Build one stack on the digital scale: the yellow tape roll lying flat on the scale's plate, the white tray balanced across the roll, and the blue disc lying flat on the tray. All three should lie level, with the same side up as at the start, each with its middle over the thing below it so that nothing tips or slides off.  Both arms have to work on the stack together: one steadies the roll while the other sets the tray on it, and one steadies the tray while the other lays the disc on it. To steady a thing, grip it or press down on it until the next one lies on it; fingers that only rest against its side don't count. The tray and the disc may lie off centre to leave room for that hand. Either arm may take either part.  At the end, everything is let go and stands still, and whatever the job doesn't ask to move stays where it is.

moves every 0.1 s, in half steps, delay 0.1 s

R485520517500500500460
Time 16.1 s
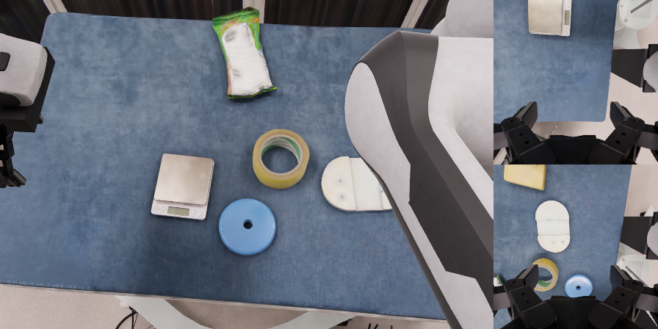C567 R549637313500600499498499400085e546551196 L426639316498600496495496400085e420551201

R470540534500500500460
R457560549500502500460
R446578558498502500474
R440588562494504502488
R440590562494504502500
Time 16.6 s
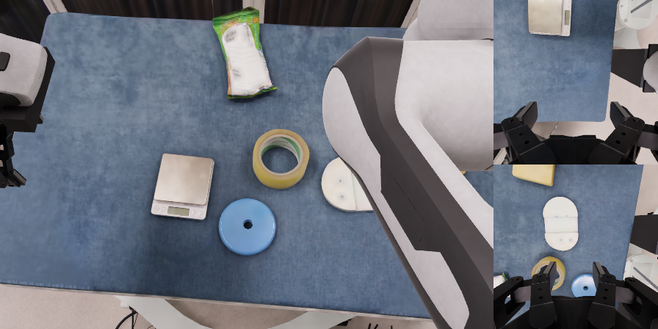C567 R544643320501600502499502400044e545549203 L426639316498600496495496400085e420551201

R442588562494504504500
R442582564494504504500
R440578566496504504500
R441576568496504504500
R439578570496504502500
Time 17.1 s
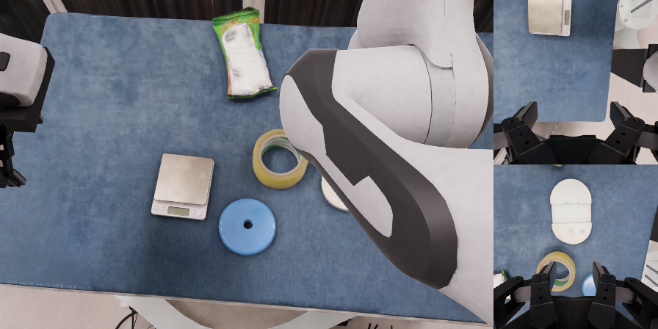C567 R535656330501600502499502400044e545545221 L426639316498600496495496400085e420551201

R439578568496506502500
R439580570496506502500
R441580570496504502500
R443582570496504502500
R445582570
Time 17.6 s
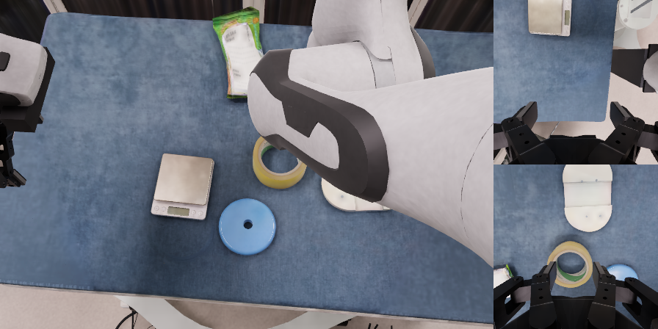C567 R525668341500600502497502400044e543545240 L426639316498600496495496400085e420551201

R449584570
R452580565
R464566553
R473562540
R480558529
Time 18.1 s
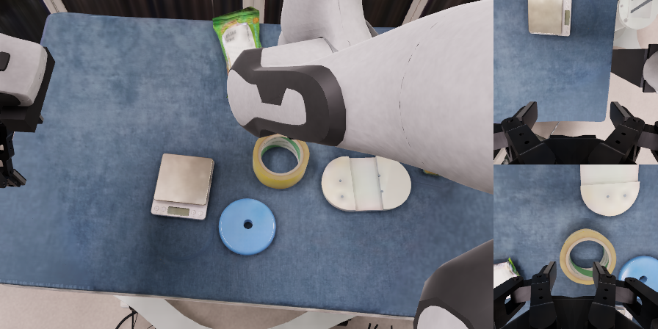C567 R518679350499600500497500400044e542548256 L426639316498600496495496400085e420551201

R486554523
R487550519
R487544517
R489538517
R489536517
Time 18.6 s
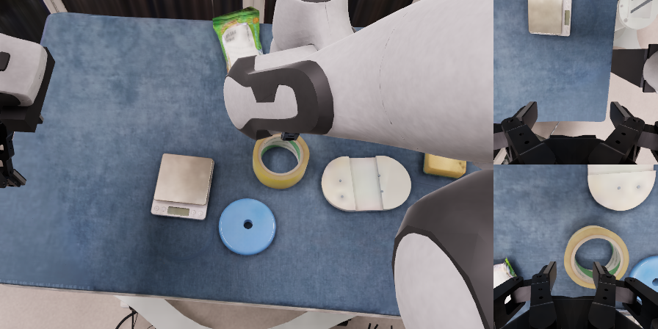C567 R516686352499600500496500400044e542551263 L426639316498600496495496400085e420551201

R491534517
R491534515
R493534515
R493528513
R495524510
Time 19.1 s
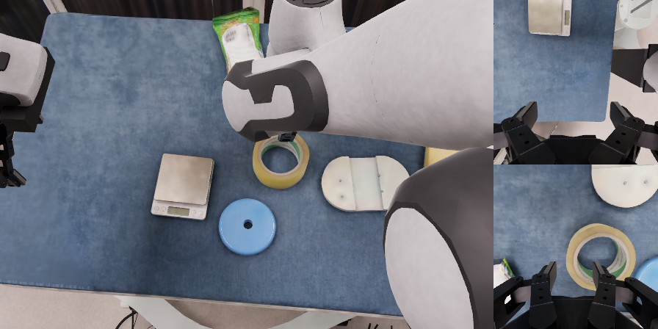C567 R515688353499600500496500400044e541552265 L426639316498600496495496400085e420551201

R497520510
R497516510
R499516510
R499516510
R499516508
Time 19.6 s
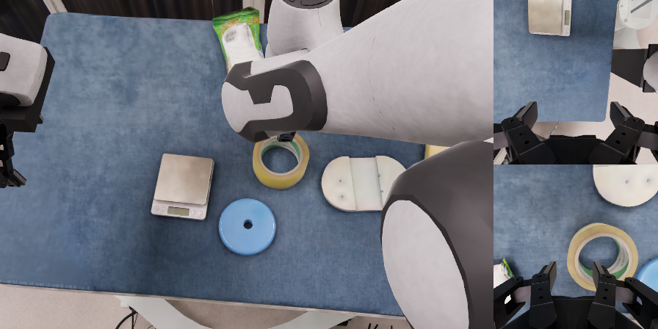C567 R515689353499600500496500400044e541553267 L426639316498600496495496400085e420551201

R498514506
R500508504
hold
hold
R500494498
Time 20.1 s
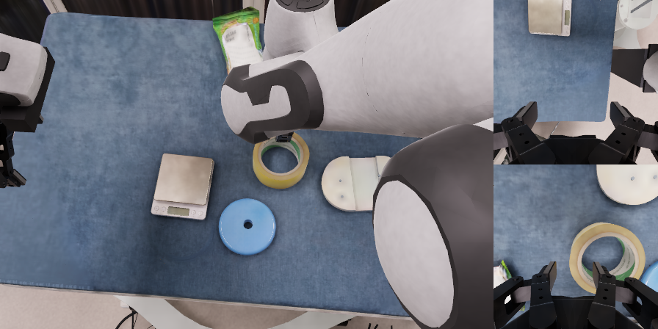C567 R515692354500600500496500400044e541554269 L426639316498600496495496400085e420551201

R500494498
R500496496
R502496496
R502496496
R502496496
R502496496
R502496496
R502496496
R502496496
R502496496
R502496496
R502496496
R502498494
R502500494
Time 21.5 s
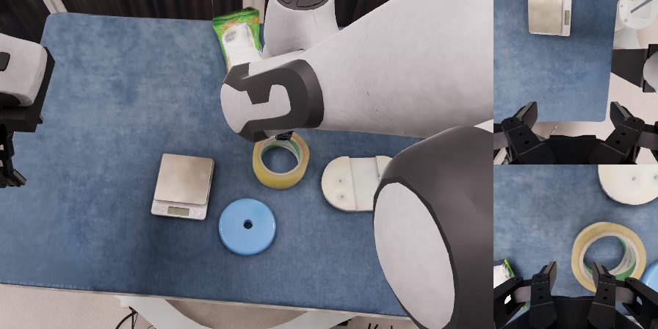C567 R515691355500600501496501400044e541554269 L426639316498600496495496400085e420551201

R502502494
R502502494
hold
hold
hold
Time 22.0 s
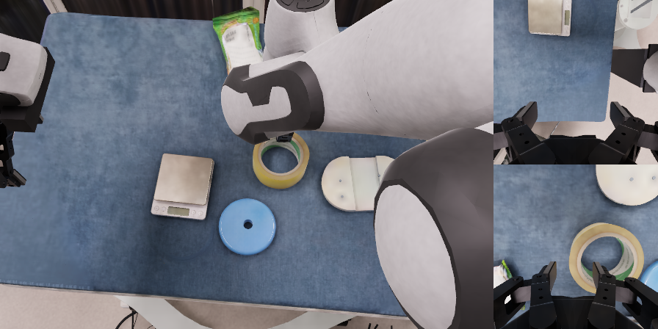C567 R515691354500600500496500400044e541554269 L426639316498600496495496400085e420551201

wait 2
R500520504
R500540506
R501552508
R499560512
R497560514
R495556514
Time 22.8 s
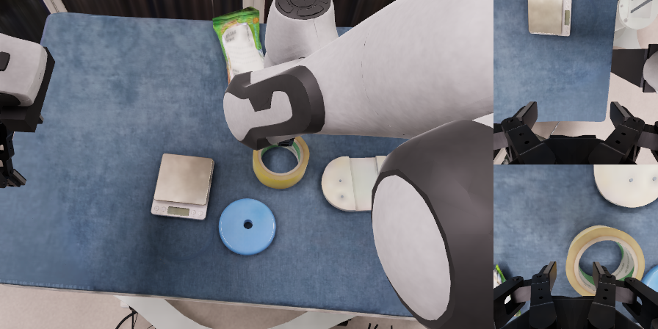C567 R516695353501600500496500400044e541554270 L426639316498600496495496400085e420551201

R493544515
R493532517
R491522517
R493518519
R493518519502500502460
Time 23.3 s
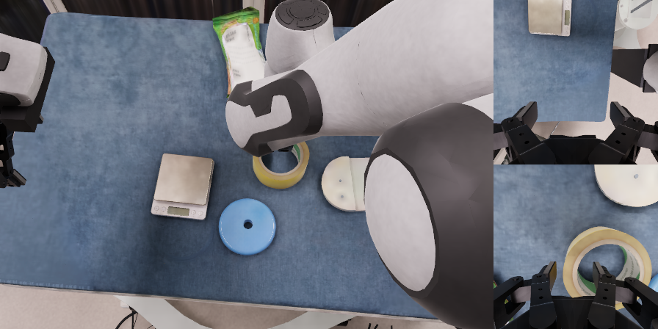C567 R516699352500600499496499400044e541556273 L426639316498600496495496400085e420551201

R493518519502500502460
R493516517502500500460
R495514514500500500470
R495512510500500500483
R497512508500500500483
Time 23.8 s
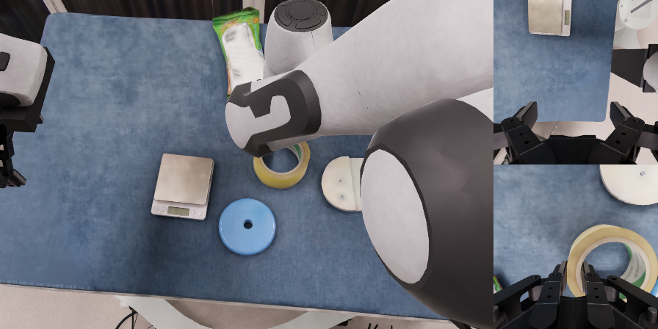C567 R516700354500600501496501400017e541557274 L426639316498600496495496400085e420551201

R496512506498500500483
R496512504
R498512504
R498512502
R498512502
R498512502
R498512500
R482478499
R468446498
R439440490
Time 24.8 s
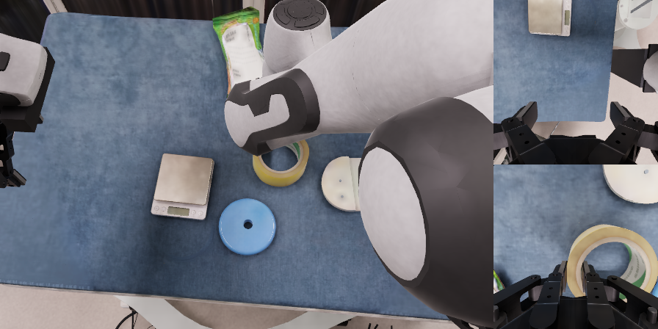C567 R514699355500600501496501400017e540557274 L426639316498600496495496400085e420551201

R419438482
R410440470
R407450462
R411456458
R413462460
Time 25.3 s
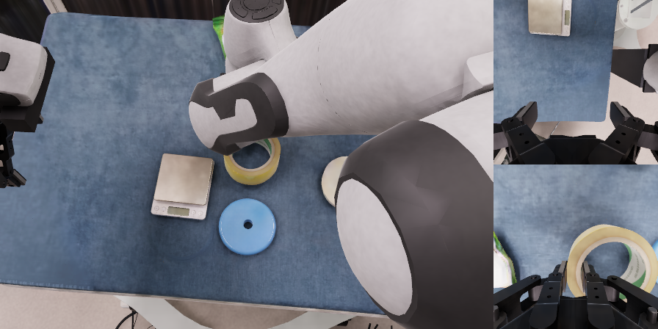C567 R497695353500600501496501400017e536556272 L426639316498600496495496400085e420551201

R415464460
R415466464
R415468466
R442472474
R446480476
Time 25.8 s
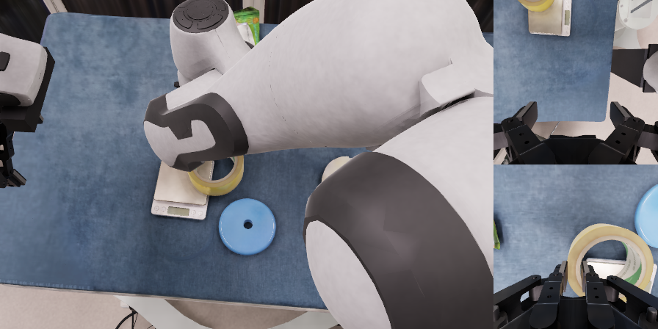C567 R481692347499600501496501400016e531556271 L426639316498600496495496400085e420551201

R450486477
R452490479
R457492481
R465494484
R473496486
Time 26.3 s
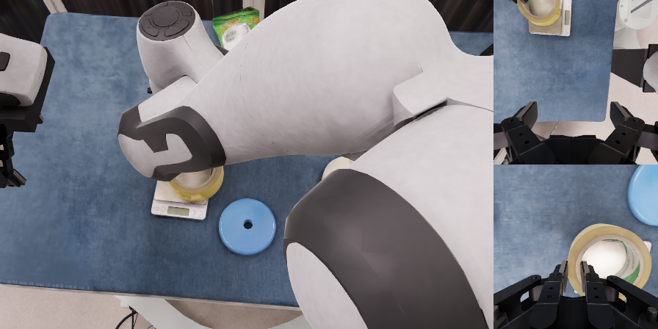C567 R473692345500600501496501400016e529557270 L426639316498600496495496400085e420551201

R479502487
R479506487
R481512487
R481518487
R481520487
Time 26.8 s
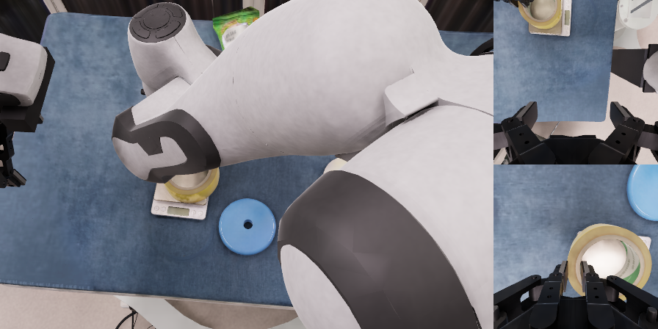C567 R472692345500600502496502400016e528557271 L426639316498600496495496400085e420551201

R481526487
R481532487
R481532487
R481532487
R481532487
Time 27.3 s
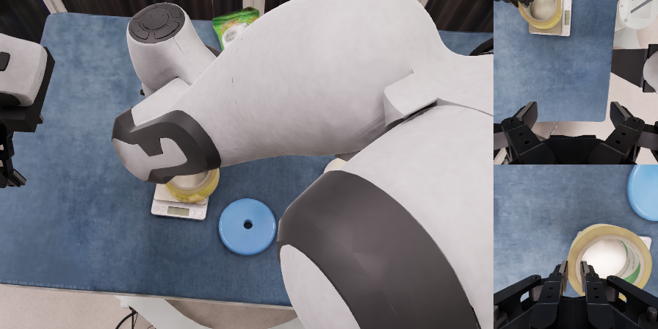C567 R472692345501600502496502400016e528557271 L426639316498600496495496400085e420551201

R481532487
R481532487
R481532487
R481532487
R481532487
R481532487
R481532487
R481532487
R481522485
R481512485
R479504483
R479496483
R479500483
R479504483
R481504483
R483504483
R483504483
R483502483
R483502483
R483502483
R483502483
R483502483
R483502483
R483502483
R491502493496500502522 L511512509500504494460
R500502500496500502522 L523524520497506486460
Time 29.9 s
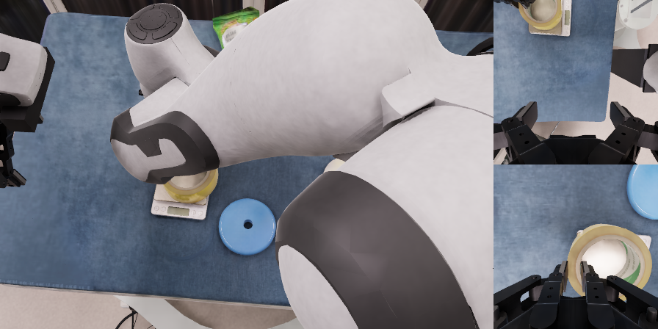C567 R471692344501600502496502400016e528557271 L426639316498600496495496400084e420551202

R500502500496500502522 L534536530497510480460
R500502500496500502514 L543548537494512476460
R510468499 L545554539492512476460
R520436501 L543554539493512478460
R526416498 L537544536493512480469
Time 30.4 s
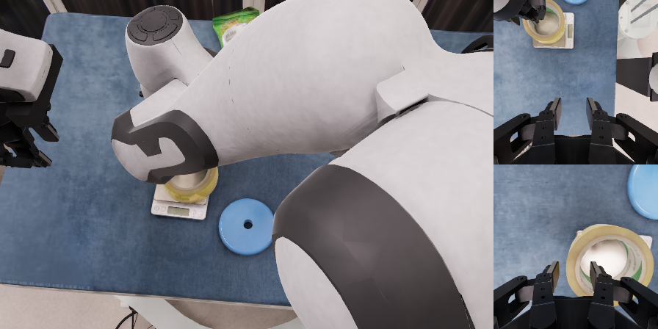C567 R471693345501600501495501400038e528557271 L431645320509599495489496401017e419549208

R551414488496486502539 L539542539495512480483
R571422477496472502539 L541540543494512478495
R592448468496460502539 L543542545494512476500
R607470457496454500527 L543544547494512476500
R591484454494462500516 L535538540495510482500
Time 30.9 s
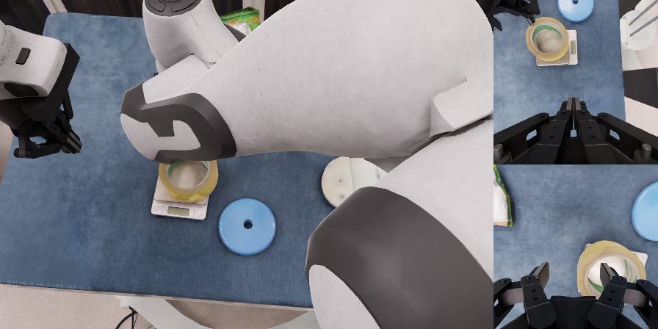C567 R482684348501600502511502401073e532554266 L437651325521597492482496402001e417546218

R589490454496462502500 L533538540495510482499
R587492456498458504500 L535538542495510482499
R575490461498464506500 L533534538497510482499
R583490460498462504500 L533538540497510482499
R592490462500460504500 L535540540495510482499
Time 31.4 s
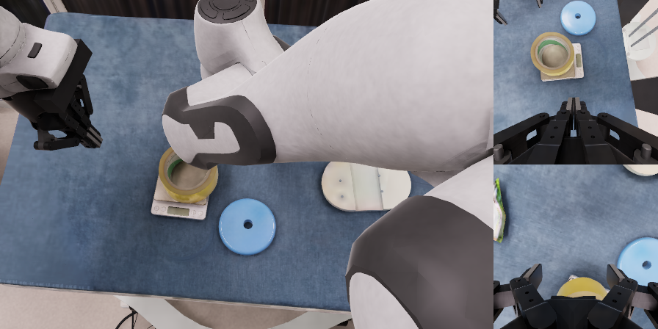C567 R497687345502600500534499406077e537551263 L442656329530595489477496403001e417544229

R580488464500464504500 L531536538497508484499
R586490462500462504500 L531538540497510484499
R592490462500458504500 L533542542497510482499
R578490465500464504500 L531538538497510484499
R586490464500462504500 L531540540497510484499
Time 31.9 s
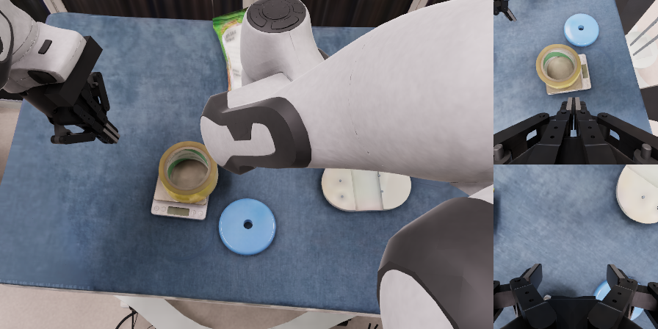C567 R511689343502600499557498418077e540550260 L447661333539591485472497404001e419544239

R588492462500460504500 L533542542497510484499
R576490465502464506500 L529538538497508486499
R584492462502462506500 L531540536495508484499
R588492462502460504500 L533542536495510482499
R576490463500464504500 L530536532495510484499
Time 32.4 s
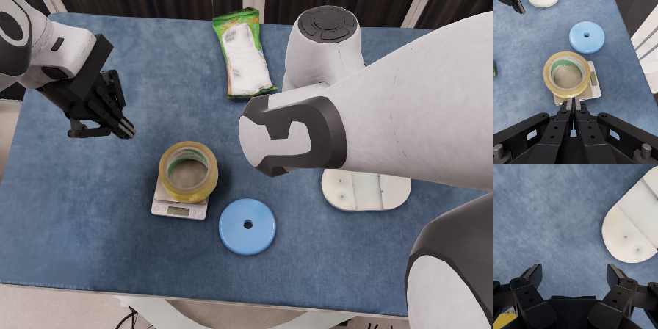C567 R524691341501600499573499432077e543549259 L451665338545588483468498405001e421545248

R582492464500464504500 L530538532495510482499
R584492464502460504500 L532538532495510482499
R572492467502464504500 L528534528495510482499
R578494465502462504500 L530536528495510484499
R582494462502460504500 L534538528497510484499
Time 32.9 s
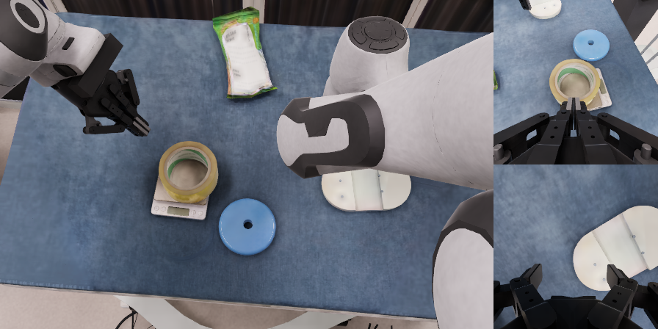C567 R541693339502600499588498453077e546549258 L456671341553582478463499407001e424547259

R570492465502464504500 L530534524497508486499
R576492465502464504500 L536540524497506490499
R580494466502460504500 L544544521498504494499
R568494467502464504500 L541540519
R568496467502464504500 L545544517
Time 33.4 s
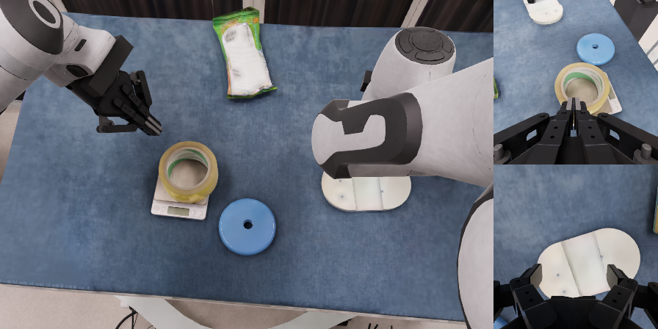C567 R554695337502600499597498474077e549549258 L460675343556579476461500408001e426550266

R560498470500464504500 L543546517
R554500472500464504500 L541546517
R534498476500476504500 L531538516
R527506478502484506500 L527534514
R519514479502488506500 L523530514
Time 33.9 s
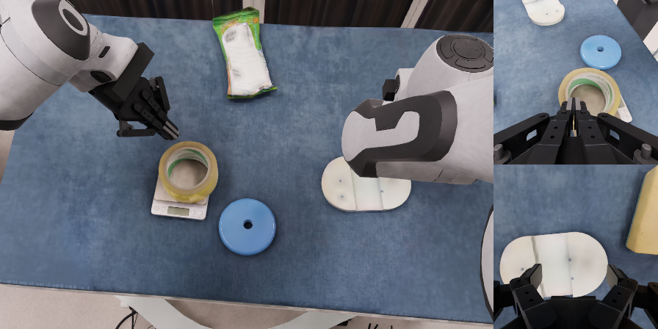C567 R566695335502600499600498494077e552549258 L466680344556579475460499408001e429552270

R517520479502490506500 L523528514
R515520479500492504500 L521528515
R515520481500492504500 L521528515
R513516483500494504500 L521528515
R513514485500494504500 L521528513
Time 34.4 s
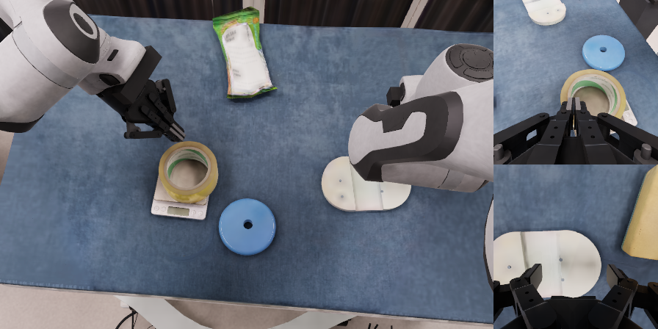C567 R569699334501600499600498499077e553550260 L468682344556579475460499408001e430553271

R515512485500494504500 L521526513
R513508487500494504500 L517524513
R509504489 L515522513
R505500492 L511520513
R503498492 L511518513
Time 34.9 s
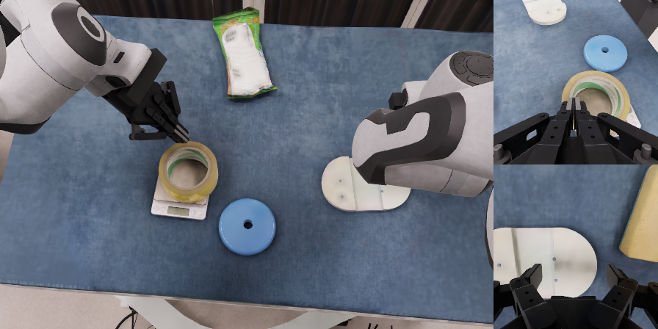C567 R571701333501600499600499502077e554550262 L470684344556579474460499408001e431553273

R502498494 L511518513
R502498494 L511518513
R500498494 L509516509
R496498494 L507512508
R494498494 L502506504
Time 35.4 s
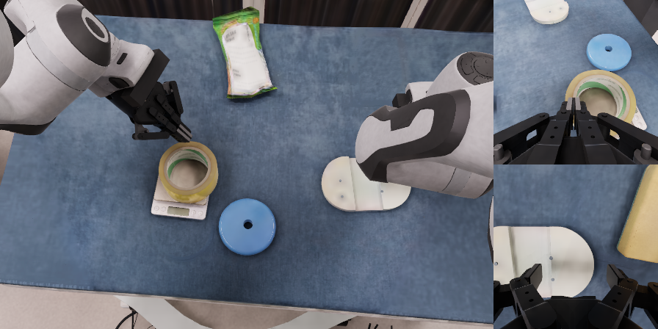C567 R572701333500600499600500503077e555551262 L471685345556579475460500408001e432554274

R494498494
R496498494
R498496496 L498494500
R500496498 L498496498
R500494498 L498496498
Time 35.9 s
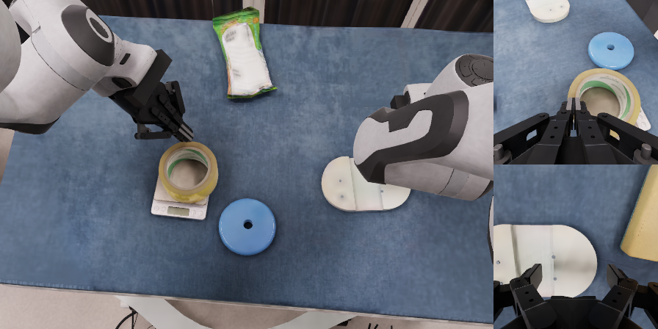C567 R571701332500600499600500503077e555550262 L472686346556579475460500409001e432555275

R500494500 L498496496
R500494500 L498496496
R500494500 L498496496
R500494498 L498496496
R500496498 L498496496
L498496496
L498496496
L498496496
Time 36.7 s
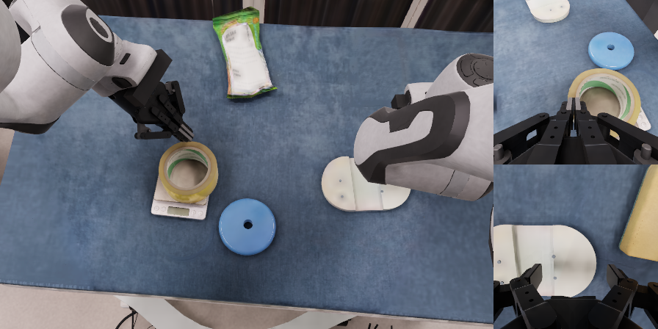C567 R571701332500600500600500503077e554550261 L472686346556579475460500409001e432555275

L498496496
L498496496
L498496496
L500496496
hold
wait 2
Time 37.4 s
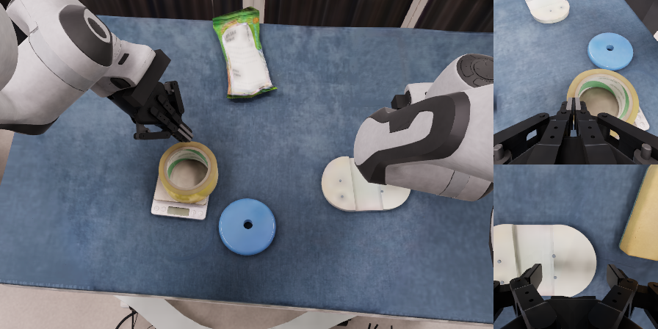C567 R571701332500600500600500503077e555550261 L471686346556579475460500408001e432554274

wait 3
R502516502500502500500 L504508506
R502528504500504500500 L507514508
R504538506500506500500 L509520509
R502538506500506500500 L507520510
R503542508 L507526510
R503542510 L507530508
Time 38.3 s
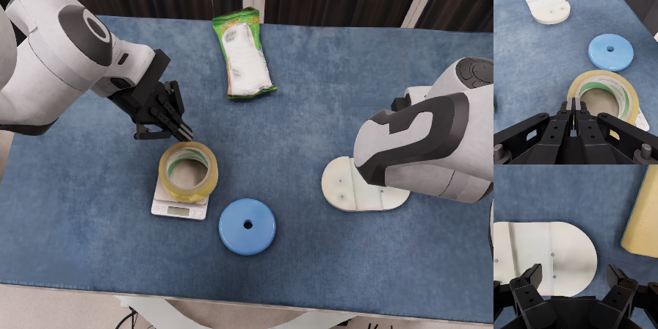C567 R571703331499600498600501501077e555551263 L471685346557579476460500408001e432554274

R503538510 L507532508
R503532512 L504536506
R503526514 L504538504
R505522514 L502538502
R505518516 L502538502
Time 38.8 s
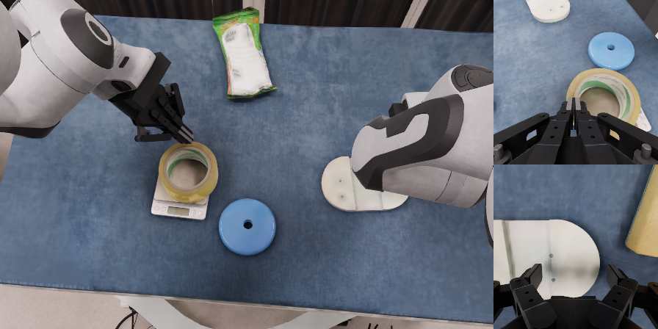C567 R571706330499600498600501501077e556552265 L471688345557579476460501408001e432555275

R505518516 L504534504
R503518516 L504528506
R503518514 L505524508
R503514510 L505522510
R503508508 L505522510
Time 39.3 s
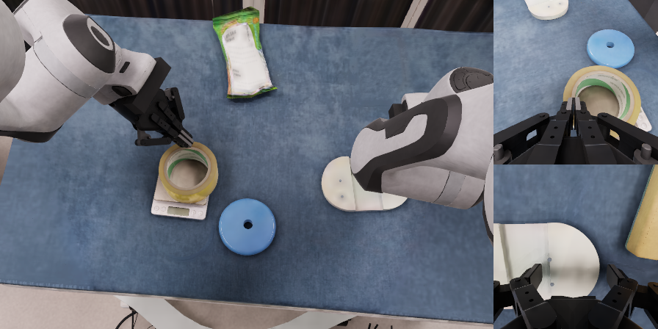C567 R571707331500600499600500500077e556553267 L471689345557579476460500408001e432555276

R502502506 L505522510
R502498504 L505520508
R500494500 L505514510
R500494498 L505510510
R500496496 L505510510
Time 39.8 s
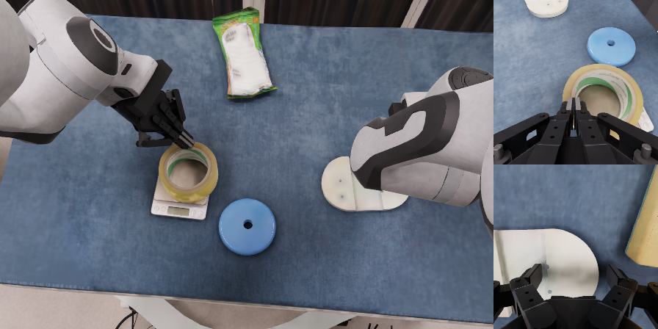C567 R571708333500600500600500500077e556554269 L471690345557579476460500408001e433556277

R498496496 L505510508
R498496496 L503510508
R498496496 L503510508
R498496496 L503510508
R498496496 L503510508
R498496496 L503510508
R498496496 L503510508
R500496496 L503510508
R500496496 L503510508
R500496496 L503510508
R500496496 L503510508
R500496496 L503510508
R500496496 L503510508
R500498496 L503510508
R500498496 L503510508
L503510508
L503510508
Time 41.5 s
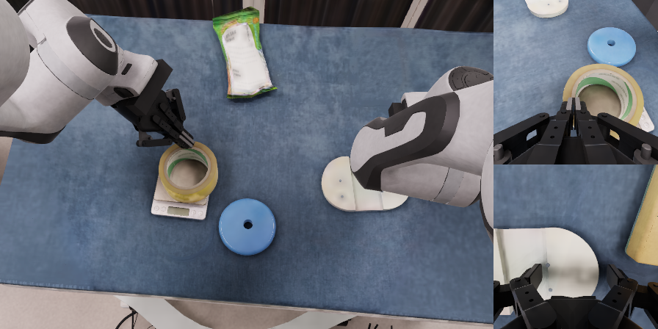C567 R571708332500600500600500500077e556553268 L471690345557579476460500408001e433556277

L503510508
L503510508
L503510508
R500502500500500500460 L503510508
R500502500500500500460 L503510508
R500502500500500500460 L503510508
R500502500500500500460 L503510508
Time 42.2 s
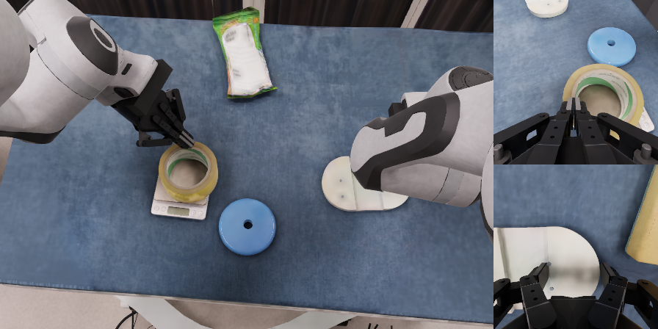C567 R571707332500600500600500500057e556553268 L471690345557579476460500408001e433556277

R502508498500500500460 L503510508
R502508500500500500460 L503510508
R502506502500500500460 L503510508
R502506502 L503510508
R502506502 L503510508
R502506502 L503510508
R502506502 L503510508
R502506502 L503510508
R502506502 L503510508
R494470500 L503510508
R486434501 L503510508
R460420495 L503510508
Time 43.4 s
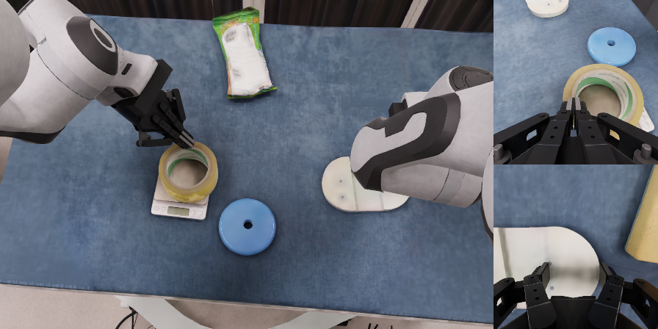C567 R571707332500600499600500500057e556553266 L471690345557579476460500408001e433556277

R433410491 L503510508
R409410486 L503510508
R423430481 L503510508
R420440475 L503510508
R422446471502498500490 L503510508
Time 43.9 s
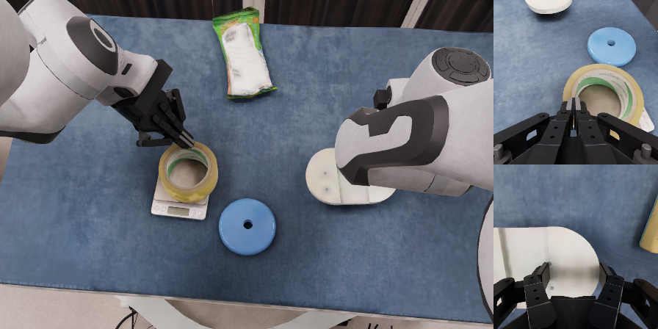C567 R560697332499600499600501500057e551548257 L471690345557579476460500408001e433556277

R412446472 L503510508
R428452475 L503510508
R422450475 L503510508
R420448473500498502490 L503510508
R410446472 L503510508
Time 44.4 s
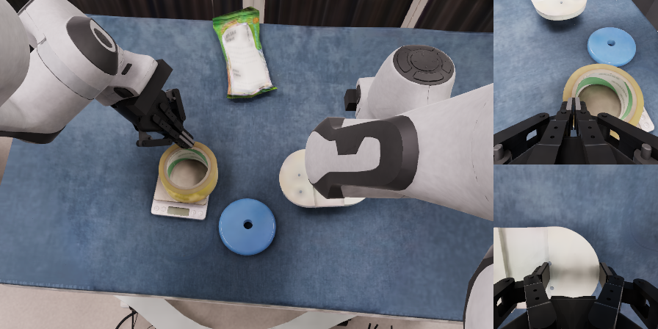C567 R547693329500600499600500502057e547546251 L471690345557579476460500408001e433556277

R426450475 L503510508
R422450473 L503510508
R418450472 L503510508
R410448470 L503510508
R426454473 L503510508
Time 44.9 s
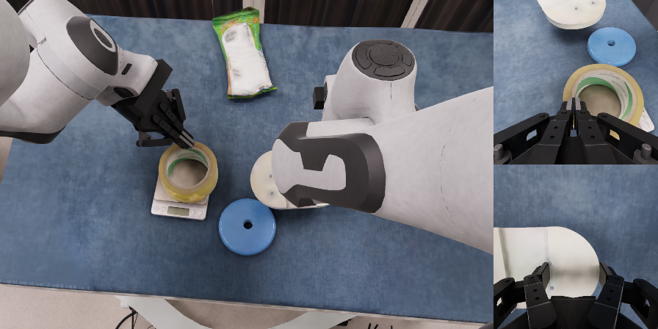C567 R533688327500600499600500502057e544545245 L471690345557579476460500408001e433556277

R422458475 L503510508
R418462478 L503510508
R414466480502500502490 L503510508
R405474485 L503510508
R401478491 L503510508
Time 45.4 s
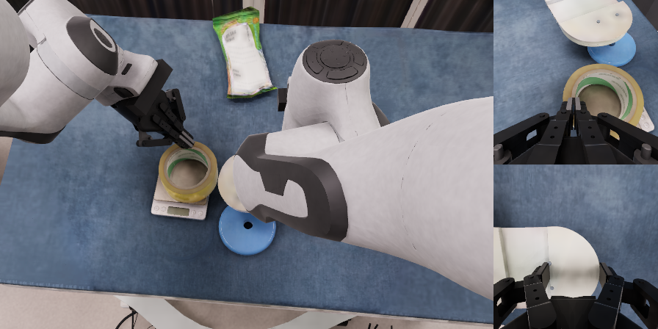C567 R519686325500600500600500503057e541545242 L471690345557579476460500408001e433556277

R398486501 L503510508
R396496507 L503510508
R401506513 L503510508
R411514514 L503510508
R423516517 L503510508
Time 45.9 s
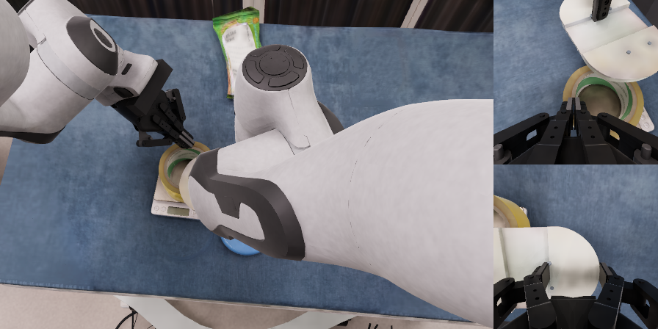C567 R504685324499600501600501502057e539545243 L471690345557579476460500408001e433556277

R447510518 L503510508
R455506517 L503510508
R459502515 L503510508
R459500513 L503510508
R459498511 L503510508
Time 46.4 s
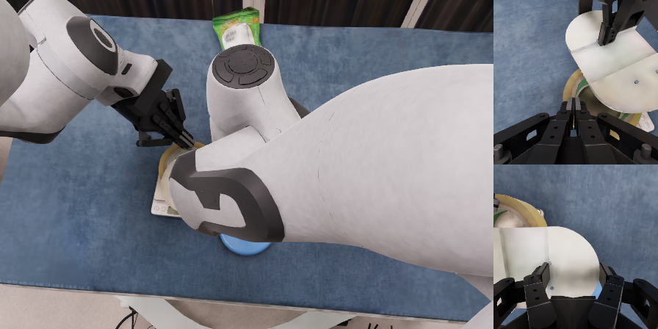C567 R495688325499600499600501502057e537547251 L471690345557579476460500408001e433556277

R463498511 L503510508
R465496510 L503510508
R467496512 L503510508
R467496512 L503510508
R471496510 L503510508
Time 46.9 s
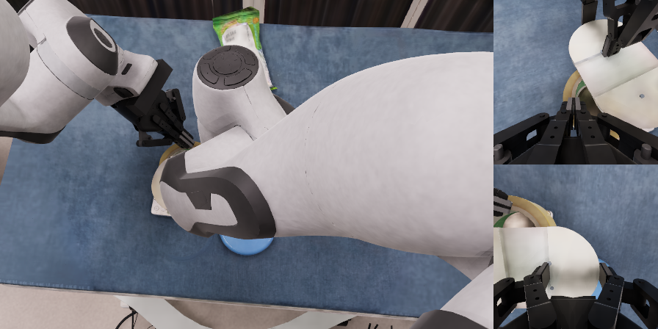C567 R492689325499600499600501502057e536548253 L471690345557579476460500408001e433556277

R477494510 L503510508
R480494507 L503510508
R485492509 L503510508
R485490509 L503510508
R485490509 L503510508
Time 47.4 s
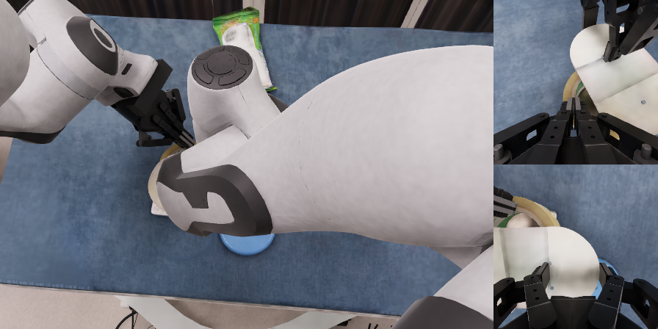C567 R490690326499600499600501502057e536548254 L471690345557579476460500408001e433556277

R486492507 L503510508
R490494503 L503510508
R496498500 L503510508
L503510508
L503510508
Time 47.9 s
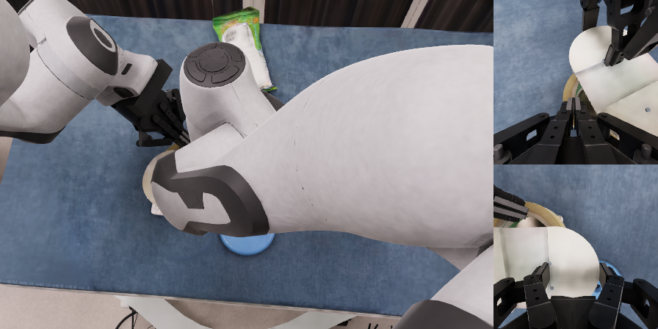C567 R488689327498600501600501503057e536548254 L471690345557579476460500408001e433556277

L503510508
L503510508
L503510508
L503510508
L503510508
R502504504 L503510508
R502510506 L503510508
R500516506 L503510508
R500522506 L503510508
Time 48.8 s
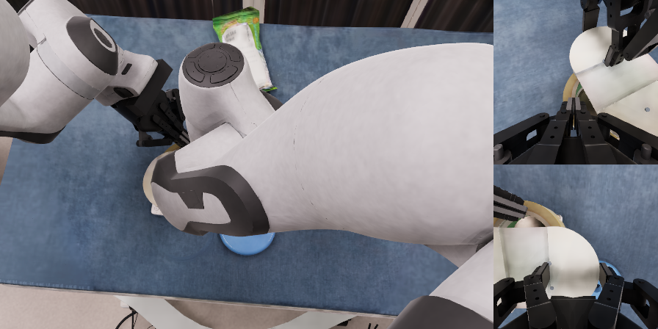C567 R488689327499600500600501503057e536548255 L471690345557579476460500408001e433556277

R500518506 L503510508
R500514506 L503510508
R501508508 L503510508
R500506506 L503510508
R500506506502500502515 L503510508
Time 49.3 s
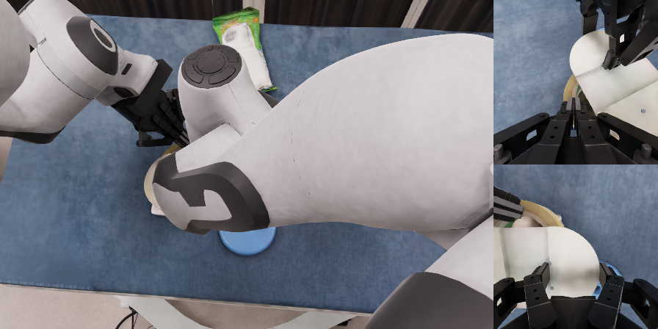C567 R488691327500600499600500503057e536549257 L471690345557579476460500408001e433556277

R500506506502500502515 L503510508
R500506504500500502515 L503510508
R500506502500500502511 L503510508
L503510508
L503510508
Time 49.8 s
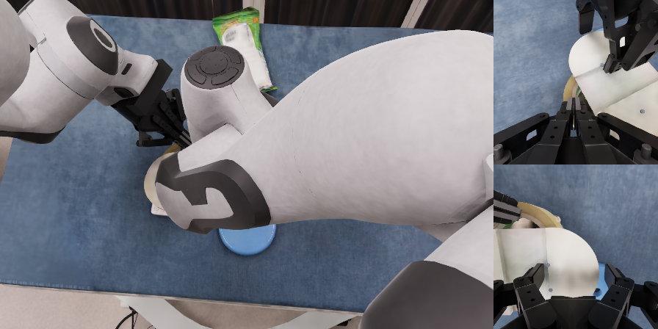C567 R488692327499600499600501502072e536549258 L471690345557579476460500408001e433556277

L503510508
L503510508
L503510508
L503510508
L503510508
R500466500 L503510508
R500436500 L503510508
R502426498 L503510508
R503434492 L503510508
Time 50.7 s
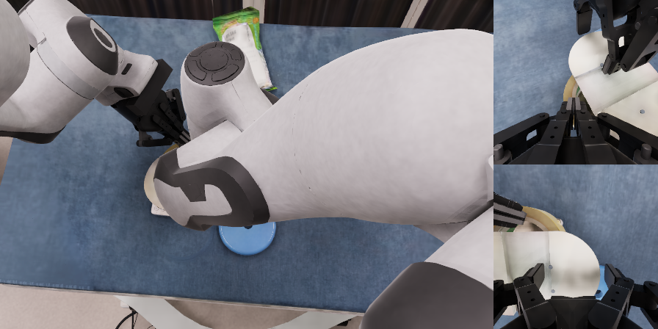C567 R488690329498600500600502503072e536549257 L471690345557579476460500408001e433556277

R505452486 L503510508
R517464463496506502485 L503490510
R528470442492512505485 L503470512
R532476438487522509486 L503450512
R534480442483532513500 L501434510
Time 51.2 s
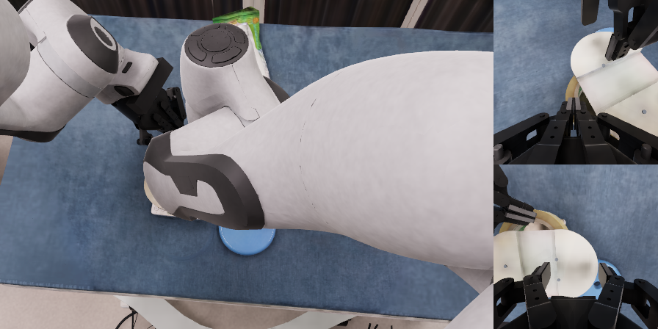C567 R488683327496600498600504498057e537547250 L472689347557579477460502408001e433555276

R530482448481538515500 L492438495499492512499
R529486456479542517500 L481448479500486524499
R527490456477544518500 L472458466502480534499
R525494456477544520500 L471466456505478538499
R523494454477544520500 L470470448505476540499
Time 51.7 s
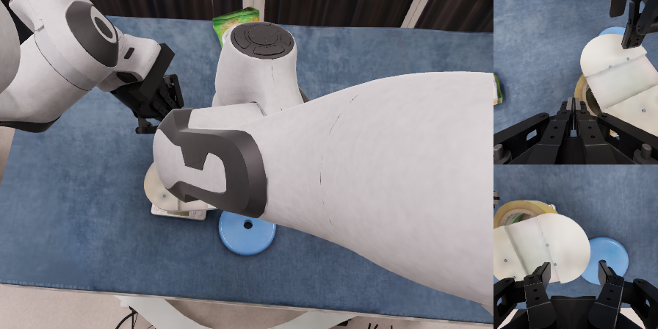C567 R491682322484598489596513474057e538546246 L470685349551584481466499406001e432553272

R523494452477544520500 L470472446507476540499
R521492450477542520500 L470472448507476538499
R519490449477542522500 L468474448507476538499
R519490449479544521500 L468474450507474538499
R519490449479544521500 L469476452509474537499
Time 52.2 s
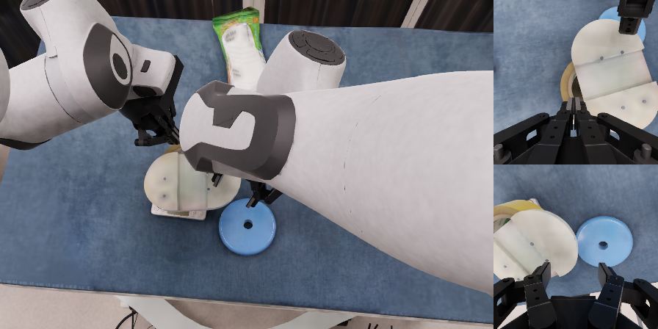C567 R493684316467592482581518444057e539546246 L465684343529595490481496402001e431549261

R517490449479544521500 L471476454509474537499
R515490451480544523500 L473476454510474535499
R513490453480544523500 L475478458510474535499
R513490455480544523500 L475482462510474535499
R511490457480544523500 L478494465508480526499
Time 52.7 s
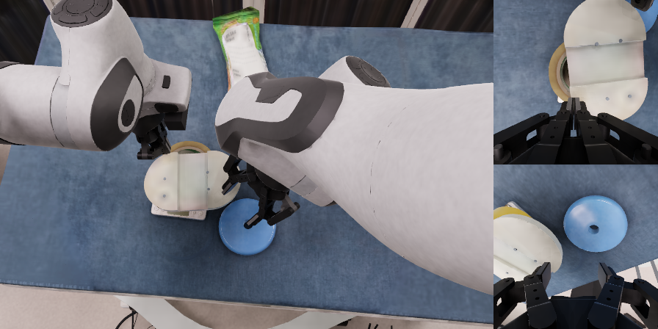C567 R495686311451585481559517421057e541545245 L461684338506600497497497400001e429547255

R509488459480544523500 L480504469507488514499
R507488461480544525500 L480512475504494506499
R506488466480544525500 L481516479504496504499
R507496461482542523500 L483516485504496504499
R507504459484540523500 L485516489502496504499
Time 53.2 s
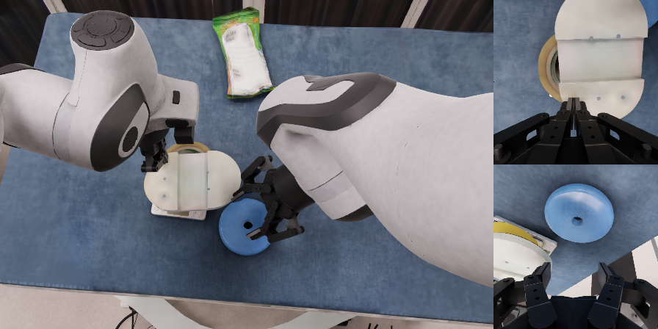C567 R497687307438577485536512407057e542545245 L461686335502600499500499400001e429546254

R505518462491526517500 L485512493502496504499
R502528470495516512500 L488510495502496504499
R498532478499508508500 L488508497502496504499
R497534488498504506500 L488506497502496504499
R497536492 L488506495502496504499
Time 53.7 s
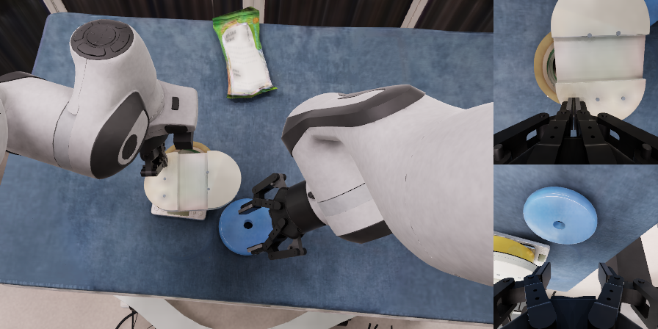C567 R498691302431572490523508403057e543546247 L460688334502600499500499400001e430547255

R498532496 L488506495502496504499
R496528500 L488506495502496504499
R496524504502504504500 L488508495500496504499
R494522506502504504500 L488508495500496504499
R494522506502504504500 L488508495
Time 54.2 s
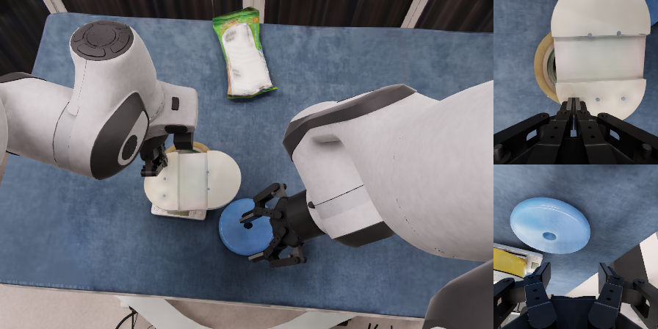C567 R499696300431572489523508403057e542547253 L460688334502600500501500400001e430547255

R495516508 L488508495
R495510508 L488508495
R495506508 L490508495
R495504508 L490508495
R495502508502504504500 L490508495
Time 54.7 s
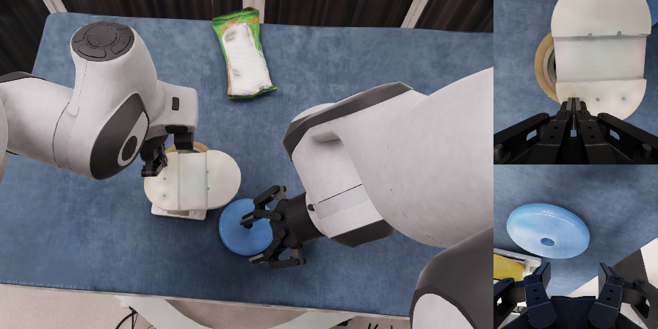C567 R499698300431572489523507403057e542548256 L460688334501600500501500400001e430547255

R495502508 L490508495
R496502506 L490508495
R496502504 L490508495
L490508495
L490508495
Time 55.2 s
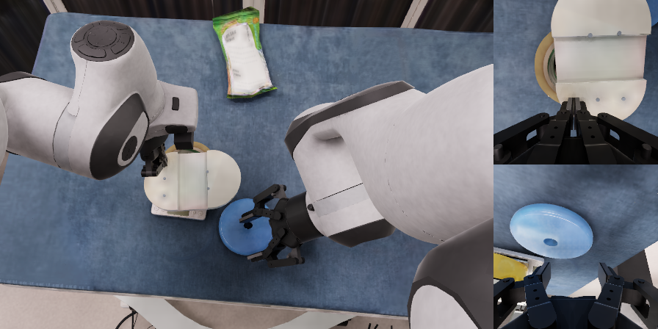C567 R498698301430571491521509403057e542548256 L460688334501600500501500400001e430547255

L490508495
L490508495
L490508495
L490508495
R500508498 L490508495
R500516498 L490508495
R502522498 L490508495
R502526500 L490508495
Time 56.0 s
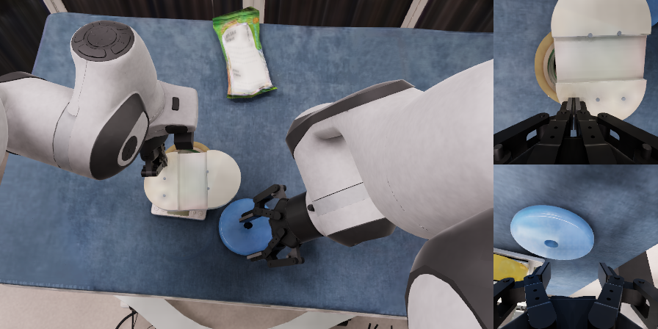C567 R498699301430570491521509403057e542549258 L460688334501600500501500400001e430547255

R502528502 L490508495
R502528504 L490508495
R504528504 L490508495
R504524504 L490508495
R504516504 L490508495
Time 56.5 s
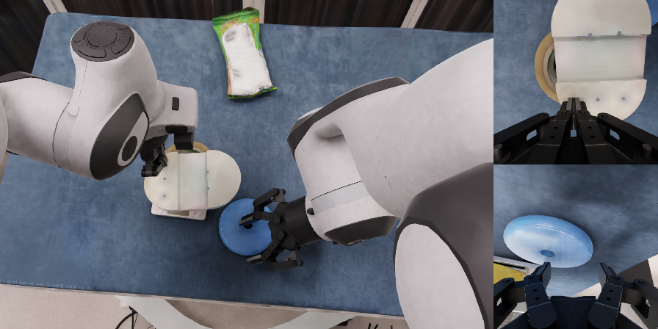C567 R498703301429570491521509403057e542551263 L460688334501600500501500400001e430547255

R504510504 L490508495
R504506504 L490508495
R506504502 L490508495
R506504502 L490508495
R504504502 L490508495
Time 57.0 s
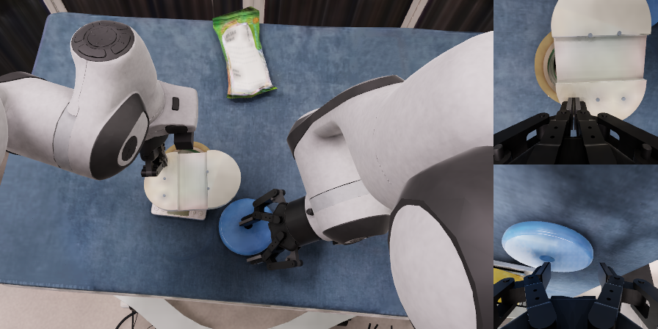C567 R499704301429570491521509403057e542552265 L460688334501600500501500400001e430547255

L490508495
L490508495
L490508495
L490508495
R498506498 L490508495
R498510498 L490508495
R498514498 L490508495
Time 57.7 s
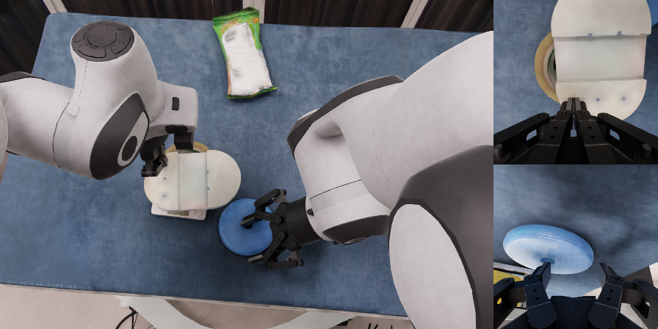C567 R499705301430570491521509403057e542552266 L460688334501600500501500400001e430547255

R496518500 L490508495
R496514500 L490508495
R496510500 L490508495
R498506500 L490508495
R498504498 L490508495
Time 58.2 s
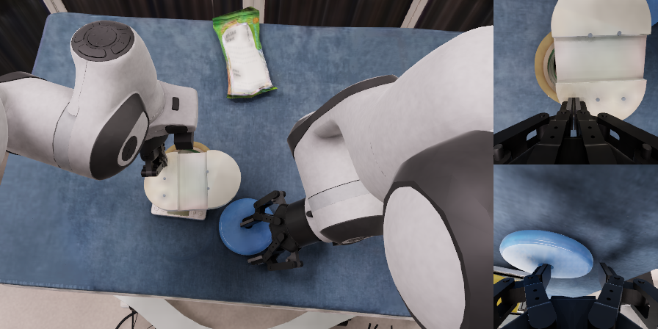C567 R499706301429570491521509403057e542553267 L460688334501600500501500400001e430547255

R498504498 L490508495
R498504498 L490508495
R498504498 L490508495
R498504498 L490508495
R498504498 L490508495
R498504498 L490508495
R498504498498500500460 L490508495
R498504498498500500460 L490508495
R500504498498500500460 L490508495
R501508490498498498460 L490508495
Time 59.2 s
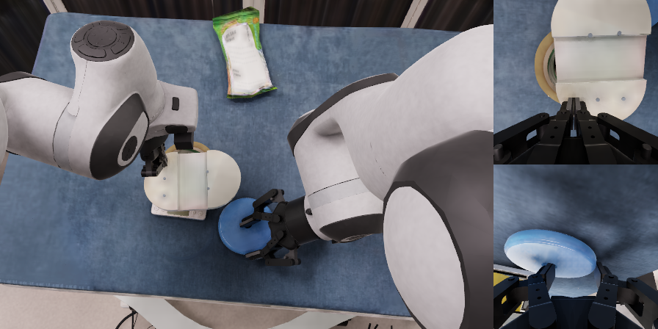C567 R498706303429570492521510403048e542553267 L460688334501600500501500400001e430547255

R501508490498498498460 L490508495
R501508490498498498460 L490508495
R501508490 L490508495
R501508490 L490508495
R501508490 L490508495
R501508490 L490508495
R503490488 L490508495
R505472486 L490508495
R522466466 L490508495
R540458447 L490508495
R548432439 L490508495
R552406434 L490508495
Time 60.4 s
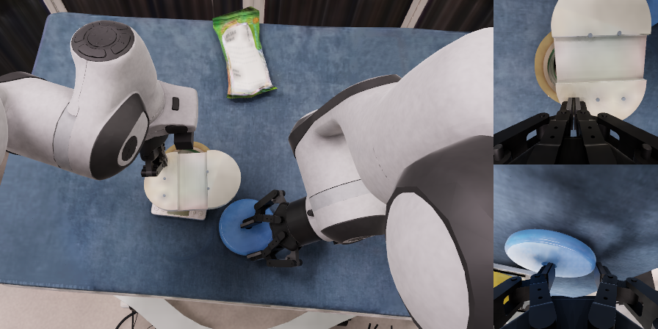C567 R500706301430571492521510403047e542552264 L460688334501600500501500400001e430547255

R537372451 L490508495
R522348464 L490508495
R512338473 L490508495
R508338471 L490508495
R510380467 L490508495
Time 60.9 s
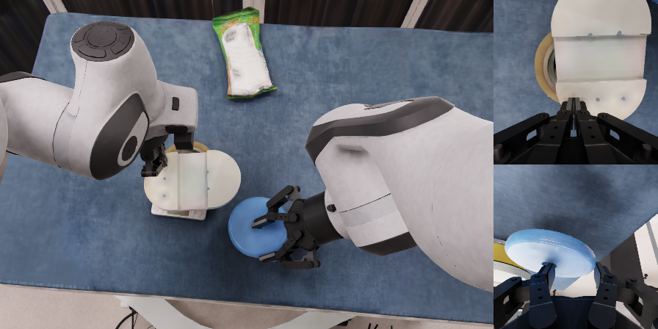C567 R504688298430570490522508403047e544545242 L460688334501600500501500400001e430547255

R513424463 L490508495
R517464461 L490508495
R517488459 L490508495
R515494463494498498490 L490508495
R514492467494498500490 L490508495
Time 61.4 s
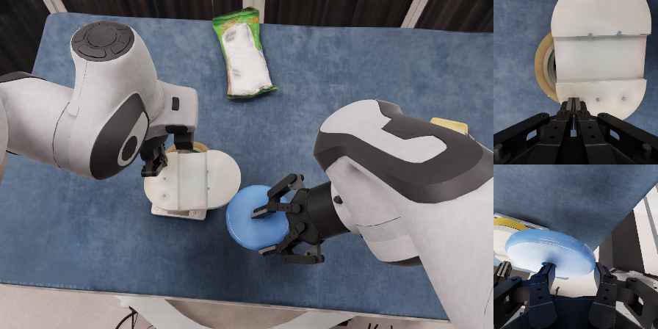C567 R504677297429570492521511403047e545544222 L460688334501600500501500400001e430547255

R512490475 L490508495
R509486485 L490508495
R504488494 L490508495
R500490500 L490508495
R498494502 L490508495
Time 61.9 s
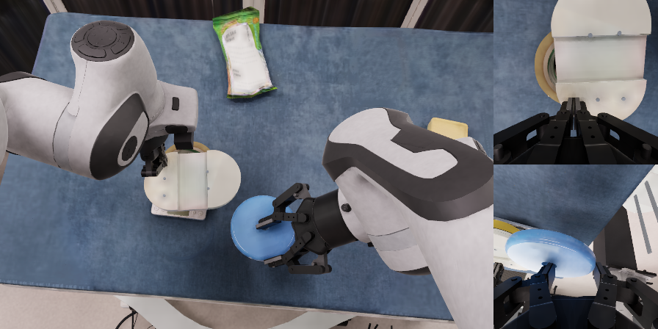C567 R506676294429570490521509403047e545545220 L460688334501600500501500400001e430547255

L490508495
L490508495
R498504500 L490508495
R498504500 L490508495
R498504500 L490508495
R498504500 L490508495
R498504500 L490508495
R498504500 L490508495
R498504500 L490508495
R498504500 L490508495
R498504500 L490508495
R498504500 L490508495
R498504502 L490508495
R500504502 L490508495
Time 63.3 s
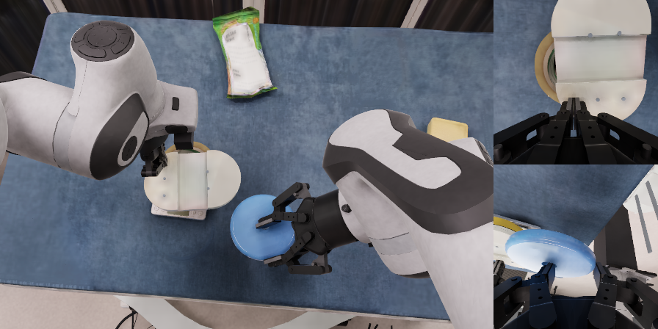C567 R505676293429570491522509403047e545545218 L460688334501600500501500400001e430547255

R500502504 L490508495
R500500506 L490508495
R500498506 L490508495
R501498508 L490508495
R500498506 L490508495
R500498506 L490508495
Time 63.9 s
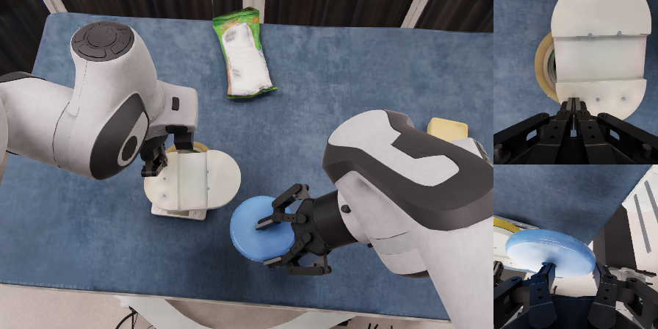C567 R505676293429570490522509403047e545545218 L460688334501600500501500400001e430547255

L490508495
L490508495
L490508495
L490508495
L490508495
R482504523 L490508495
R461508545 L490508495
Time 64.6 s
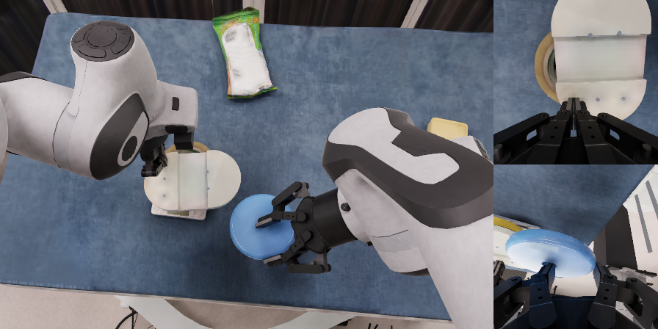C567 R505676294429570491522509403047e545545219 L460688334501600500501500400001e430547255

R442510566500498500490 L490508495
R448510556 L490508495
R442512560 L490508495
R440514566 L490508495
R433512575498504502490 L490508495
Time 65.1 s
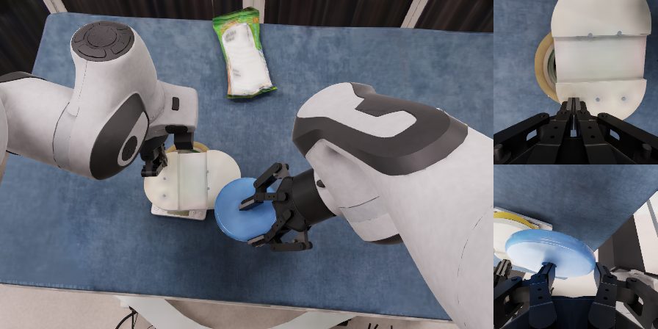C567 R497677304431571489525509404047e544544231 L460688334501600500501500400001e430547255

R448508560 L490508495
R444510560 L490508495
R444512560498504502490 L490508495
R444512560 L490508495
R451508551 L490508495
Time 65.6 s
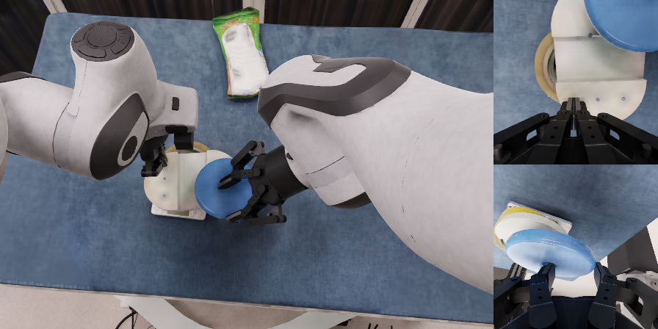C567 R488680314431572487527509404047e542545245 L460688334501600500501500400001e430547255

R459510543 L490508495
R464510535500506504490 L490508495
R476504526500506504490 L490508495
R479506519500506504490 L490508495
R481508515502506504490 L490508495
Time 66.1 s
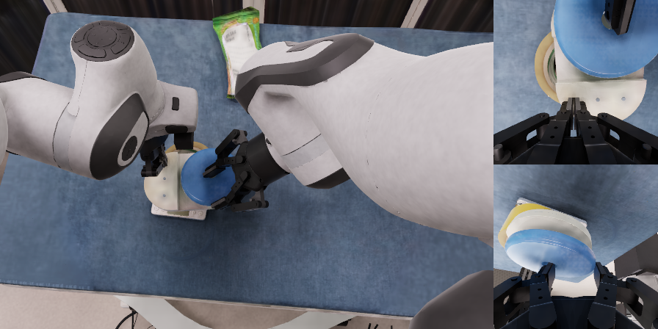C567 R483683319431571486527507404047e540547253 L460688334501600500501500400001e430547255

R481508513502506504490 L490508495
R481510511504504502490 L490508495
R483510509504504504490 L490508495
R485510509504504504490 L490508495
R487510509504504504490 L490508495
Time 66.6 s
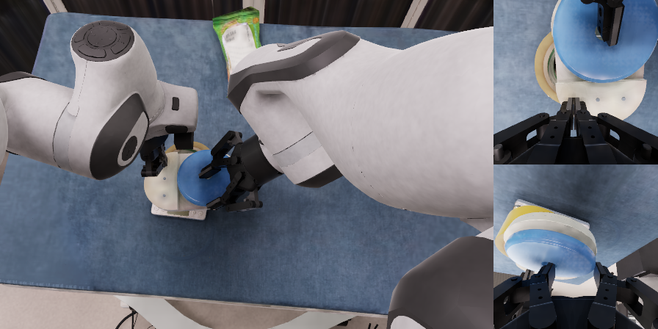C567 R481685319431571486527507404047e540548257 L460688335501600500501500400001e430547255

R490508507504504502490 L490508495
R490508507 L490508495
R492508507 L490508495
R492508507 L490508495
R492508505 L490508495
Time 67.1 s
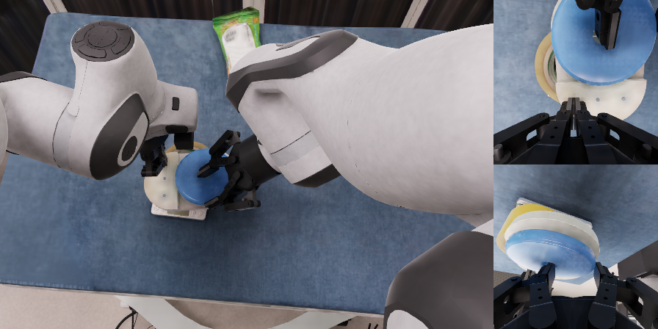C567 R480685320431571486527508404047e539549257 L460688335501600500501500400001e430547255

R494508504 L489508493
R496506502 L489508493
R498506502 L489508493
R498506502 L489508493
R498506502 L489508493
R500506502502504500514 L489508493
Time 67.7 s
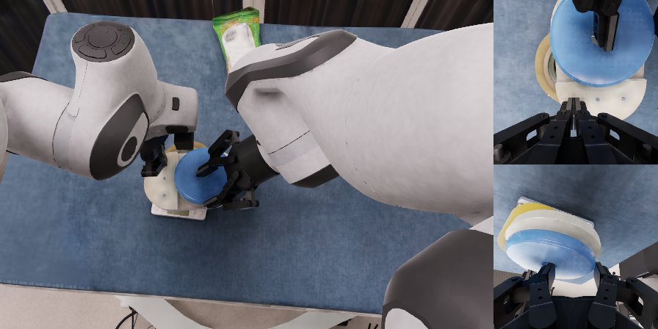C567 R480686320430571487526508404047e539549257 L460688335501600500502500400001e430547255

R500506500502504500509 L489508493
R502506500502502500509 L489508493
R502506500500502500506 L489508493
R506470500 L489508493
R512440501 L489508493
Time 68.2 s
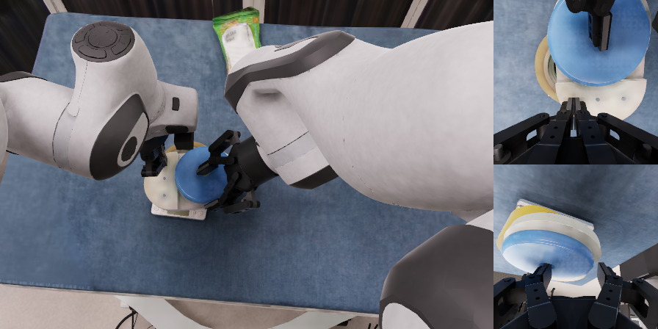C567 R480686320431571487526508404056e539549257 L460688335501600500501500400001e430547255

R512438501 L489508493
R528414498 L489508493
R544398495 L489508493
R558386492 L489508493
R573368489500502502530 L489462493
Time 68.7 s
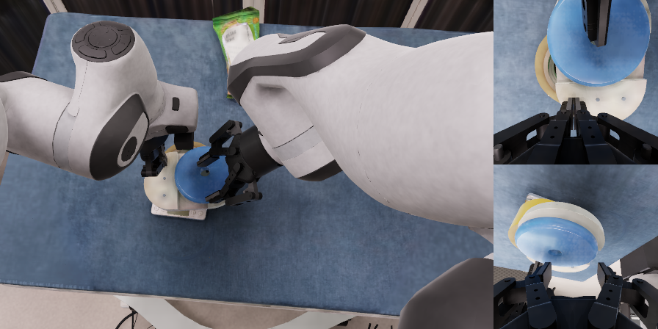C567 R482678323430571488526508404056e541547251 L460688335501600500501500400001e429546254

R583358480500502502530 L489418493
R568386473500502500529 L483400493
R548422469500502498518 L482390495
R528458464500500498506 L480398495
R517480461 L481418491
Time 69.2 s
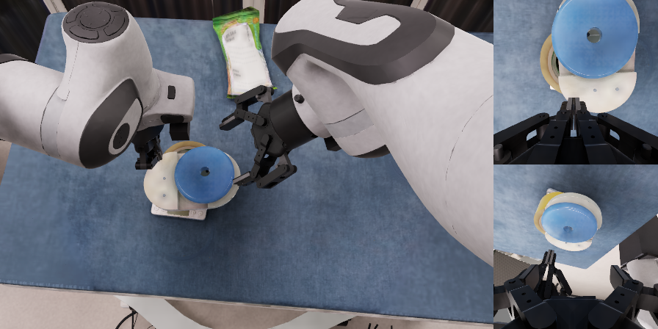C567 R491662325429570490524511404085e544544238 L458678335500600500502500400001e427545249

R513488463 L483434489
R514486467 L485448489
R512482475 L487454489
R511478485 L487454491
R510480493 L487454491
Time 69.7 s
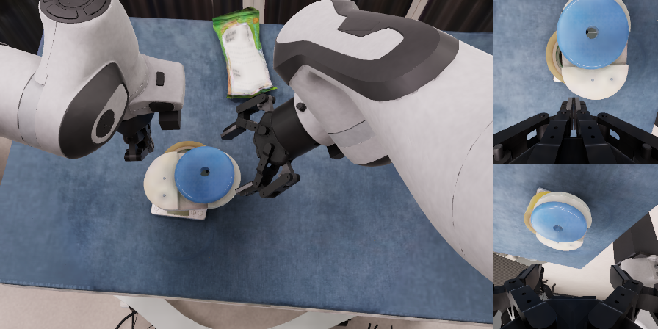C567 R492662321430570487526508404085e544544236 L457673335500600500502500400001e424544243

R506486500 L487450491
R502494502 L489454493
L491460493500502500540
R498506502 L493464492500502500540
R498506504 L493468490500502500540
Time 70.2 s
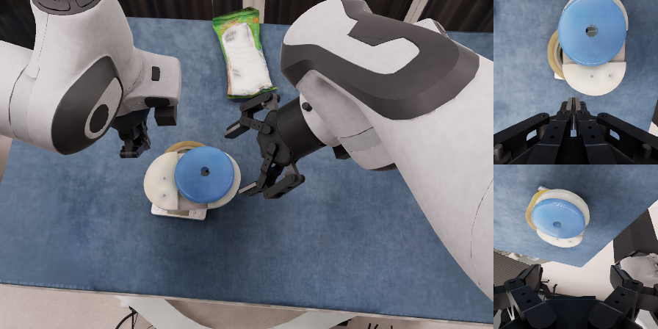C567 R493659320430570489525510404085e544544231 L456670335500600500503500400013e423544241

R498506504 L493470490500502502540
R498506504 L493470490500502502540
R498506504 L495472492500500500540
R498506504 L498478494500500500537
R498506504 L498490496500500500525
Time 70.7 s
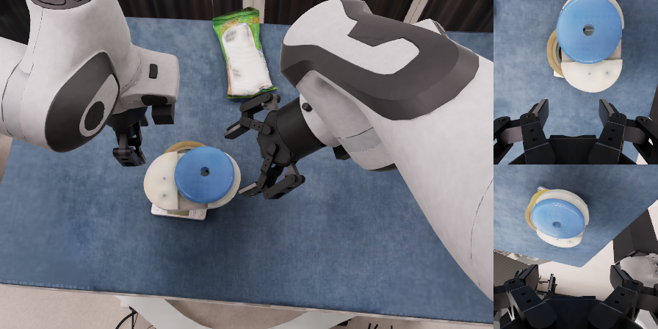C567 R493659320430570489525510404085e544544231 L455667334500600500502500400065e422544239

R498506504 L500500498500500500514
R498504506 L500508500
R498500506 L500510498
R499498508 L500510498
R499496508 L500510500
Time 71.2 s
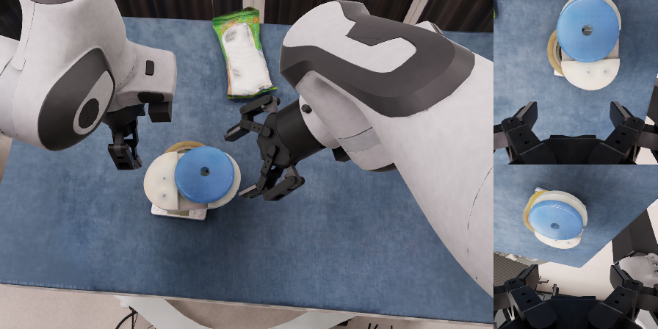C567 R493660319430570488525508403085e544544232 L455666333500600500502500400085e421544236

R498498506 L502508502
R498498504 L502506504
L502504506
L502504506
L502504506
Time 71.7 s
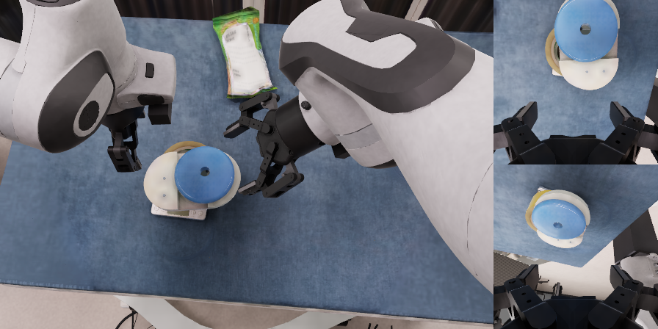C567 R492660320430570488525509404085e544544233 L455666333500600500502500400085e421544237

L502504506
L502504504
L502504504
hold
hold
hold
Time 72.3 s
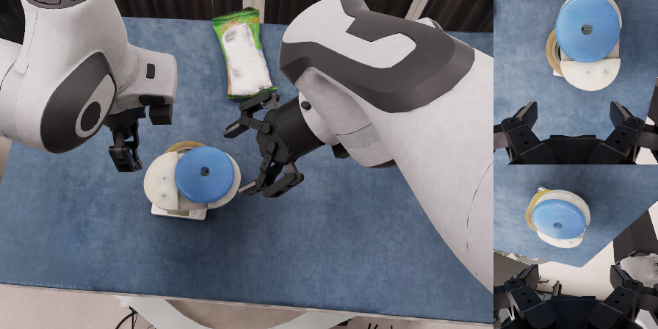C567 R492660320430570488525509404085e544544233 L455667334500600500502500400085e421544237

L502496502
L502496502
L502496502
hold
hold
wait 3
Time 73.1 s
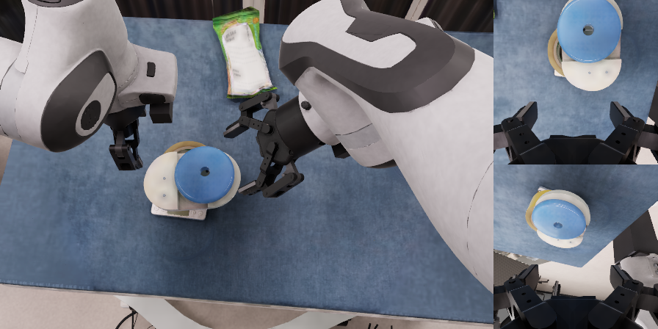C567 R492660320430570488525509404085e544544233 L455667334500600501502501400085e421544237

hold
hold
hold
hold
hold
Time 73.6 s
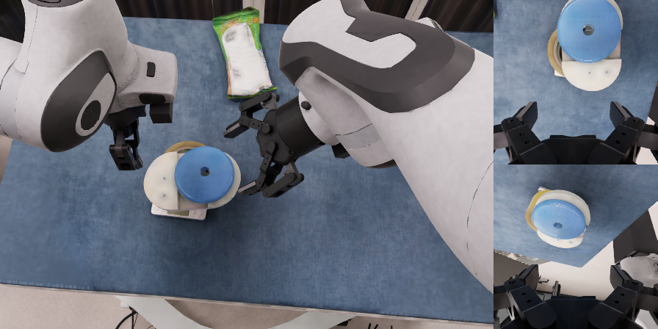C567 R492660320430570488525509404085e544544233 L455667334500600501502501400085e421544237

hold
hold
hold
hold
hold
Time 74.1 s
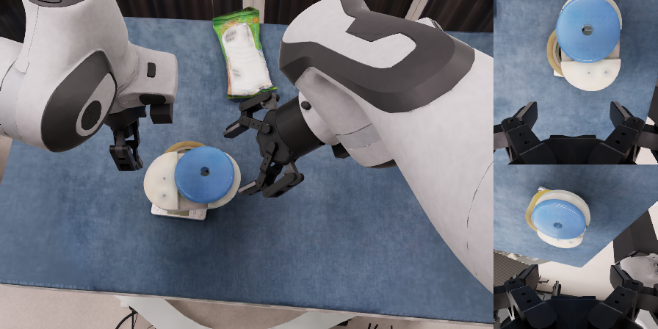C567 R492660320430570488525509404085e544544233 L455667334500600500502500400085e421544237

done
